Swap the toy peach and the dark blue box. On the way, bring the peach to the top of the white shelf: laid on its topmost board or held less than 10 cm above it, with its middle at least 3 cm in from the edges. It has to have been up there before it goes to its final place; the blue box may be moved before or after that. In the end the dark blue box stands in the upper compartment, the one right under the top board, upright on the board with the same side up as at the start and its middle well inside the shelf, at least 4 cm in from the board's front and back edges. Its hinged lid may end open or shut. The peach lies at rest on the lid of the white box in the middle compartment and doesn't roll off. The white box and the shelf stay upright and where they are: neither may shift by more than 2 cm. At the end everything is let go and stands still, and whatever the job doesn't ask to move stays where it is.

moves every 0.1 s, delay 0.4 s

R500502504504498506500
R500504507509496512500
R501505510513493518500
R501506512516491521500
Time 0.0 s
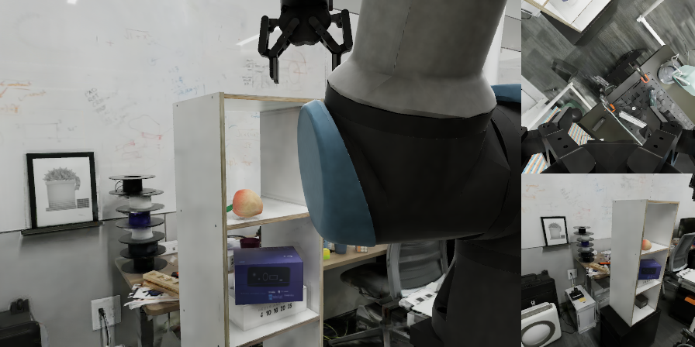C505 R518473399500600494599499483085

R501505512518490523500
R501504513519489523500
R501503513519489524500
R501503514520488524500
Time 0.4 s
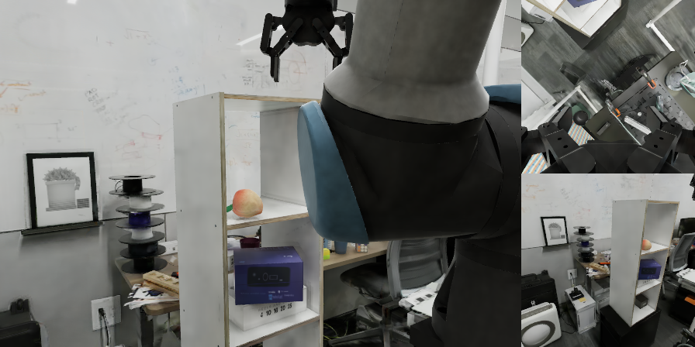C505 R518474400492600500599508486085

R501503514520488523500
R501504515520488523500
R500505515520488523500
R499506516520488523500
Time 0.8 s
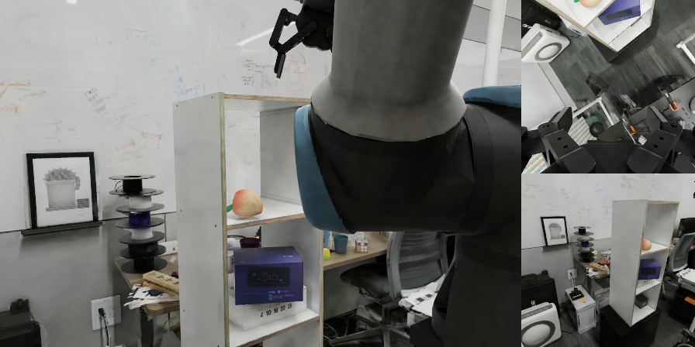C505 R519474404470594515595531499085

R499506516520489524500
R499507517521490524500
R499506517521491524500
R499506517522493524500
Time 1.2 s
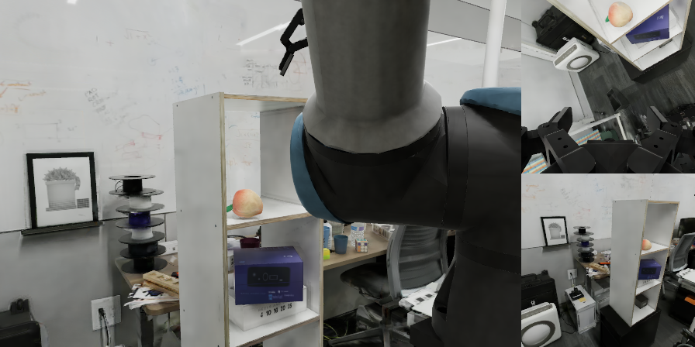C505 R519475407450583526587547516085

R499506517523494524500
R499505516523496523500
R499505516524498523500
R499504516524500522500
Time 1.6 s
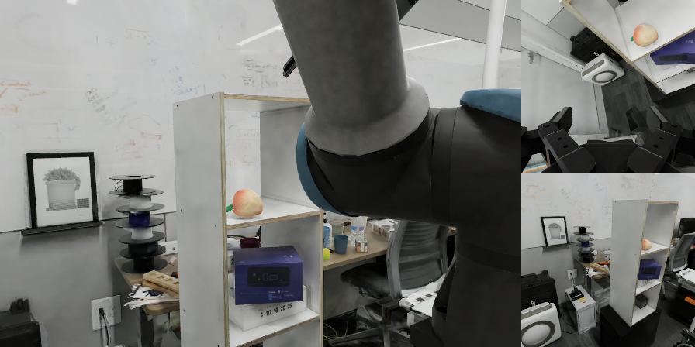C505 R518476411433566533574559532085

R499503516525503521500
R499503516525506521500
R499503516525509519500
R499503516525511517500
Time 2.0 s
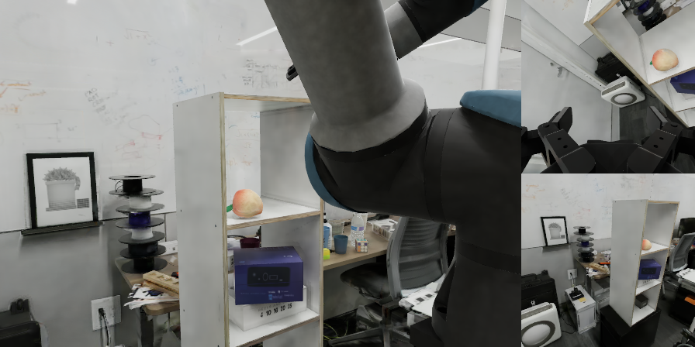C505 R518477415420544541560564548085

R498504516525515513500
R498505516523517510500
R498507516520520504500
R499509516517520500500
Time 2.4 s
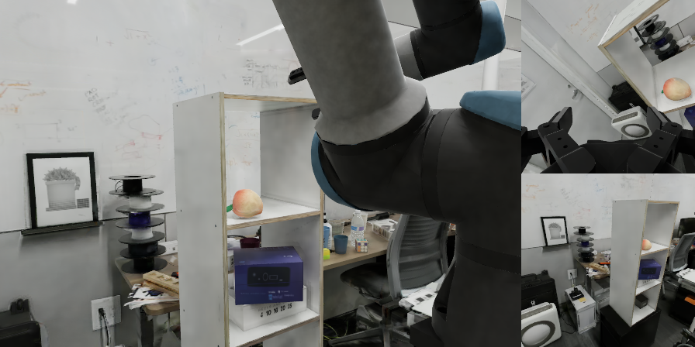C505 R517477419417520552552562559085

R499509512511517498500
R499509509508514496500
R499508506504510494500
R498509506502509492500
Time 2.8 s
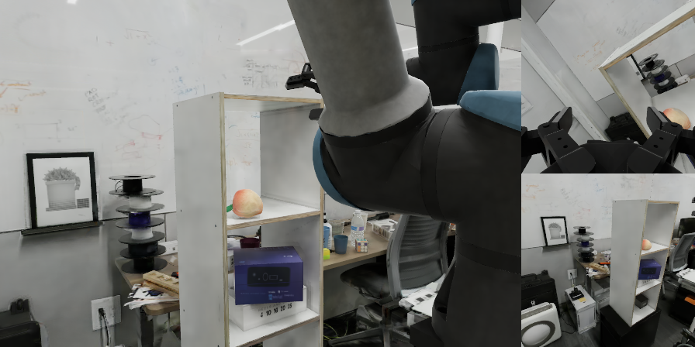C505 R517477423423504564555554563085

R498509506500509490500
R498508506500508490500
R499509506498507489500
R499509505498506489500
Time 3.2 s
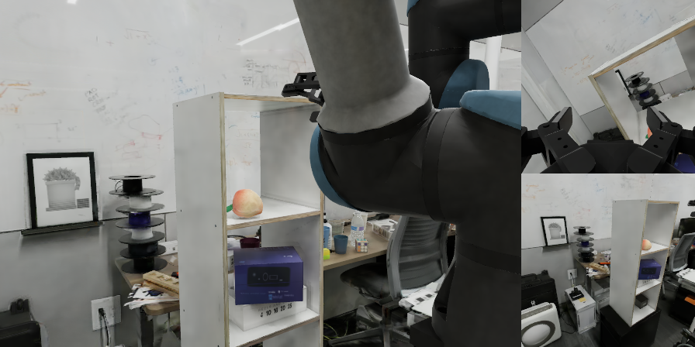C505 R517479425432500573564547560085

R499509505497505488500
R499508505497505488500
R499507504496504489500
R500507504496503489500
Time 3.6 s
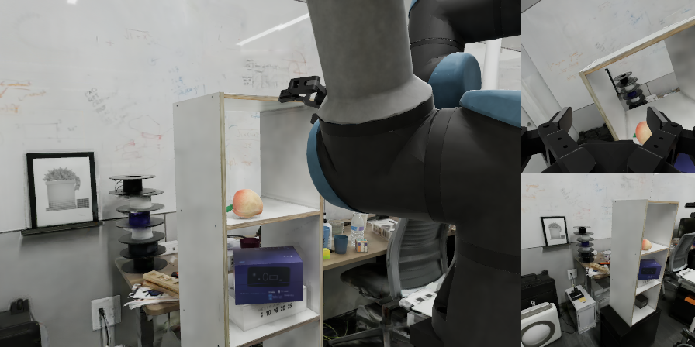C505 R517481427437505578572541556085

R500506503495502490500
R500506503495502490500
R500506503495501491500
R499505503495501491500
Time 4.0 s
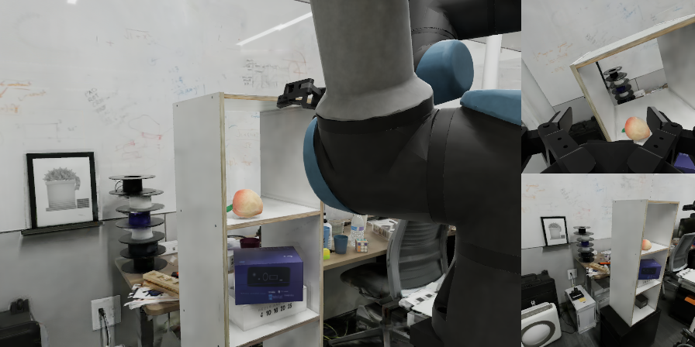C505 R517483428441513580578535552085

R499505502496501492500
R499505502496500493500
R499505502496500493500
R500505502495500492500
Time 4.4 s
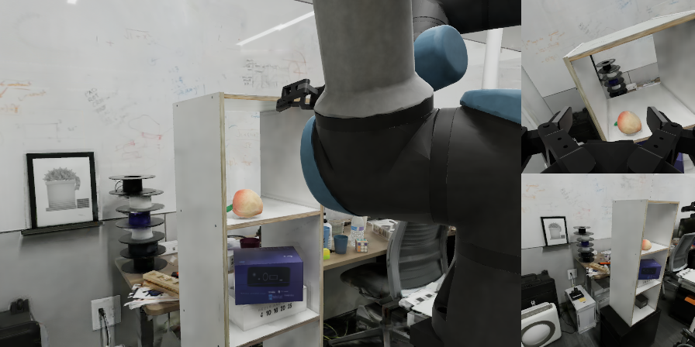C505 R517484429444521580582530549085

R500504502494500492500
R500504502494499492500
R499504502494499492500
R499505502494499492500
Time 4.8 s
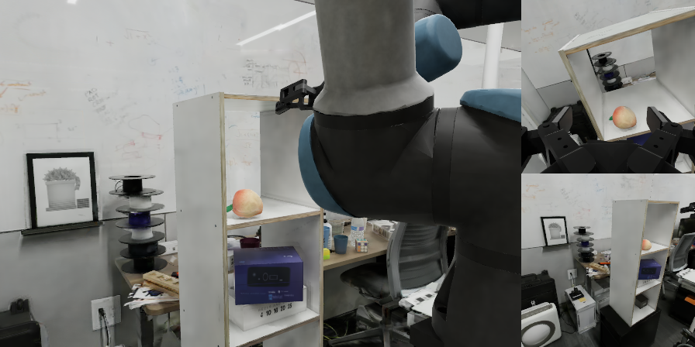C505 R517485430446527580584526548085

R499504501495499493500
R499503501496499495500
R500502500497500497500
hold
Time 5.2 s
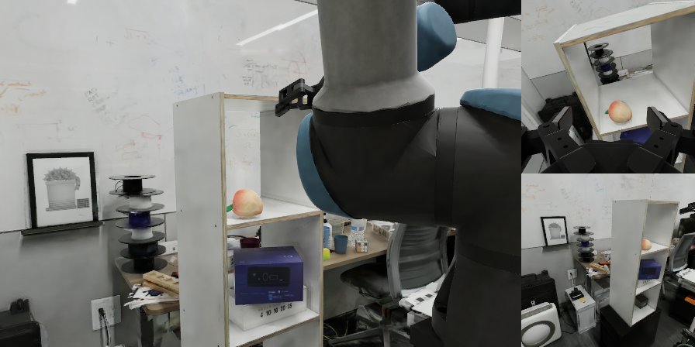C505 R517486431448535578586522547085

hold
hold
hold
hold
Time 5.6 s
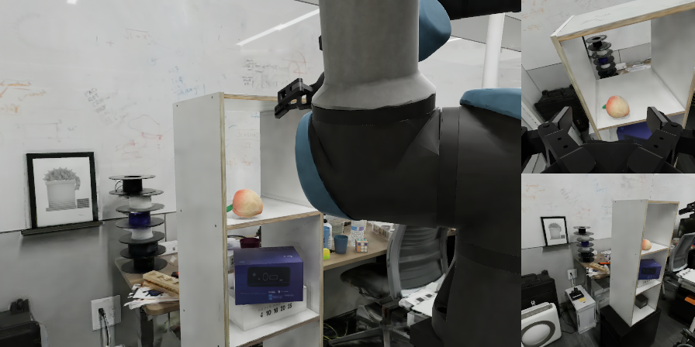C505 R517486431450539577586520546085

hold
R499502503500499499500
R499506511501496498500
R497513524502493496500
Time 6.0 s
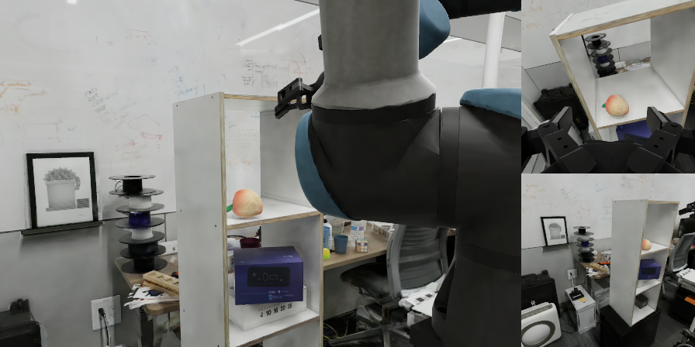C505 R517486431450540577586520546085

R495523538503489495500
R491536551504486493500
R485551561505483492500
R479565566505481491500
R472578566506479490500
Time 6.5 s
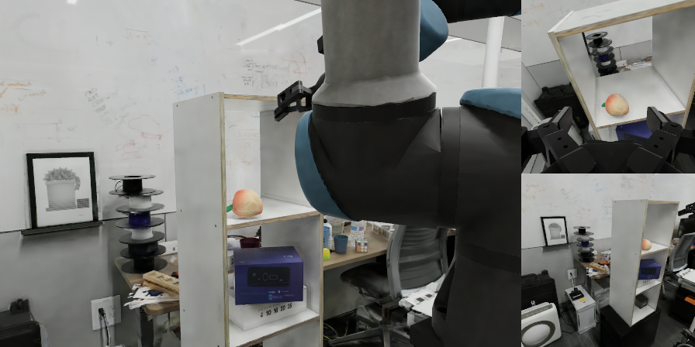C505 R516488434448541575585518549085

R467587561506479490500
R465589552506481491500
R466582540505484493500
R473565528504488495500
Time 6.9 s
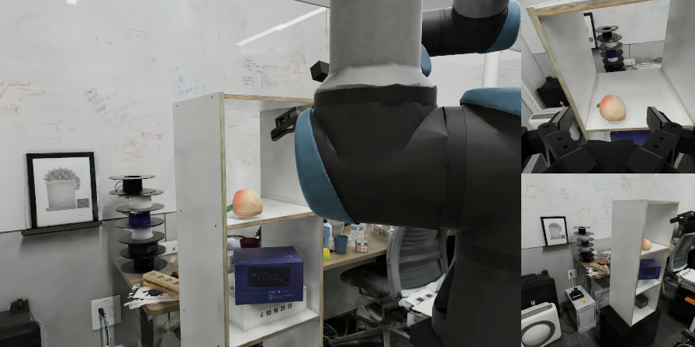C505 R513501449440542568578511562085

R481544517503492497500
R489526510502495498500
R494514505501498499500
R497506503
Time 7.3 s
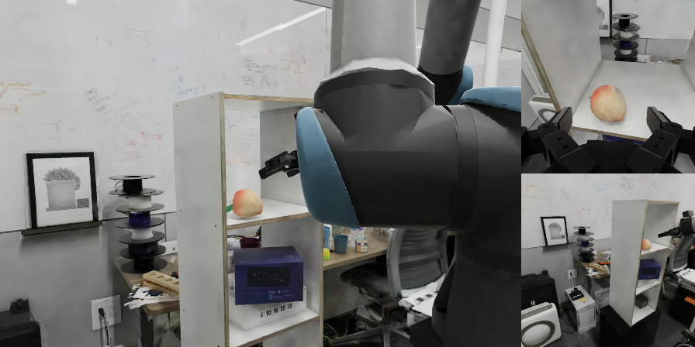C505 R506519460434544561569503572085

R499503501
hold
hold
hold
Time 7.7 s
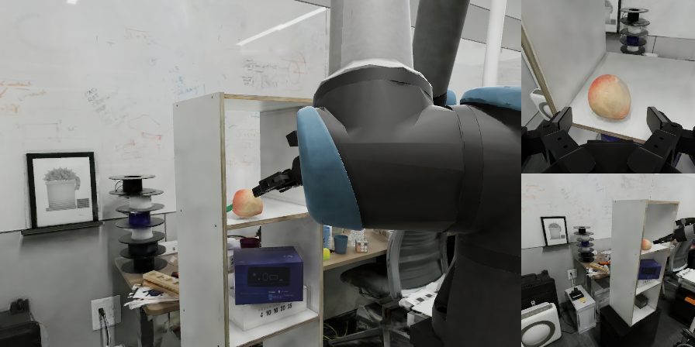C505 R502527463432544558565500576085

hold
R488509513
R461526535
R446534546
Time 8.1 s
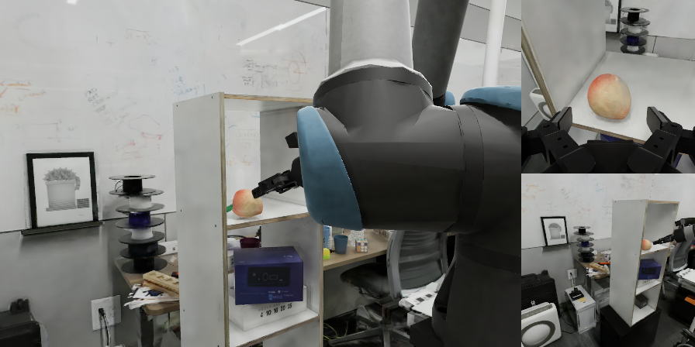C505 R502528463432544559565500576085

R451530541
R464521529
R478512516
R489506508
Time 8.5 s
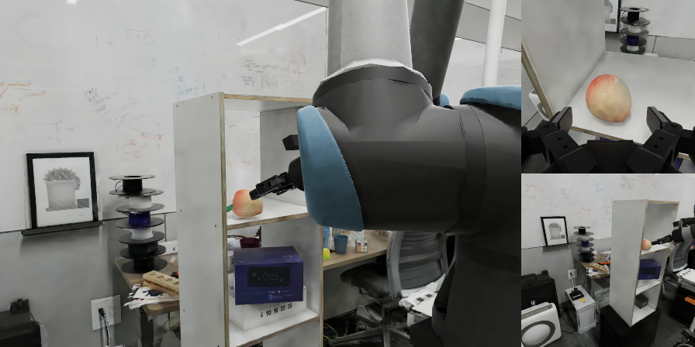C505 R498531468432544559565500576085

R495502504
R498501502
hold
hold
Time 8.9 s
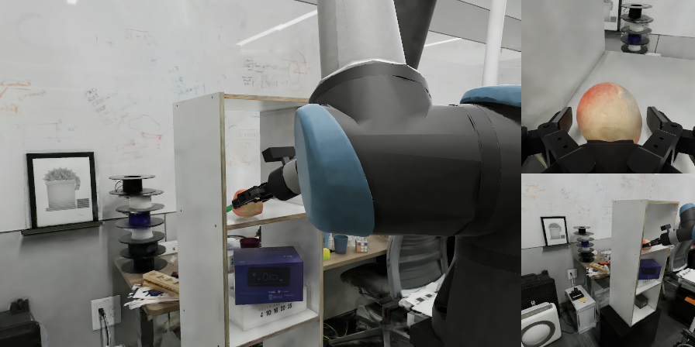C505 R489536475432544559565500576085

hold
hold
hold
R501499499500500500460
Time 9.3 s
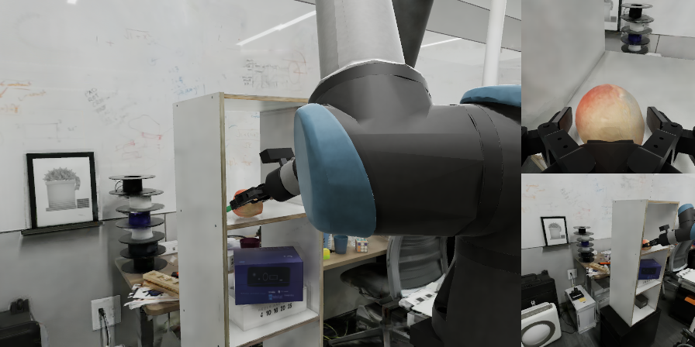C505 R488536475432544559565500576085

R501499499500500500460
R501499499500500500460
hold
R500499499500500500460
R500499500500500500460
R500499500500500500460
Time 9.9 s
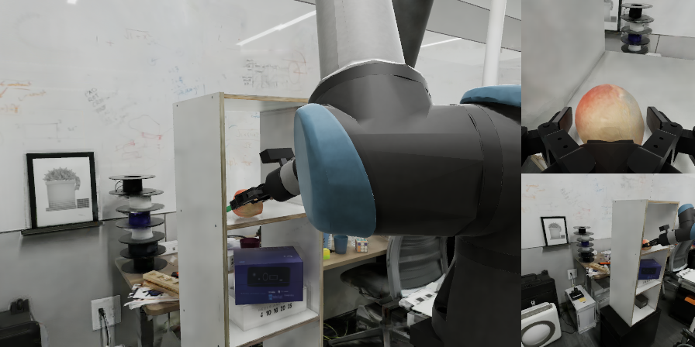C505 R488536475432544559565500576079

R500499500500500500460
hold
hold
hold
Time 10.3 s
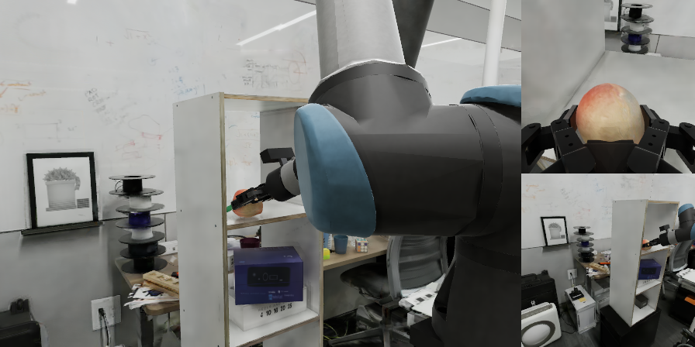C505 R489536475432544559565500576068

hold
R503494501
R511478501
R523453501500502500490
R536423499500503499490
R548395493500505499490
R557372483500506499490
R546395484500505500490
R547387473500506500490
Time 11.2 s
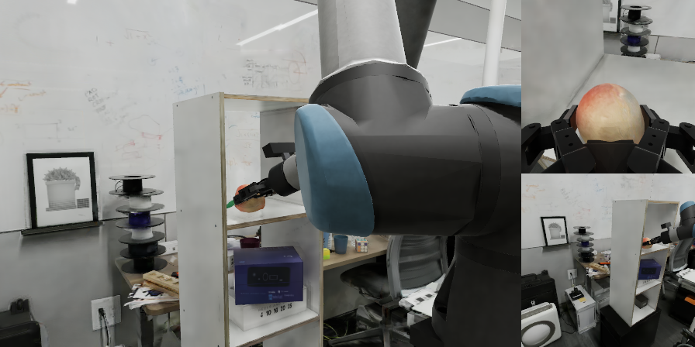C505 R492529475432544559566501575068

R545382462501507500490
R534406467501505500490
R533400457501506500490
R528401450501506500490
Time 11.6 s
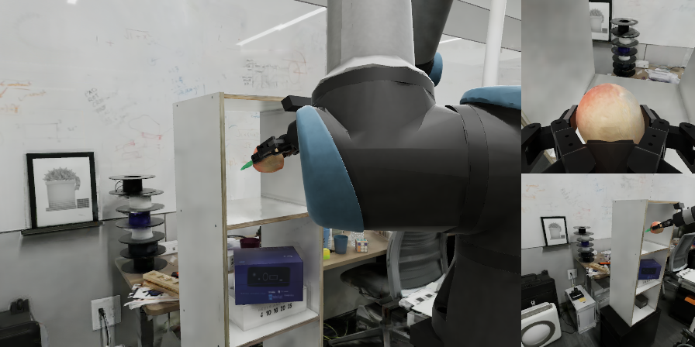C505 R503505472435545561569500573068

R525402445501506500490
R519412446500505500490
R513432456500504500490
R507455470
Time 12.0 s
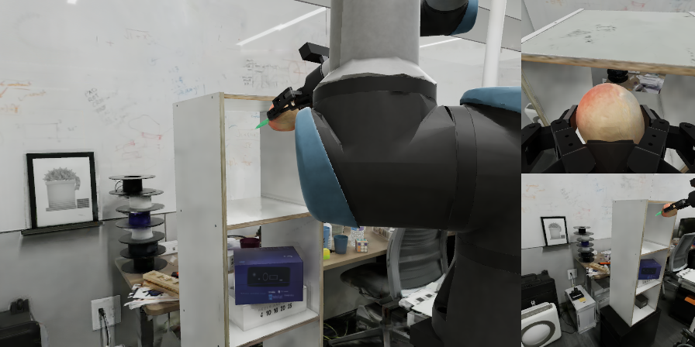C505 R512480464438544565572500569068

R504474482
R502486491
R501493496
R501497499
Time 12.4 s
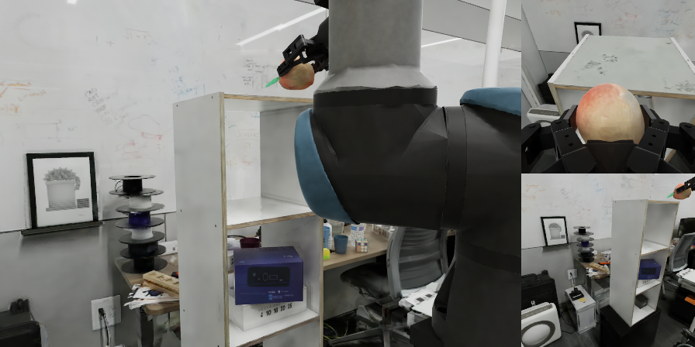C505 R517459451441544567575500566068

hold
hold
R498501509
R490505530499502498490
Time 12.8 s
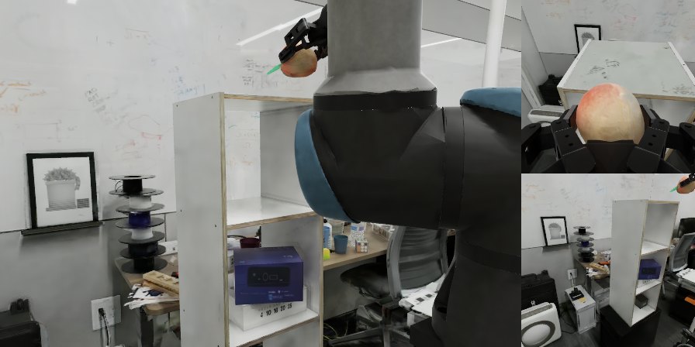C505 R518455448442544568576500565068

R476510559498504497490
R455514588498506497490
R434516606499508499490
R441513587500507500490
R431511582502508503490
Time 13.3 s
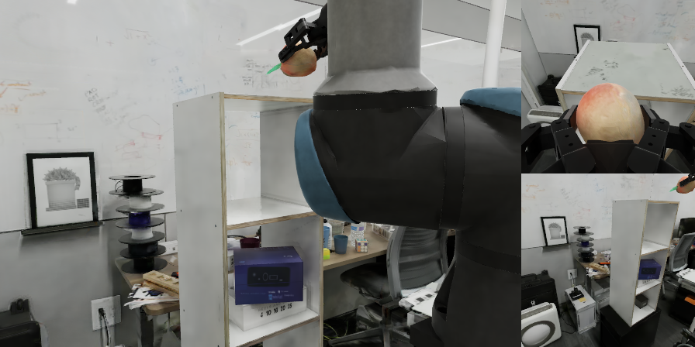C505 R517455450442545568576500565068

R439508563502506503490
R454506544502505503490
R469505528501503502490
R482504515
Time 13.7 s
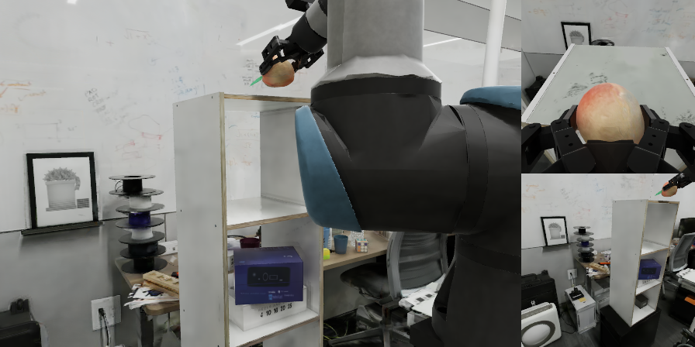C505 R504458474447547571580499560068

R490503508
R495503504
R497503502
R498503501
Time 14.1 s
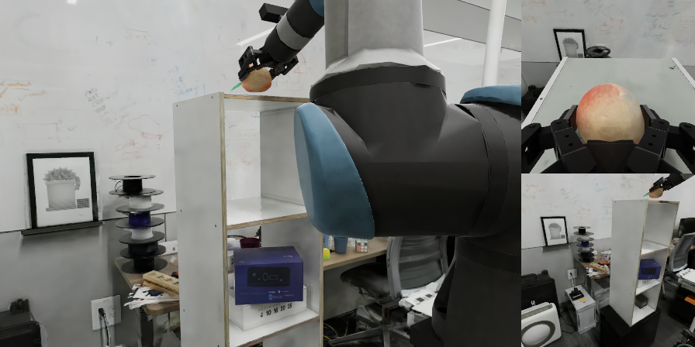C505 R494458484449544574582500557068

R499502500
hold
hold
hold
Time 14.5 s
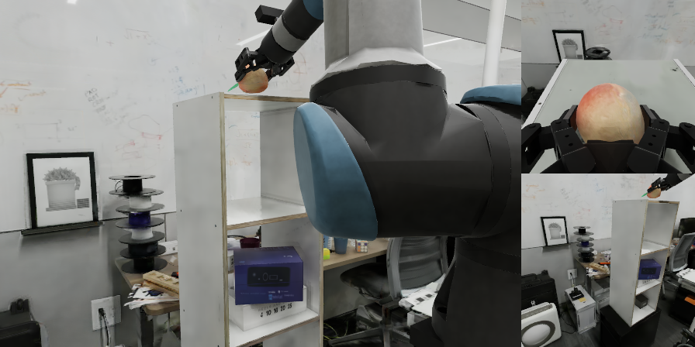C505 R493459485449544574583500557068

hold
R501501500
R501502500
R501503500
R501503500
R501504500
R501504500
R501504500
R501504500
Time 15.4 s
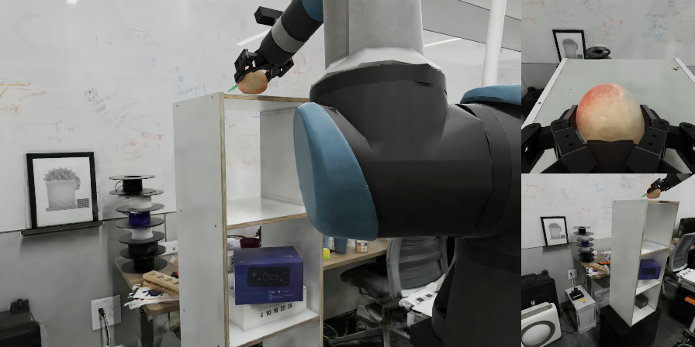C505 R493460485449544574582500557068

R501503500
R500502500
R500501500501500500518
R500501500501500500518
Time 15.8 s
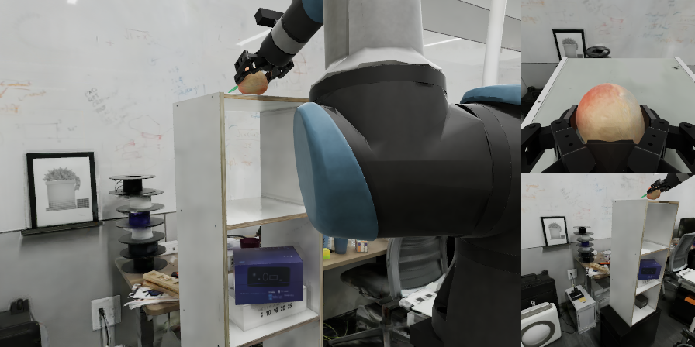C505 R493460485449544574582500557068

R500500500501500500518
R500499500500500500518
R500499500500500500514
hold
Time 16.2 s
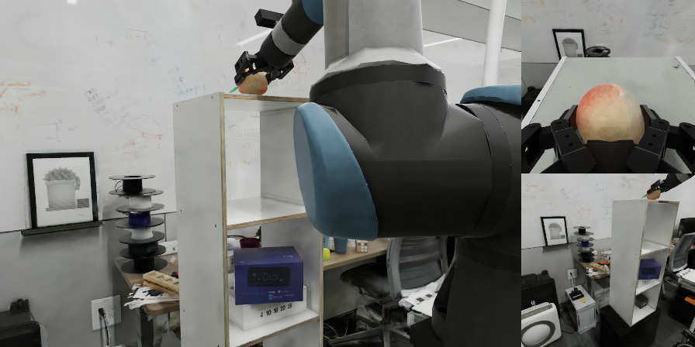C505 R493461485449544574582500557068

hold
hold
hold
hold
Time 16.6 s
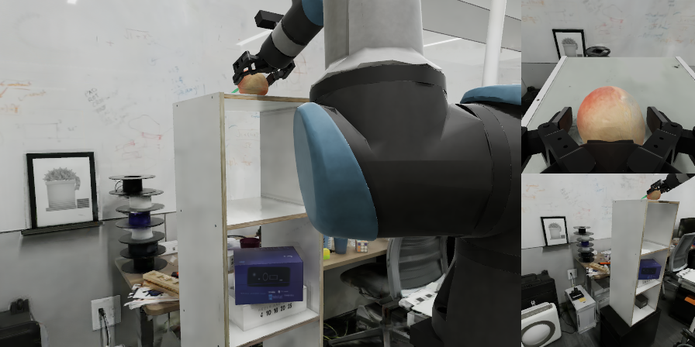C505 R493461485449544574582500557085

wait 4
R509497492
R527492471
R548486444
R561484419
R561486408
R549491417
R532496439
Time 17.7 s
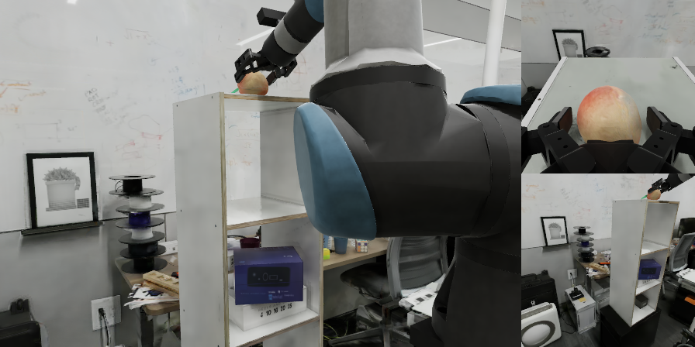C505 R495460483449544574582500557085

R518499462
R508501479
R504502490
R501502495
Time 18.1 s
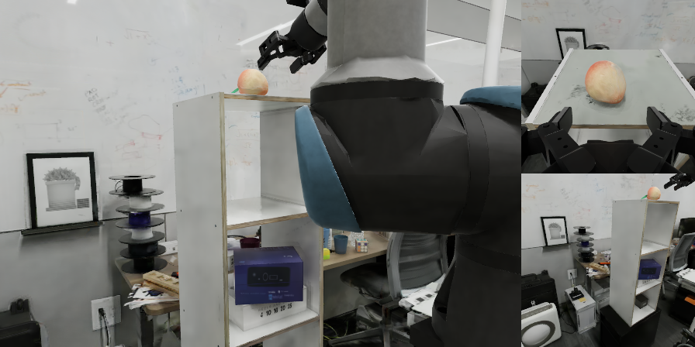C505 R510455462449544574582499557085

R501502498
R500502499
hold
hold
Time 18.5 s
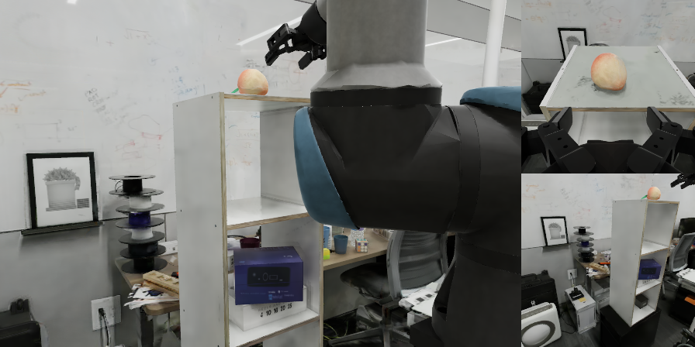C505 R513455457449544574582499557085

hold
R500503502
R502510506500501500500
R504521513500502500500
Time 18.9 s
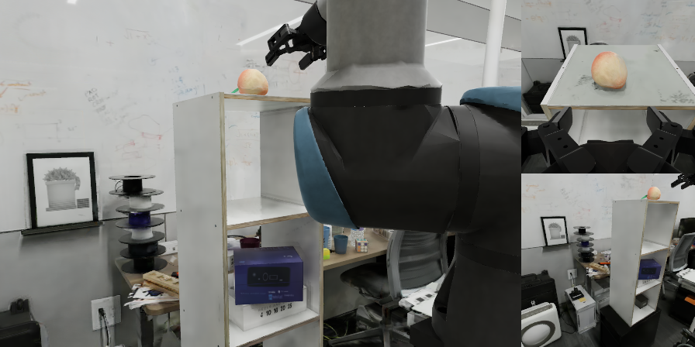C505 R513455456449544574582500557085

R507535521499503499500
R510550529499504499500
R512565535499506499500
R514579539499507499500
R515592540500508499500
R516603539500509499500
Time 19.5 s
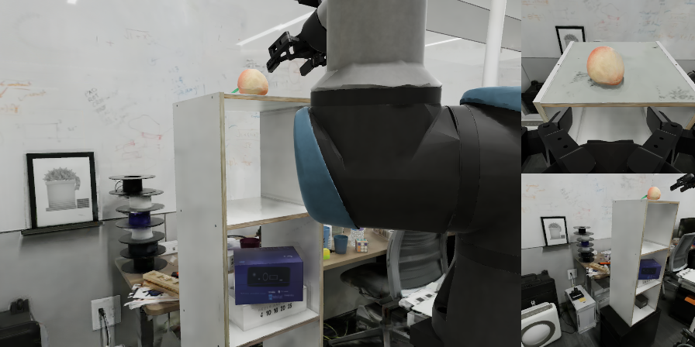C505 R514461460451544575583500555085

R516612536500510499500
R515619530500511499500
R514623524500512500500
R513625515500512500500
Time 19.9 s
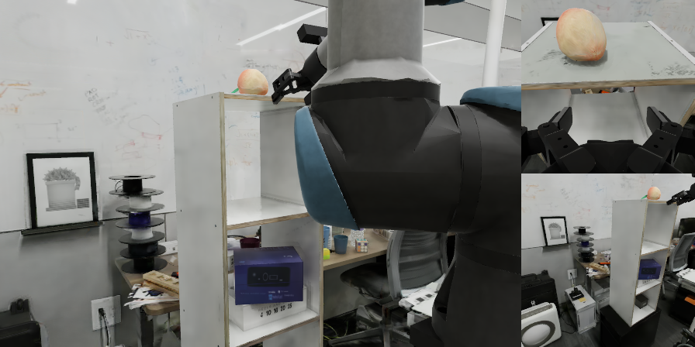C505 R517478468455545577586499551085

R512625506501512500500
R511623497501513500500
R510618488501513500500
R508612479501513501500
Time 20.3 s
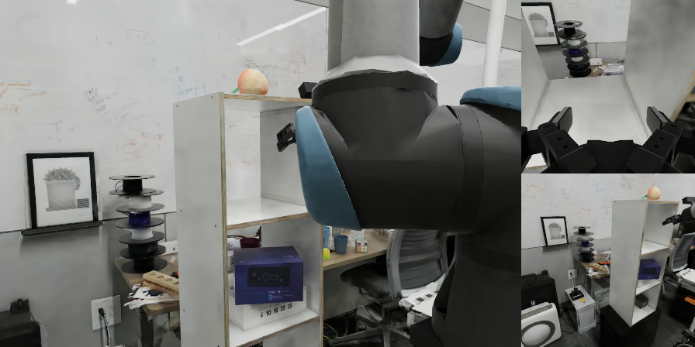C505 R521509477463545581591499542085

R508604472502512501500
R507594466502512501500
R506584461502511501500
R506574459502511501500
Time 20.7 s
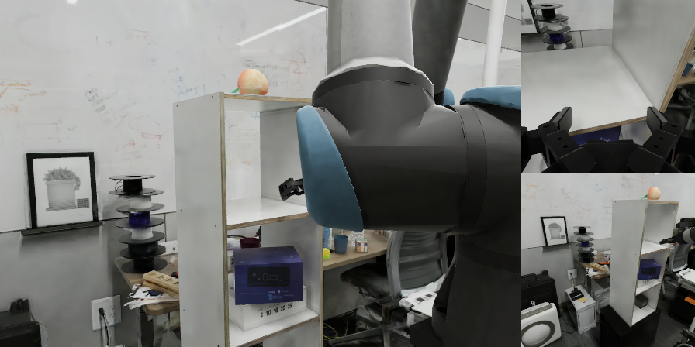C505 R524535476471545585594498533085

R505563458502510501500
R505553459502509501500
R505543462502508501500
R504534467502507501500
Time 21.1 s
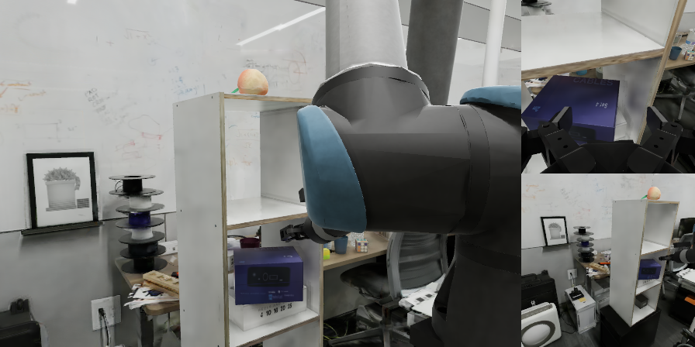C505 R526561468480543588597499522085

R503526473501506501500
R502518480501504501500
R501511487
R500507493
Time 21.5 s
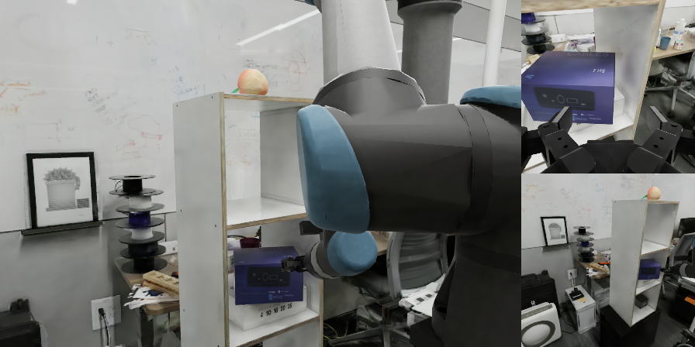C505 R527572459486542590599499516085

R500504496
R500502498
hold
hold
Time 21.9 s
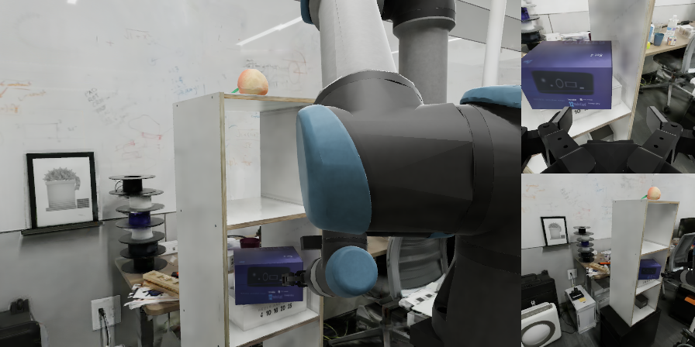C505 R528577454489541591599500512085

hold
hold
hold
R499500506500500500494
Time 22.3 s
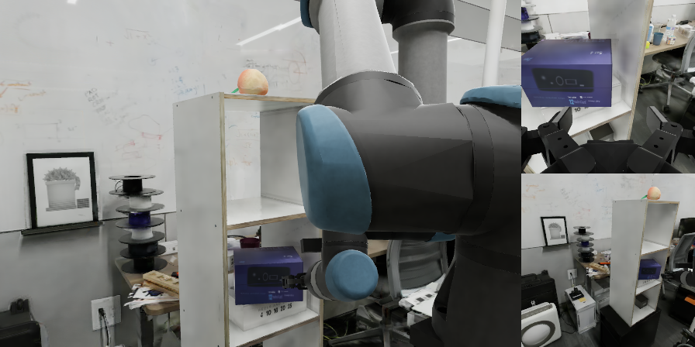C505 R528578453490541591599500511085

R499501511500500500494
R498501517500500500489
R498501520500500500489
R498502522500500500489
R498502523500500500489
R498502523500500500488
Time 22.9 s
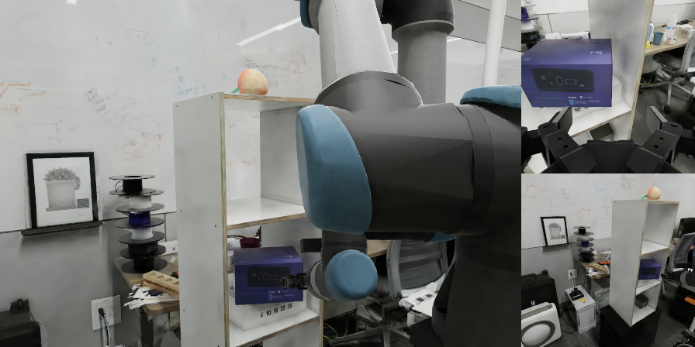C505 R528578454489541591599500511080

R498502523500500500488
R497502523500500500488
R497502523500500500489
R497502523500500500488
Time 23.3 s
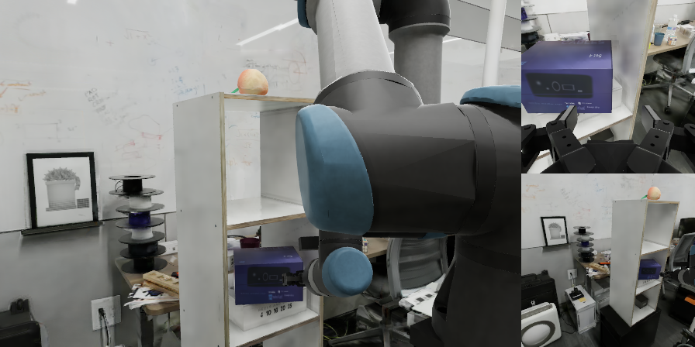C505 R527579459489541591599500512072

R498502523500500500489
R498502523500500500488
R498502523500500500489
R498502523500500500491
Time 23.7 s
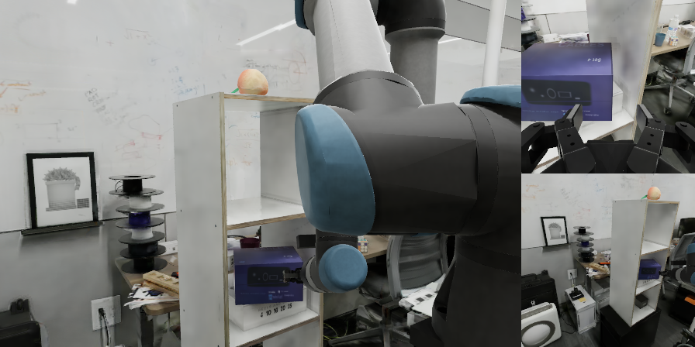C505 R527579465489541591599500512057

R498502522500500500492
R498502521
R497501520
R498497517
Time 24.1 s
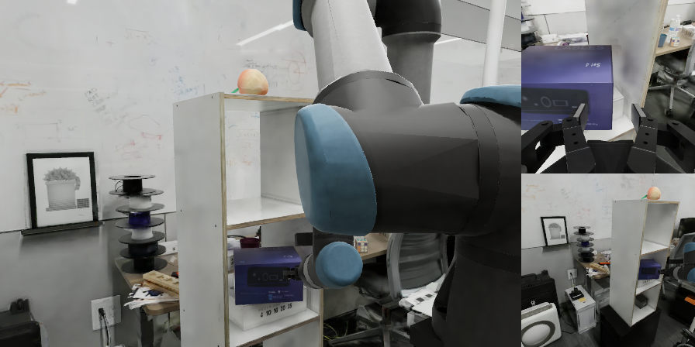C505 R526580469489541591599500512049

R498493514
R499488511
R499483509
R499480508
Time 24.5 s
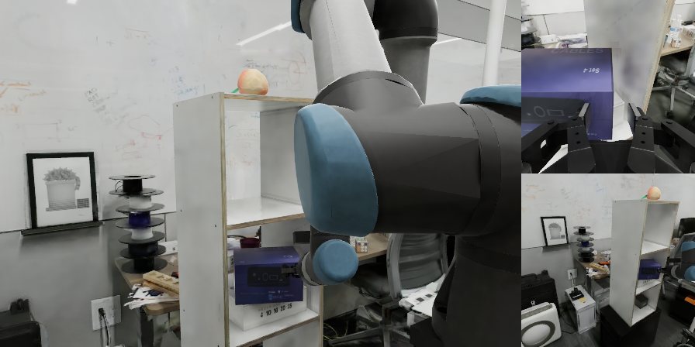C505 R526580474489541591599500512043

R499478507
R500478507
R500477507
R500478508
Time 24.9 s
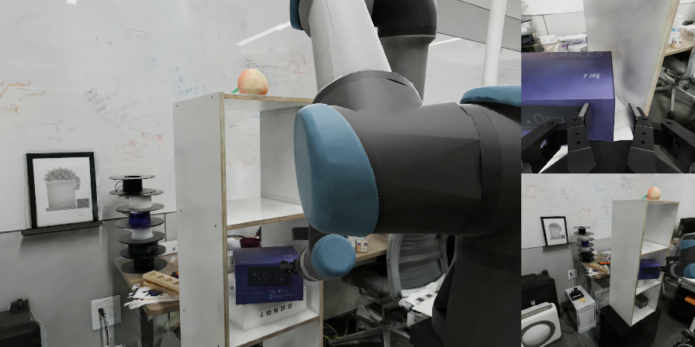C505 R525578476489541590599500512043

R499478508
R499478509
R499478509
R499482508
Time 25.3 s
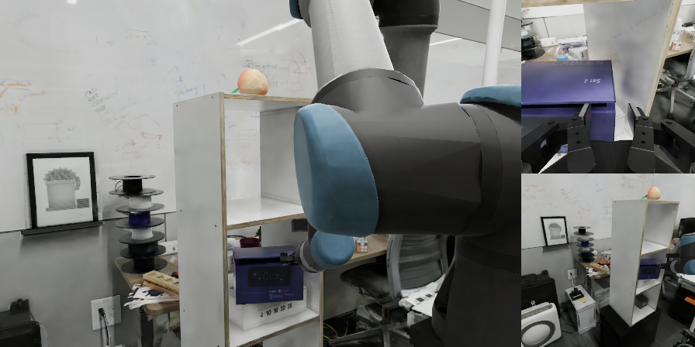C505 R525573478489542590599500512043

R500486506
R500491505
R500494504
R500495503
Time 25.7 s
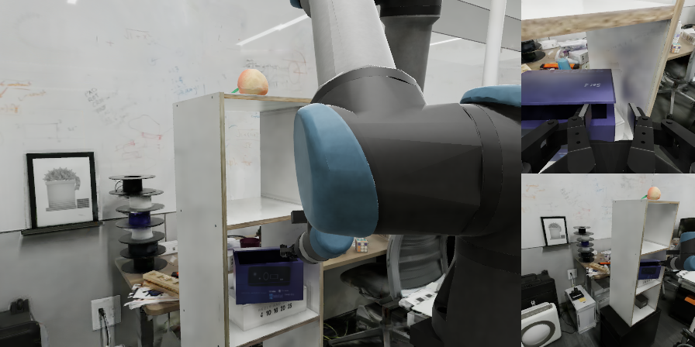C505 R525569479489542590599500512043

R500496503
R500496503
R500497502
hold
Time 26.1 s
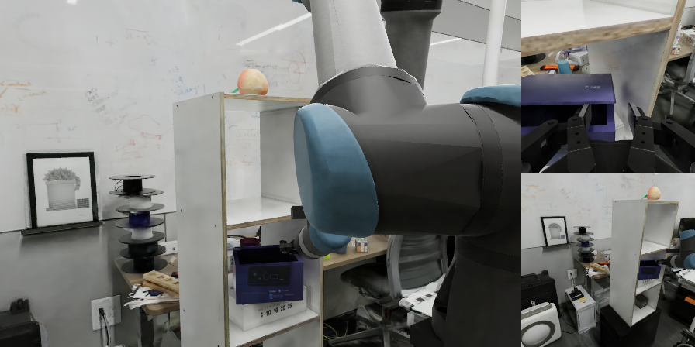C505 R525567480489542590599500512043

hold
hold
hold
hold
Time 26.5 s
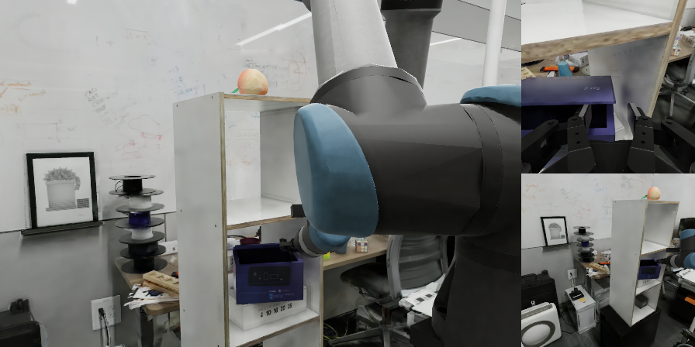C505 R525566480489541591599500512043

R502501495500499500500
R503501491501497500500
R503506491501497500500
R503510492
R502513497
R501516500
R500516506
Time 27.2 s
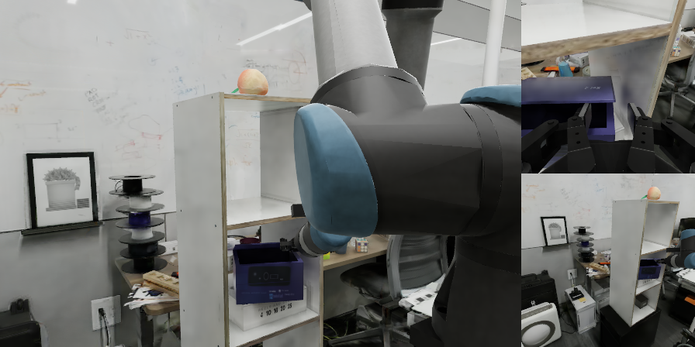C505 R525566480488541591599500513043

R500514510
R499513513
R499511514
R498511514
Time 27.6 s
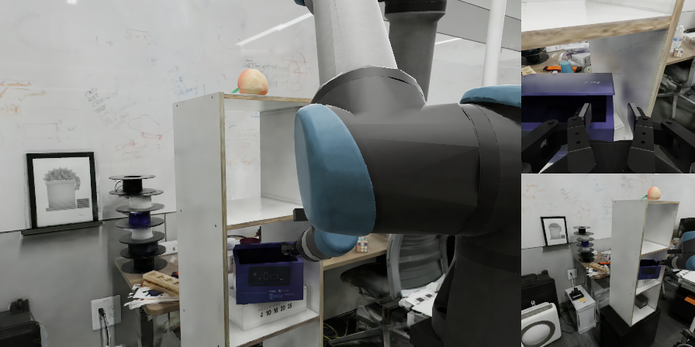C505 R525569479487540591599500514043

R498511513
R498511513
R498511512
R498511512
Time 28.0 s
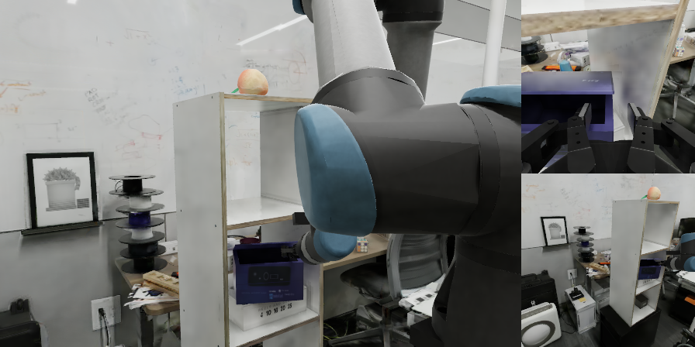C505 R525571483487540591599500514043

R498511511
R498511511
R498511510
R498509508
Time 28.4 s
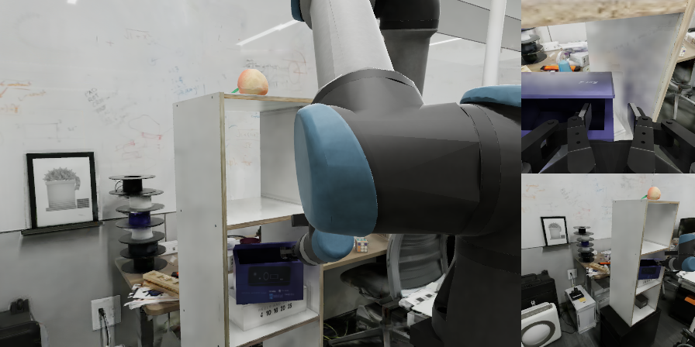C505 R525573486487540591599500514043

R499508505
R499506503
R500505501499500500460
R500504500499500500460
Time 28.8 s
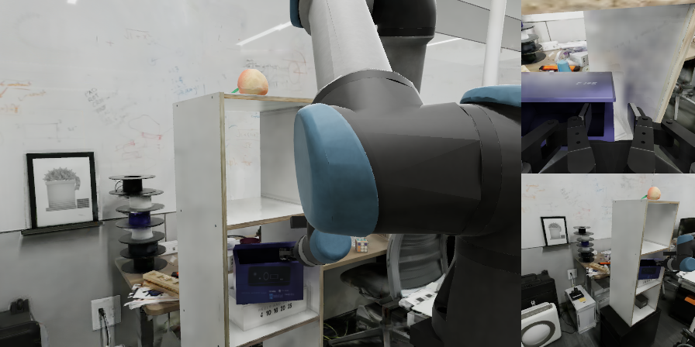C505 R524575489487540591599500514043

R500503499499500500460
R500503499
R500502498499500500470
R500502499500500500484
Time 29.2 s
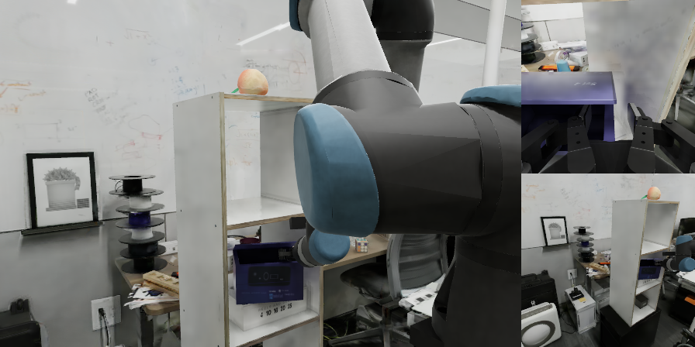C505 R524575490487540591599500514043

R500501499500500500493
R500501499500500500493
R499497498500500500493
R499494498
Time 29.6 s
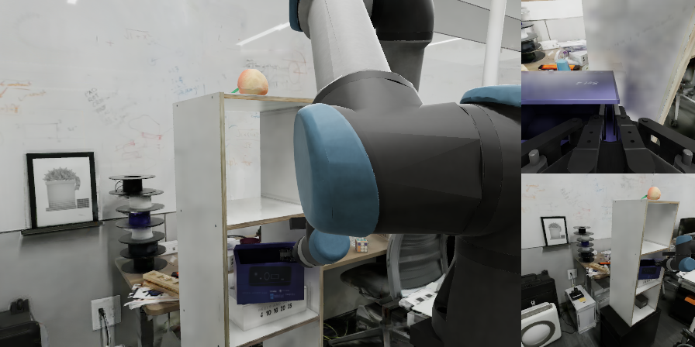C505 R524576490487540591599500514007

R496491496
R493490494
R493490495
R493491495
R495492497
R496493497
R496494498
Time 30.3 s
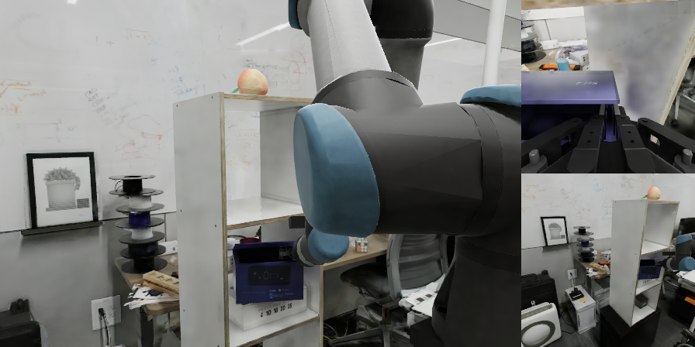C505 R523575489487541591599500514007

R497494498
R497494498
R497494498
R497494499
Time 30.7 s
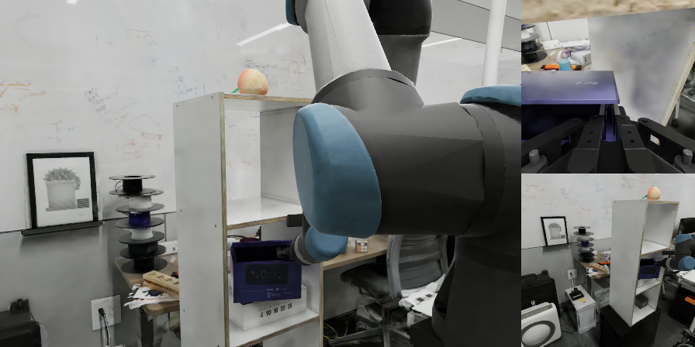C505 R522574488487541590599500514007

R498495499
R498495500
R499496500
R499496500
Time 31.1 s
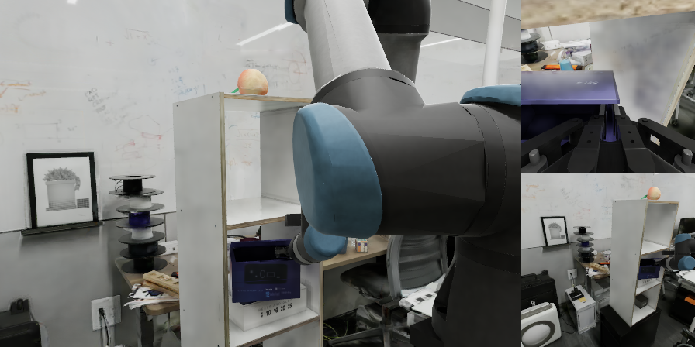C505 R521573487487541590599500514007

R500496500
R500497500
R500498501
hold
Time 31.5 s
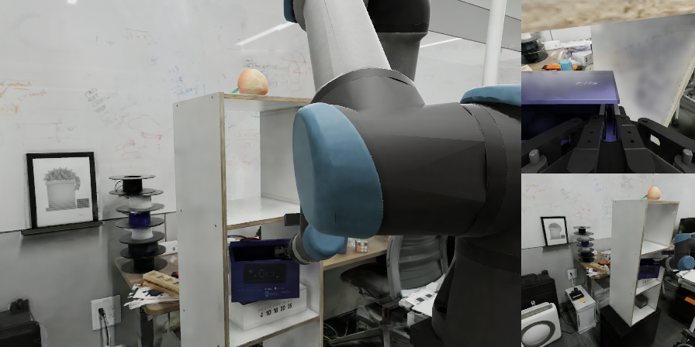C505 R521573487487541590599500514007

hold
hold
hold
R506500496499499499493
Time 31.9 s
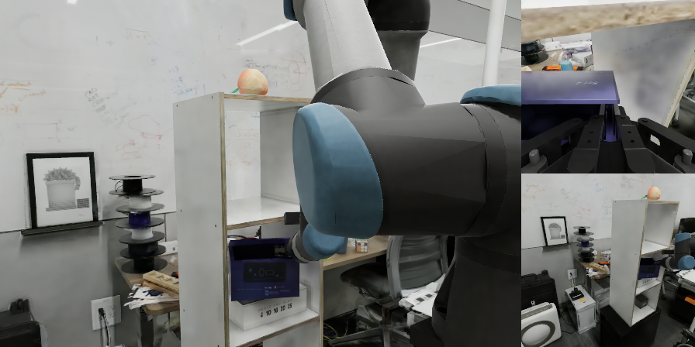C505 R521572487487540591599500514007

R521497485497498498493
R540492467495496497493
R557486445493494496493
R565479423492492496493
R563471406493491498493
R552465397495491500493
R536461398497491502493
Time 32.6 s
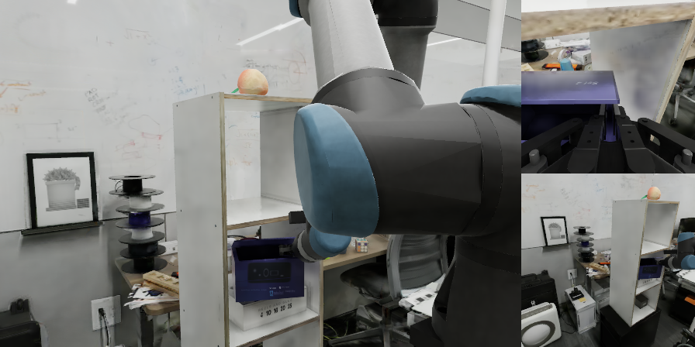C505 R525571484486542590599499516007

R521461409499493503493
R509467430501495503493
R503477454501497502493
R500486473
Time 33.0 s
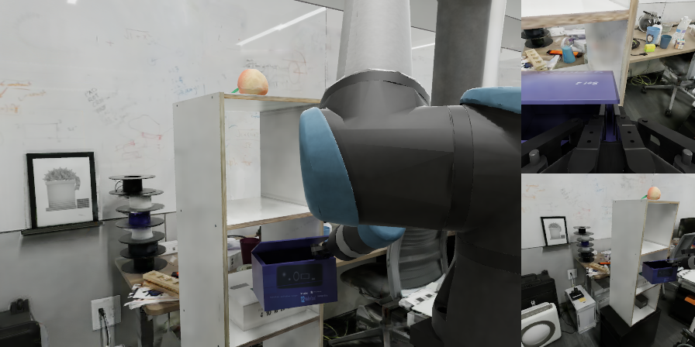C505 R542564461480548585597498524007

R499493486
R499497493
R499499496
R500500498
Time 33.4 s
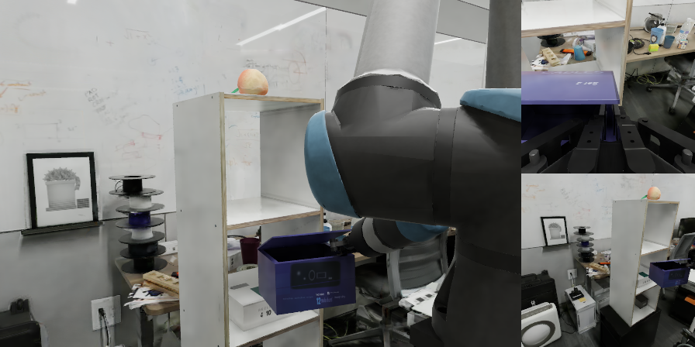C505 R544556445476547585596499528007

hold
hold
R500498502500499500493
R500492506500497500493
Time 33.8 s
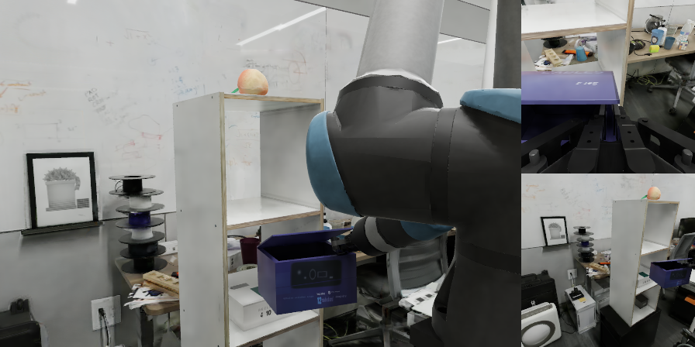C505 R544555443475547585596500528007

R500483512500494500493
R500470519501492500493
R499455524501489501493
R498440527502486501493
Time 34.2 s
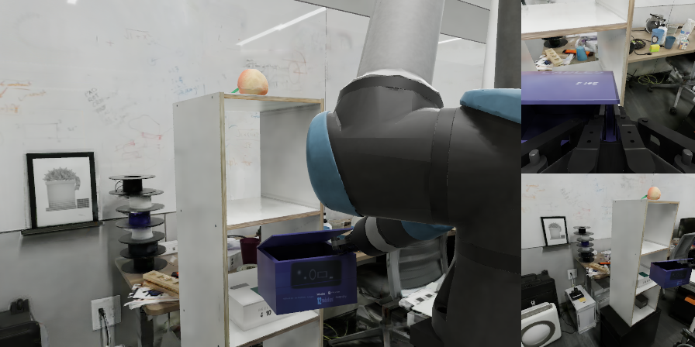C505 R544555443475547585596500528007

R496425528503485501493
R494413526503484501493
R492405523504484502493
R491402518504485502493
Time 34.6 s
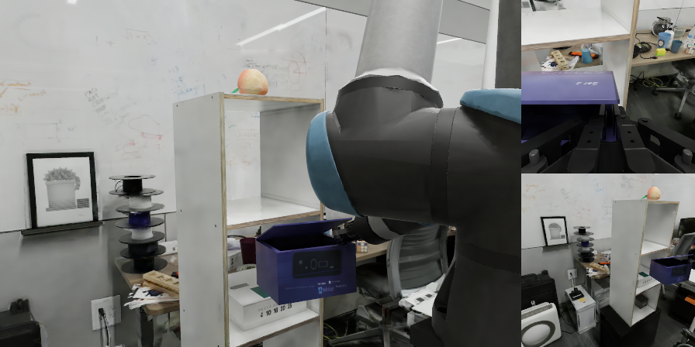C505 R544548447468547583593500536007

R490406513504486502493
R490417508504489502493
R492436505503491501493
R494457503502495501493
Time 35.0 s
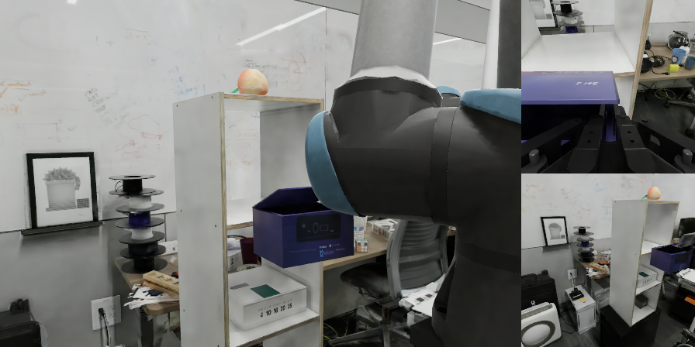C505 R542527453457544579588501548007

R497474502502497500493
R499486502
R500493502
R500496502
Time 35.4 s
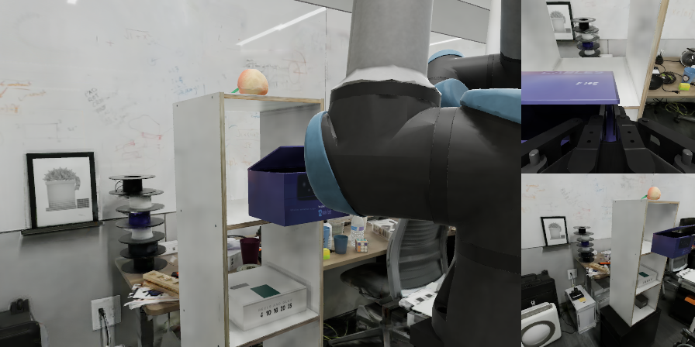C505 R540510455450542576584501555007

R500498502
R500499501
hold
hold
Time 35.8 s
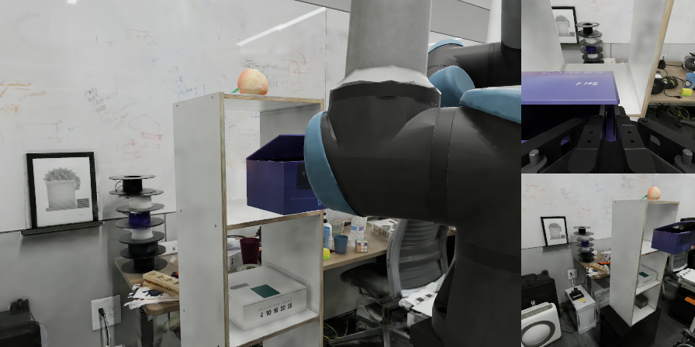C505 R540506455448541575583500556007

R497503508499499500493
R490511528498499499493
R476520555497499498493
R456528583498499498493
R435532601499500499493
R443526584
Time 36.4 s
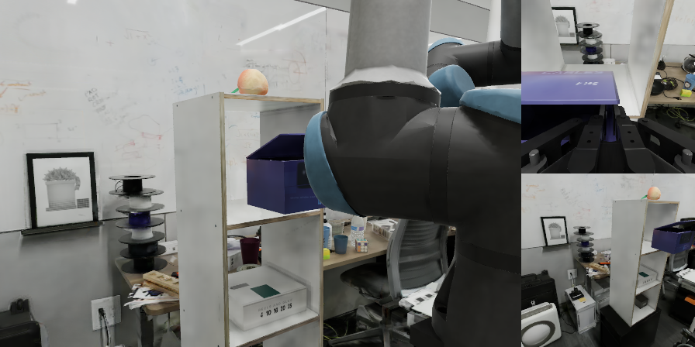C505 R539506456448541575582500557007

R434523580501501502493
R442517562502501502493
R457512543
R471508526
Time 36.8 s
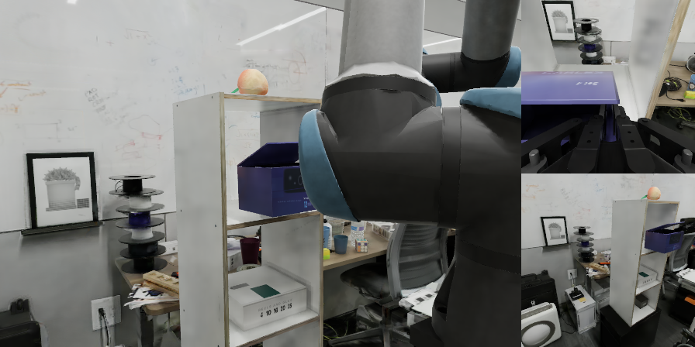C505 R532511473448543574582499557007

R484506514
R492504506
R497504503
R499504501
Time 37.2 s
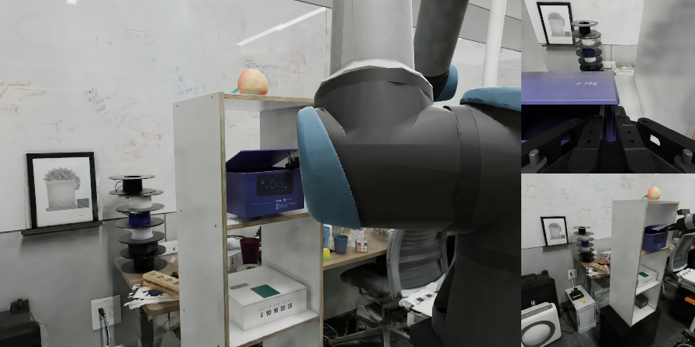C505 R518515489448541575582499557007

R500503500
R501502500
hold
hold
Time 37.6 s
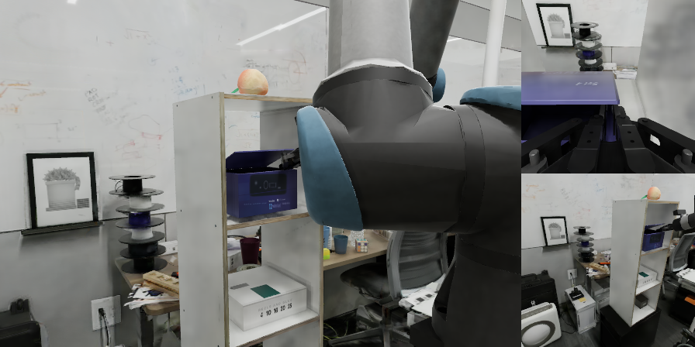C505 R515515492448540575582499557007

hold
R501501499
R501502499
R500503499
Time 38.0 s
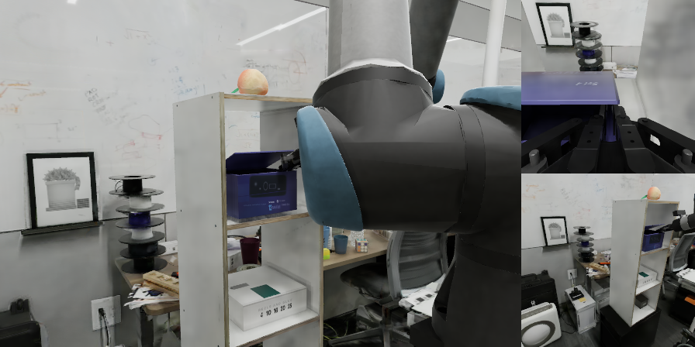C505 R515516492448541575582500557007

R500504499
R500504499
R500505499
R500505499
R500505499499500501493
R500505499
R500505498
R500504499
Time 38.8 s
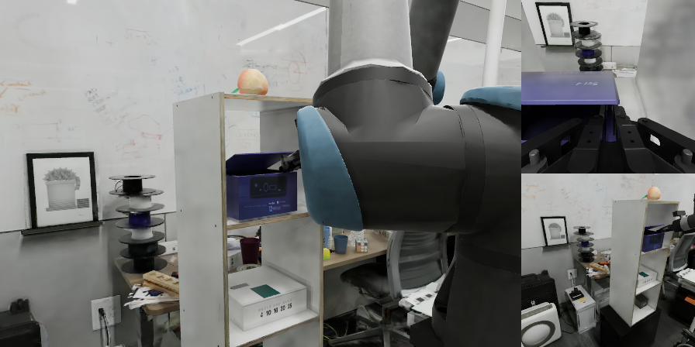C505 R515517492448541575582499557007

R500503499
R500502499500500500540
R500501499500500500540
R500501499500500500540
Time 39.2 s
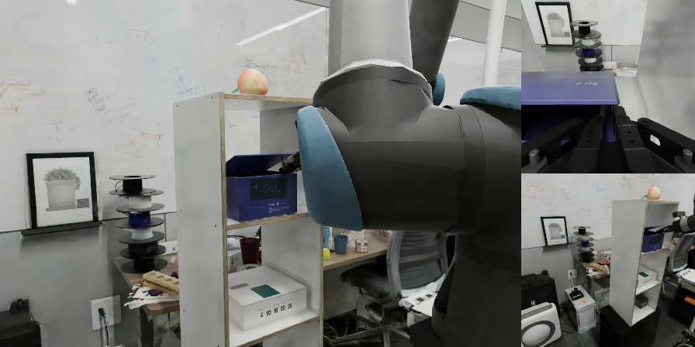C505 R515518492448541575582500557007

R500501499500500500540
R500500499500500500540
R500500499500500500540
R500500499500500500540
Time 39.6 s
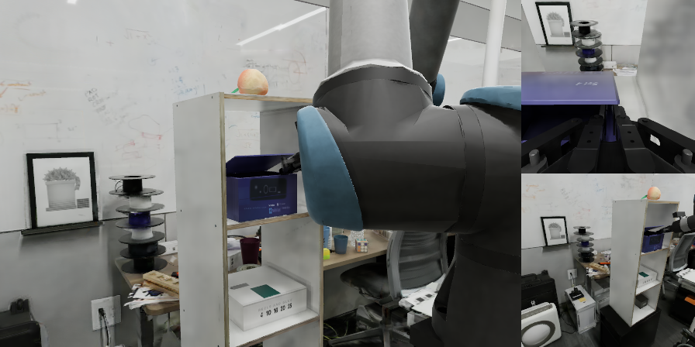C505 R515518492448541575582500557019

R500499500500500500538
R500499500500500500528
R500498500500500500515
hold
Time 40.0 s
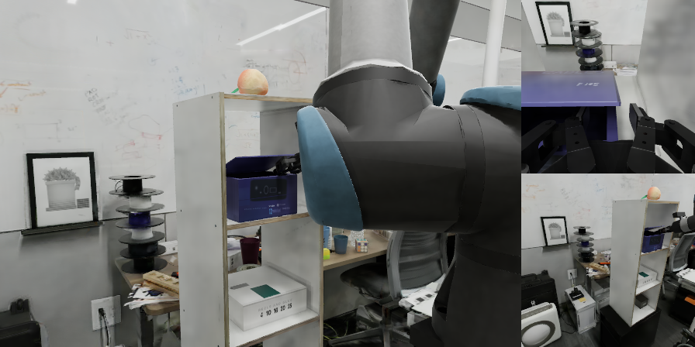C505 R515518491448541575582500557052

hold
hold
hold
hold
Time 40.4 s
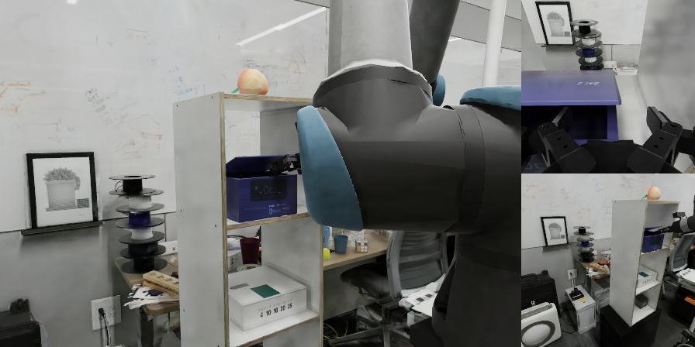C505 R515519491448541575582500557085

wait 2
R512491489
R533472461
R549455432
R550452424
R538462437
R523476457
R511488475
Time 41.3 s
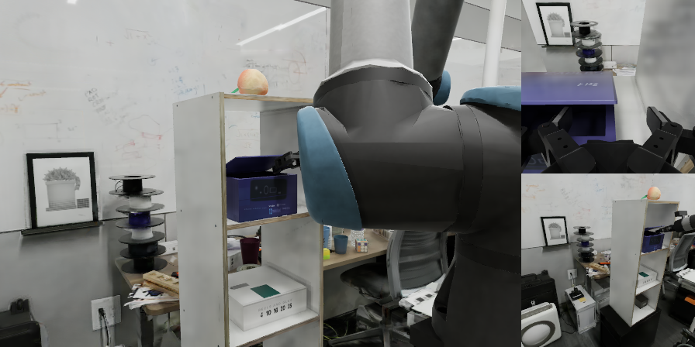C505 R520514487448541575582500557085

R505495487
R501499493
R500501497
R499502499
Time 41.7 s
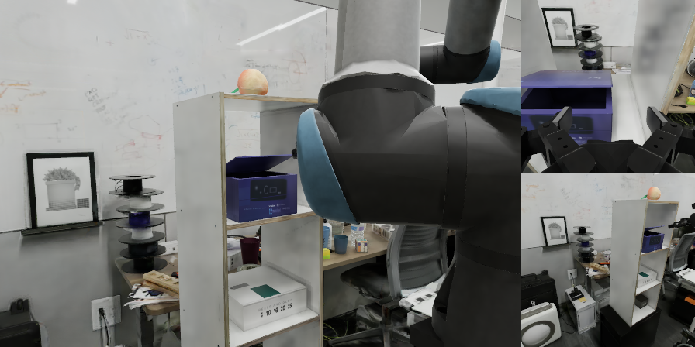C505 R528505473448541575582500557085

R499502501
R499502502
R499501502
R499501502
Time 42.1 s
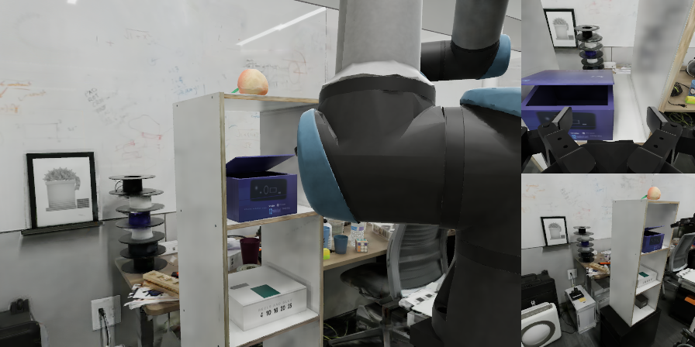C505 R529504470448541575582500557085

R500501502
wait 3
R498492502
R492473504
R482445506499500499500
R470412504
R458383498498500498500
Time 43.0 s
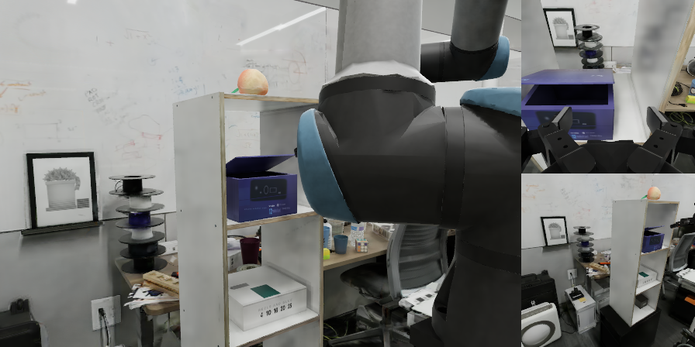C505 R529505471448541575582500557085

R464401495
R459389485
R457387474
R458388467
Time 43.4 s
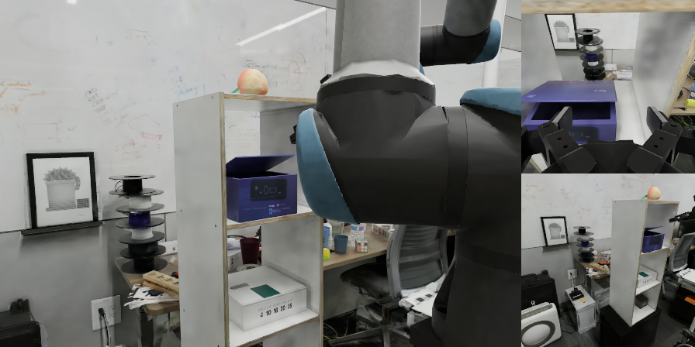C505 R524491473448542575582500557085

R464406467
R475434474
R485459482
R492478489
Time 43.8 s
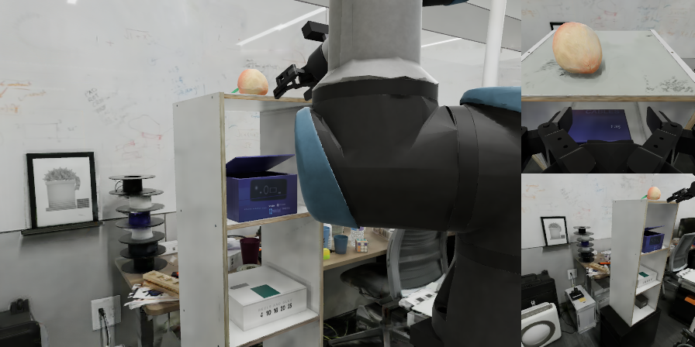C505 R514464470449543574582500557085

R496489494
R498494496
R499496497
R500498498
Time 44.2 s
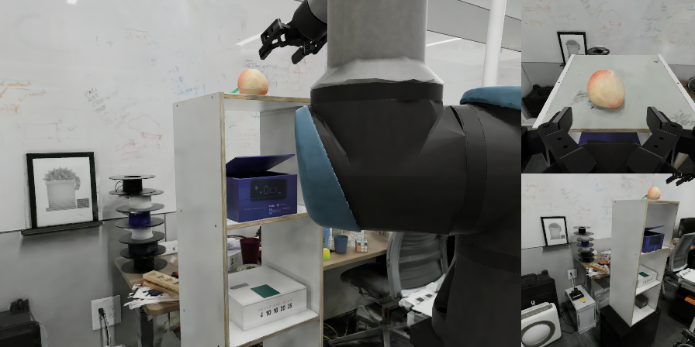C505 R509449464449543574582500557085

hold
hold
hold
hold
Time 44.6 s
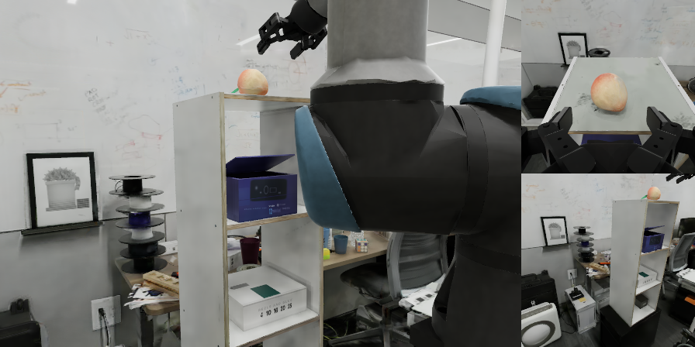C505 R508448463449543574582500557085

hold
R493508515499500499500
R475526545
R453546574
R444552580
R453543564
R466530542
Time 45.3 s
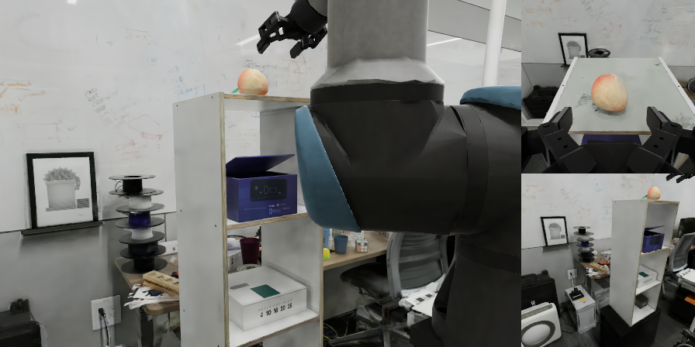C505 R508448464449543574582500557085

R480518523
R490509512
R495505506
R498502503
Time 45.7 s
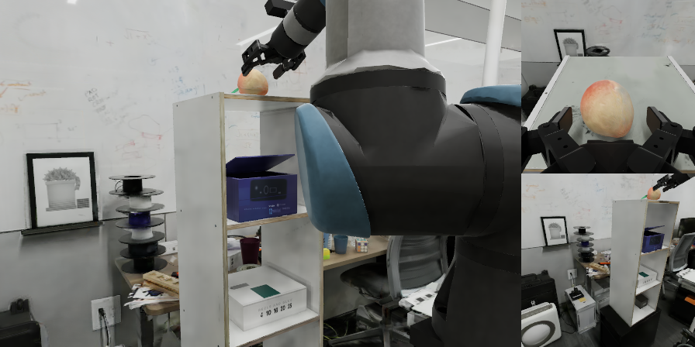C505 R497458480449544574582500557085

hold
hold
R501499498
R501499498
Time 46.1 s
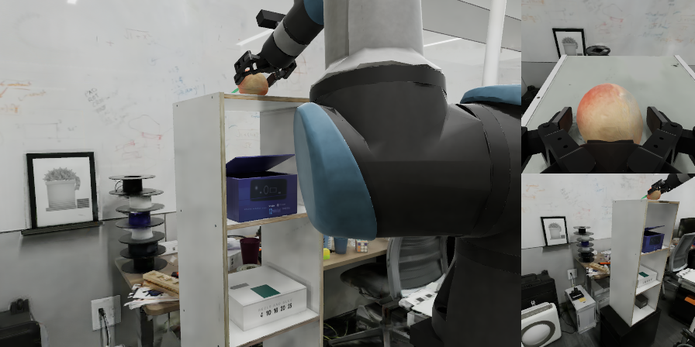C505 R493462485449544574582500557085

R501499498
R501499498
R501499498
hold
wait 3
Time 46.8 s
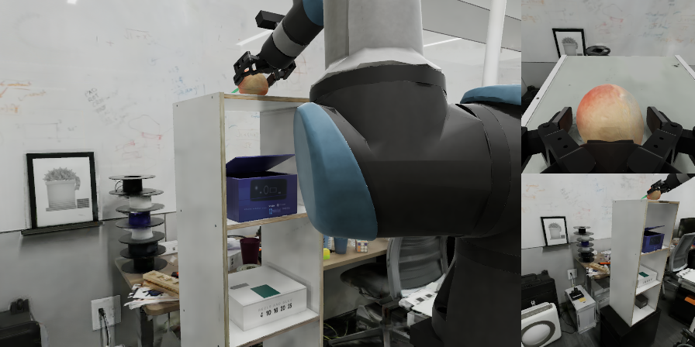C505 R493462485449544574582500557085

hold
R500500501500500500460
R500500501500500500460
R500500501500500500460
hold
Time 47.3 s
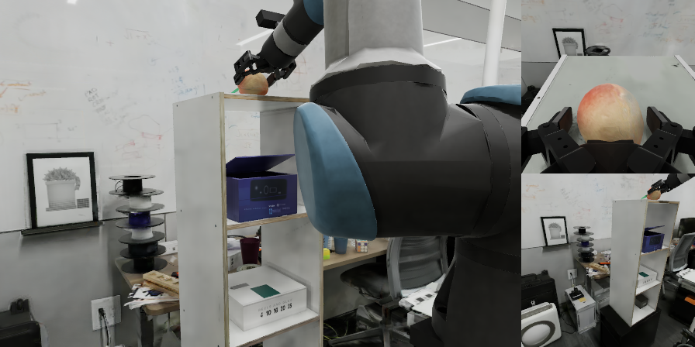C505 R493461485449544574582500557085

R500500501500500500460
R500500501500500500460
R500500501500500500460
R500500500500500500460
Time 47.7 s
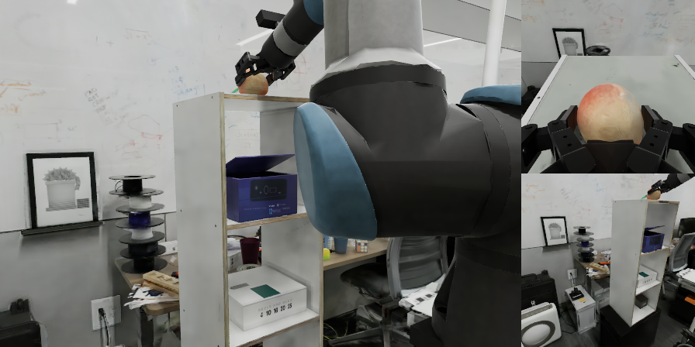C505 R493461485449544574582500557067

hold
hold
R510498492
R534493471499500499490
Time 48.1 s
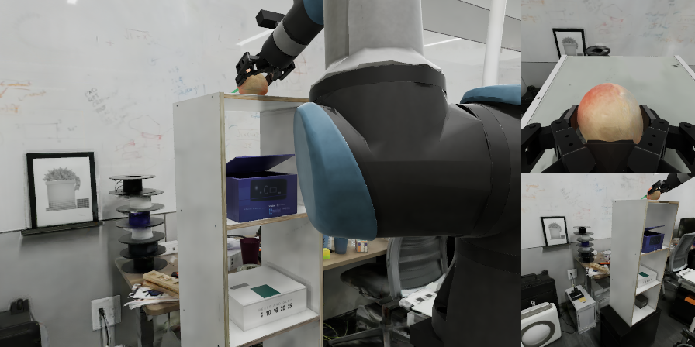C505 R494461485449544574582500557067

R560487440
R578483409
R565486419
R560487406
R547490408501500501490
R534493420
R522496441
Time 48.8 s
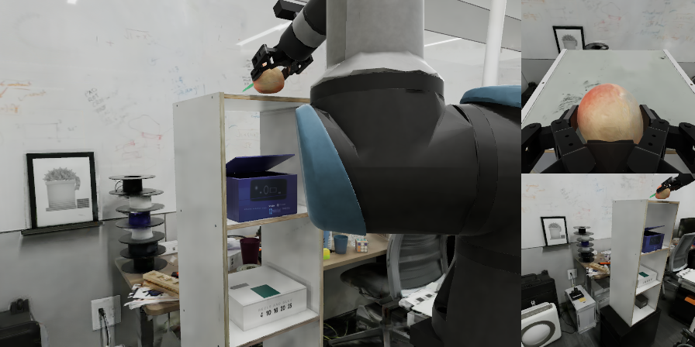C505 R508458470450545573582500557067

R511498463
R505499480
R501500490
R500500495
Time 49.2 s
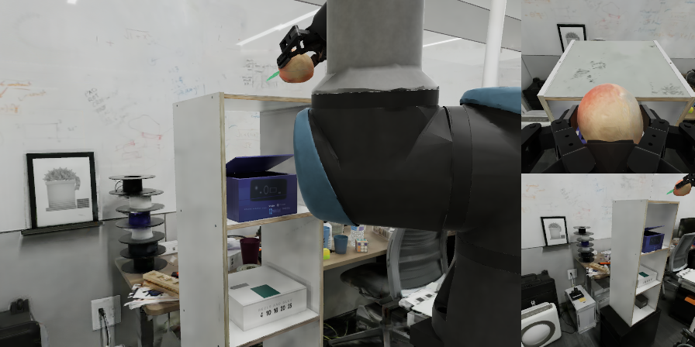C505 R519456452449545574582500557067

R500500497
R499500498
hold
hold
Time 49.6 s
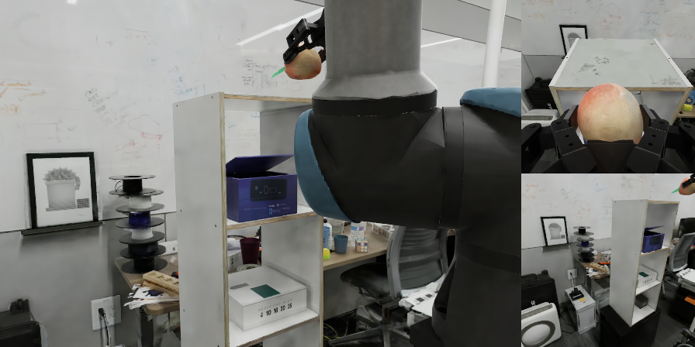C505 R521455446449544574582500557067

hold
R501503503
R504511510
R508524520
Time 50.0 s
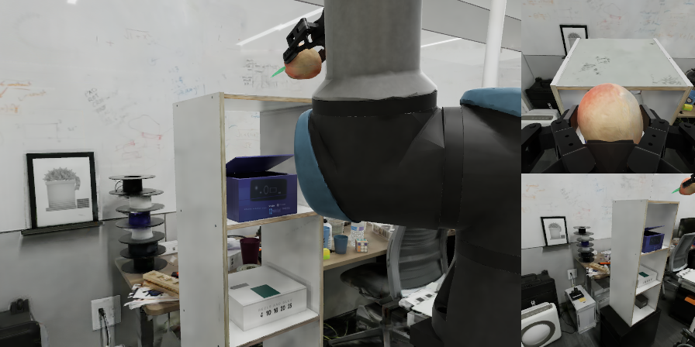C505 R521455445449544574582500557067

R512541532
R515560542
R518578551
R519596556
R519613557
R514591543
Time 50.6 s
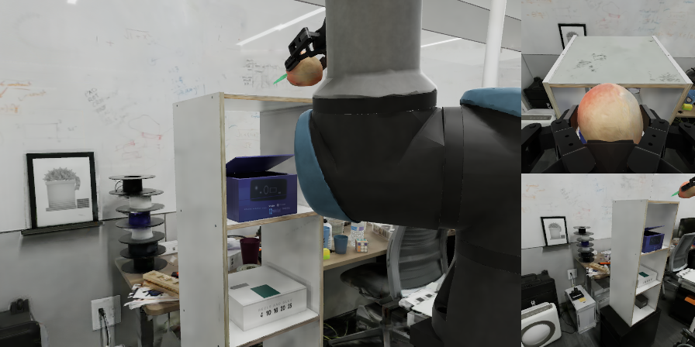C505 R523462450449544574582500557067

R512602540
R509612535
R507629531
R504605522
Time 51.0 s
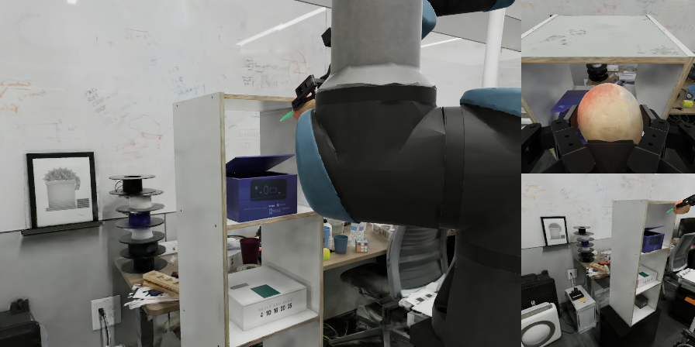C505 R527485464449544574582500557067

R501612516
R498617508
R495627501
R495601498
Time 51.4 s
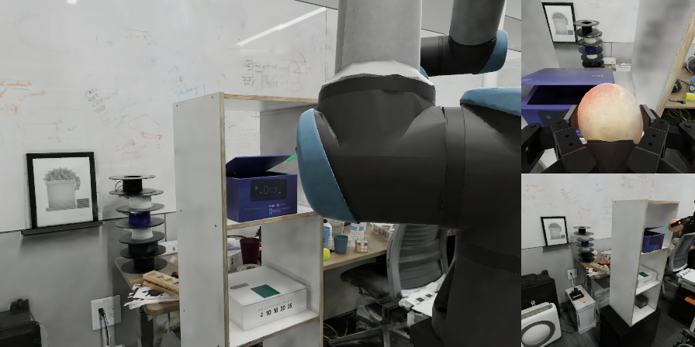C505 R530507471449544574582500557067

R492602491
R490599484
R487599479
R486595475
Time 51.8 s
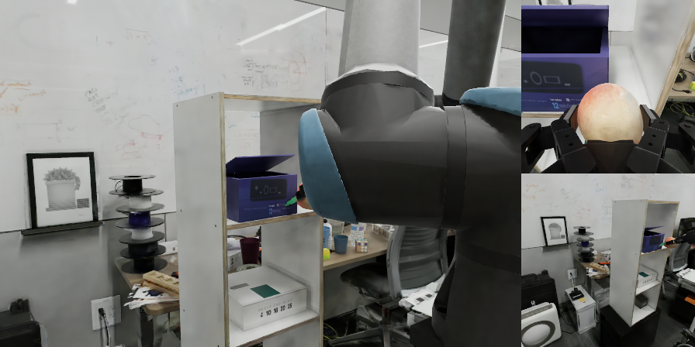C505 R529538474449544574582500557067

R486584474
R488569476
R491550480
R494533486
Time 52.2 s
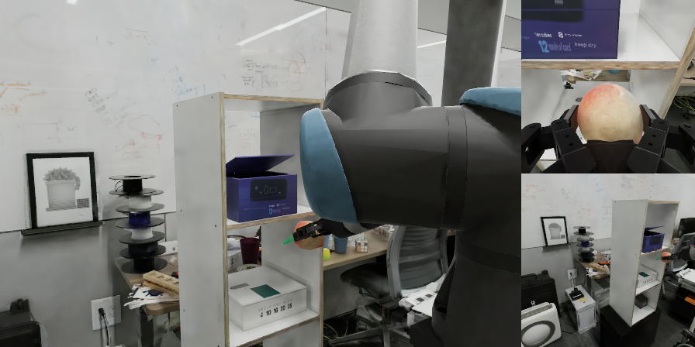C505 R527558471449544574582500557067

R496519492
R498511496
R498506498
R499504499
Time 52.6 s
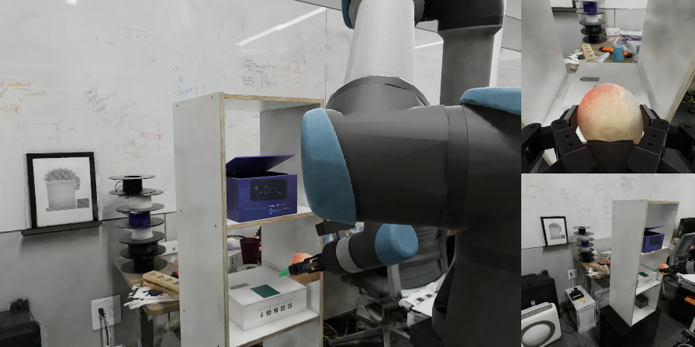C505 R525576466449544574582500557067

R499503499
R499502499
hold
hold
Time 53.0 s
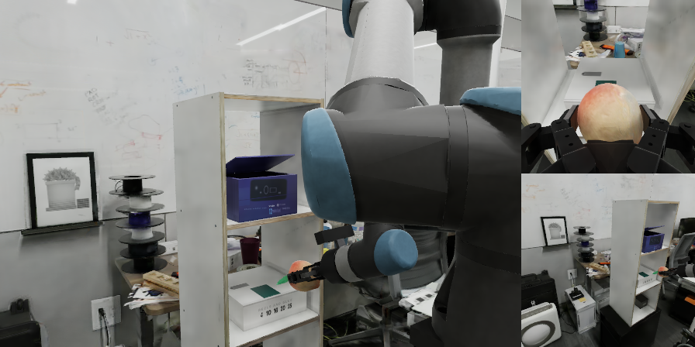C505 R524579464449544574582500557067

hold
hold
hold
R498503509
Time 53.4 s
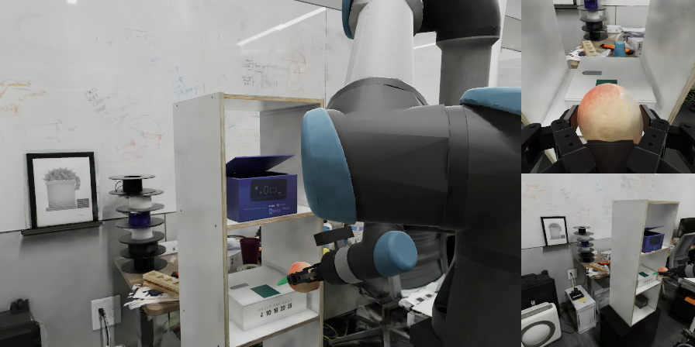C505 R524579464449544574582500557067

R489513531
R474524560
R455533587
R436535603
R444527584
R437522577
R446515559
R460510541
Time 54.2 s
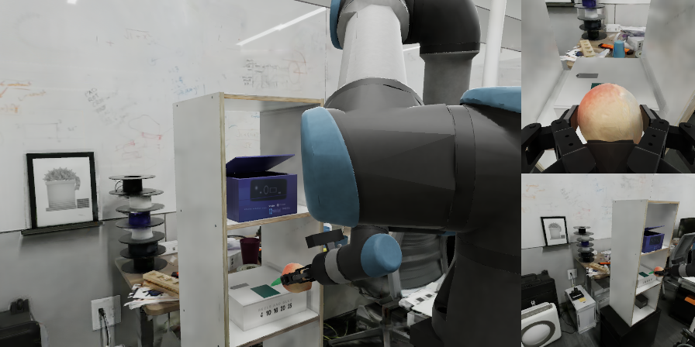C505 R517586479449545574582500557067

R474506526
R485503514
R493501507
R497500503
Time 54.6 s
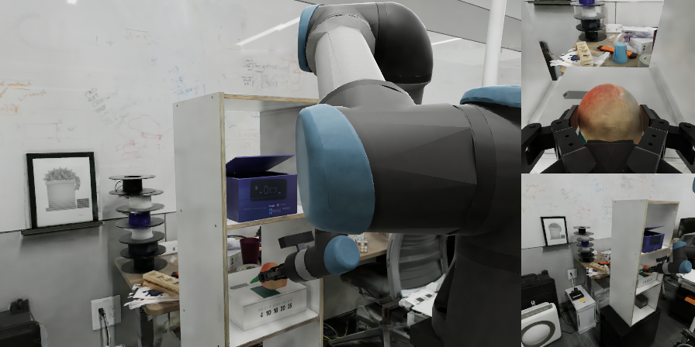C505 R503591497449544574582500557067

hold
R502500499
R503500498
R503500498
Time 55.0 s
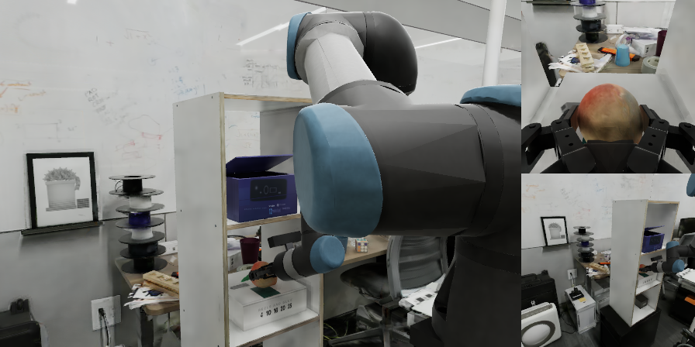C505 R499592500449544574582500557067

R503500498
R502499498
hold
hold
R500498501
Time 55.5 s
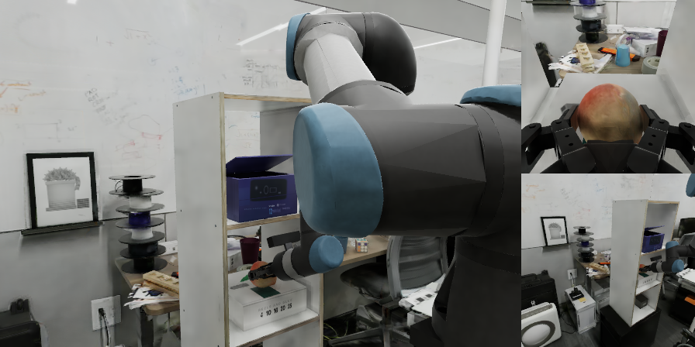C505 R499592500449544574582500557067

R500498502
R500499502
R499501502
R499502502501500501490
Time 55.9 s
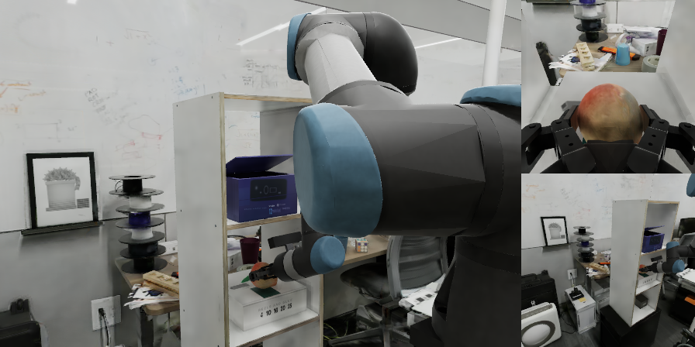C505 R500592500449544574582500557067

R499503502
R499504502
R499505501
R500505501
R500505500
R500504499499501500518
R500504499499501500518
R500504499499501500518
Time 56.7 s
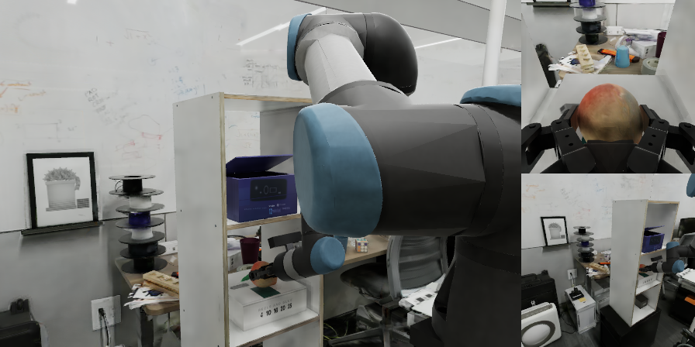C505 R499592501449543574582500557067

R499503499499500500518
R499503499500500500514
R499502499
hold
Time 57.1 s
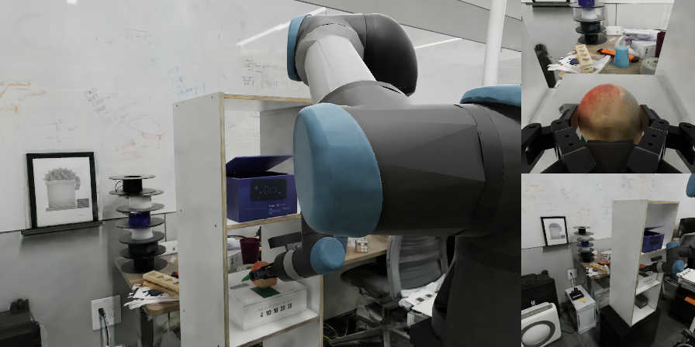C505 R500592501449543575583500556071

hold
hold
R505498495
R517496482
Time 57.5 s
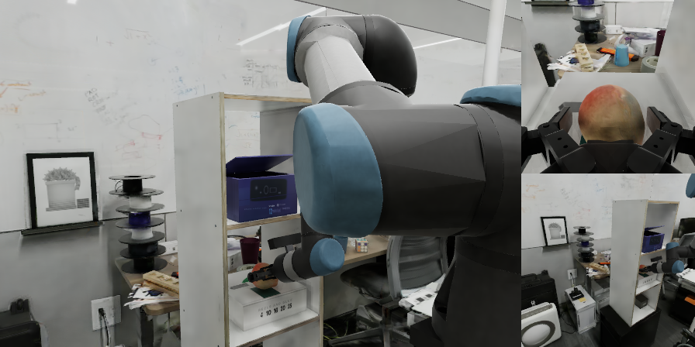C505 R500593501449544574583500556085

R532491464499500500500
R547483444
R555475425499500499500
R556469412
R550464408
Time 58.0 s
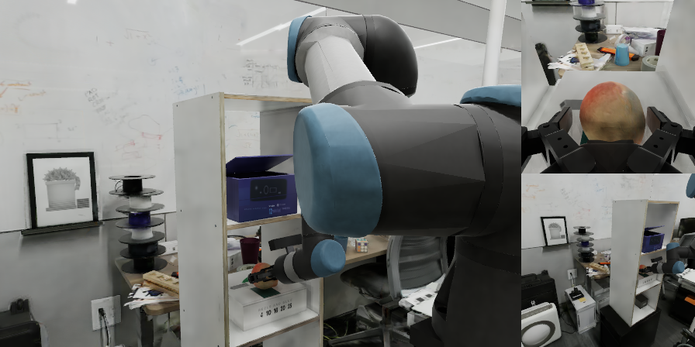C505 R501593498449544574583500556085

R540464414
R528469431501500500500
R517478454
R510485473
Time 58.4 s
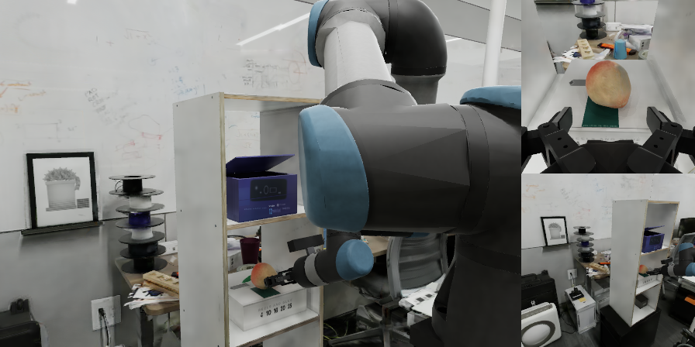C505 R514588479449545574583500556085

R505491487
R503494495
R502496498
R502497500
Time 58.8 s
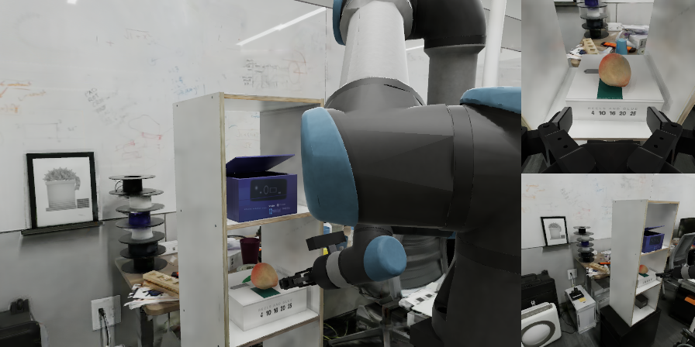C505 R520582464449545574583500556085

R501497501
R501498501
hold
hold
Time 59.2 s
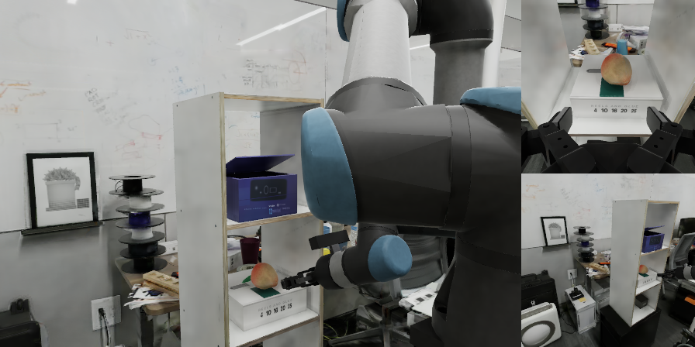C505 R521581462449545574583500556085

hold
hold
hold
hold
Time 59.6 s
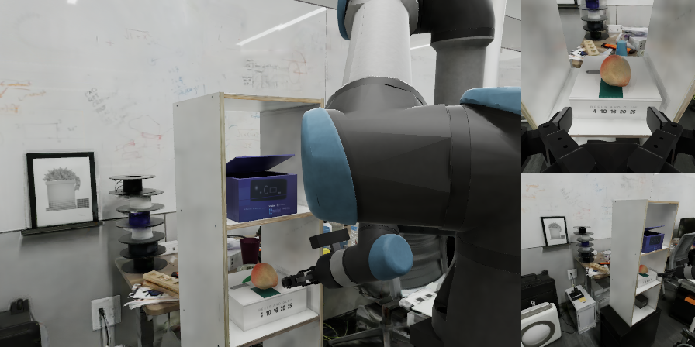C505 R521580462449544574583500556085

hold
hold
hold
hold
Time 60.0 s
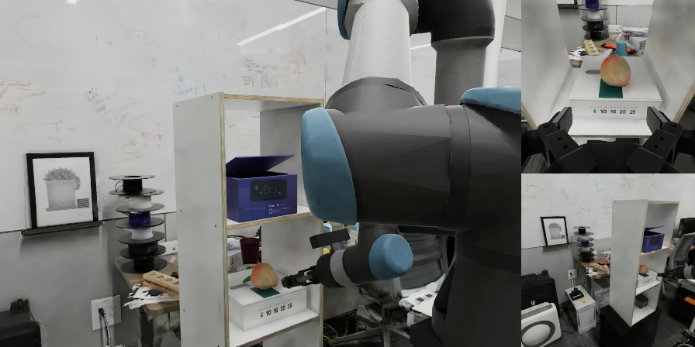C505 R521580462449544574583500556085

hold
hold
hold
hold
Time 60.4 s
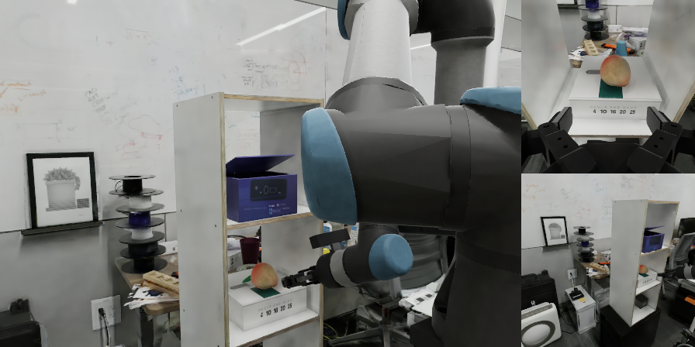C505 R521580462449544574583500556085

hold
hold
hold
hold
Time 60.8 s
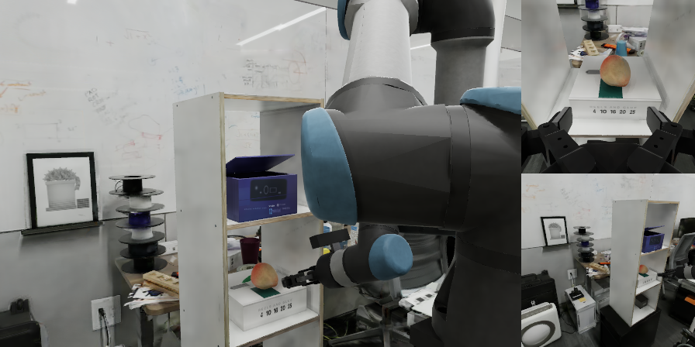C505 R521580462450544574583500556085

done
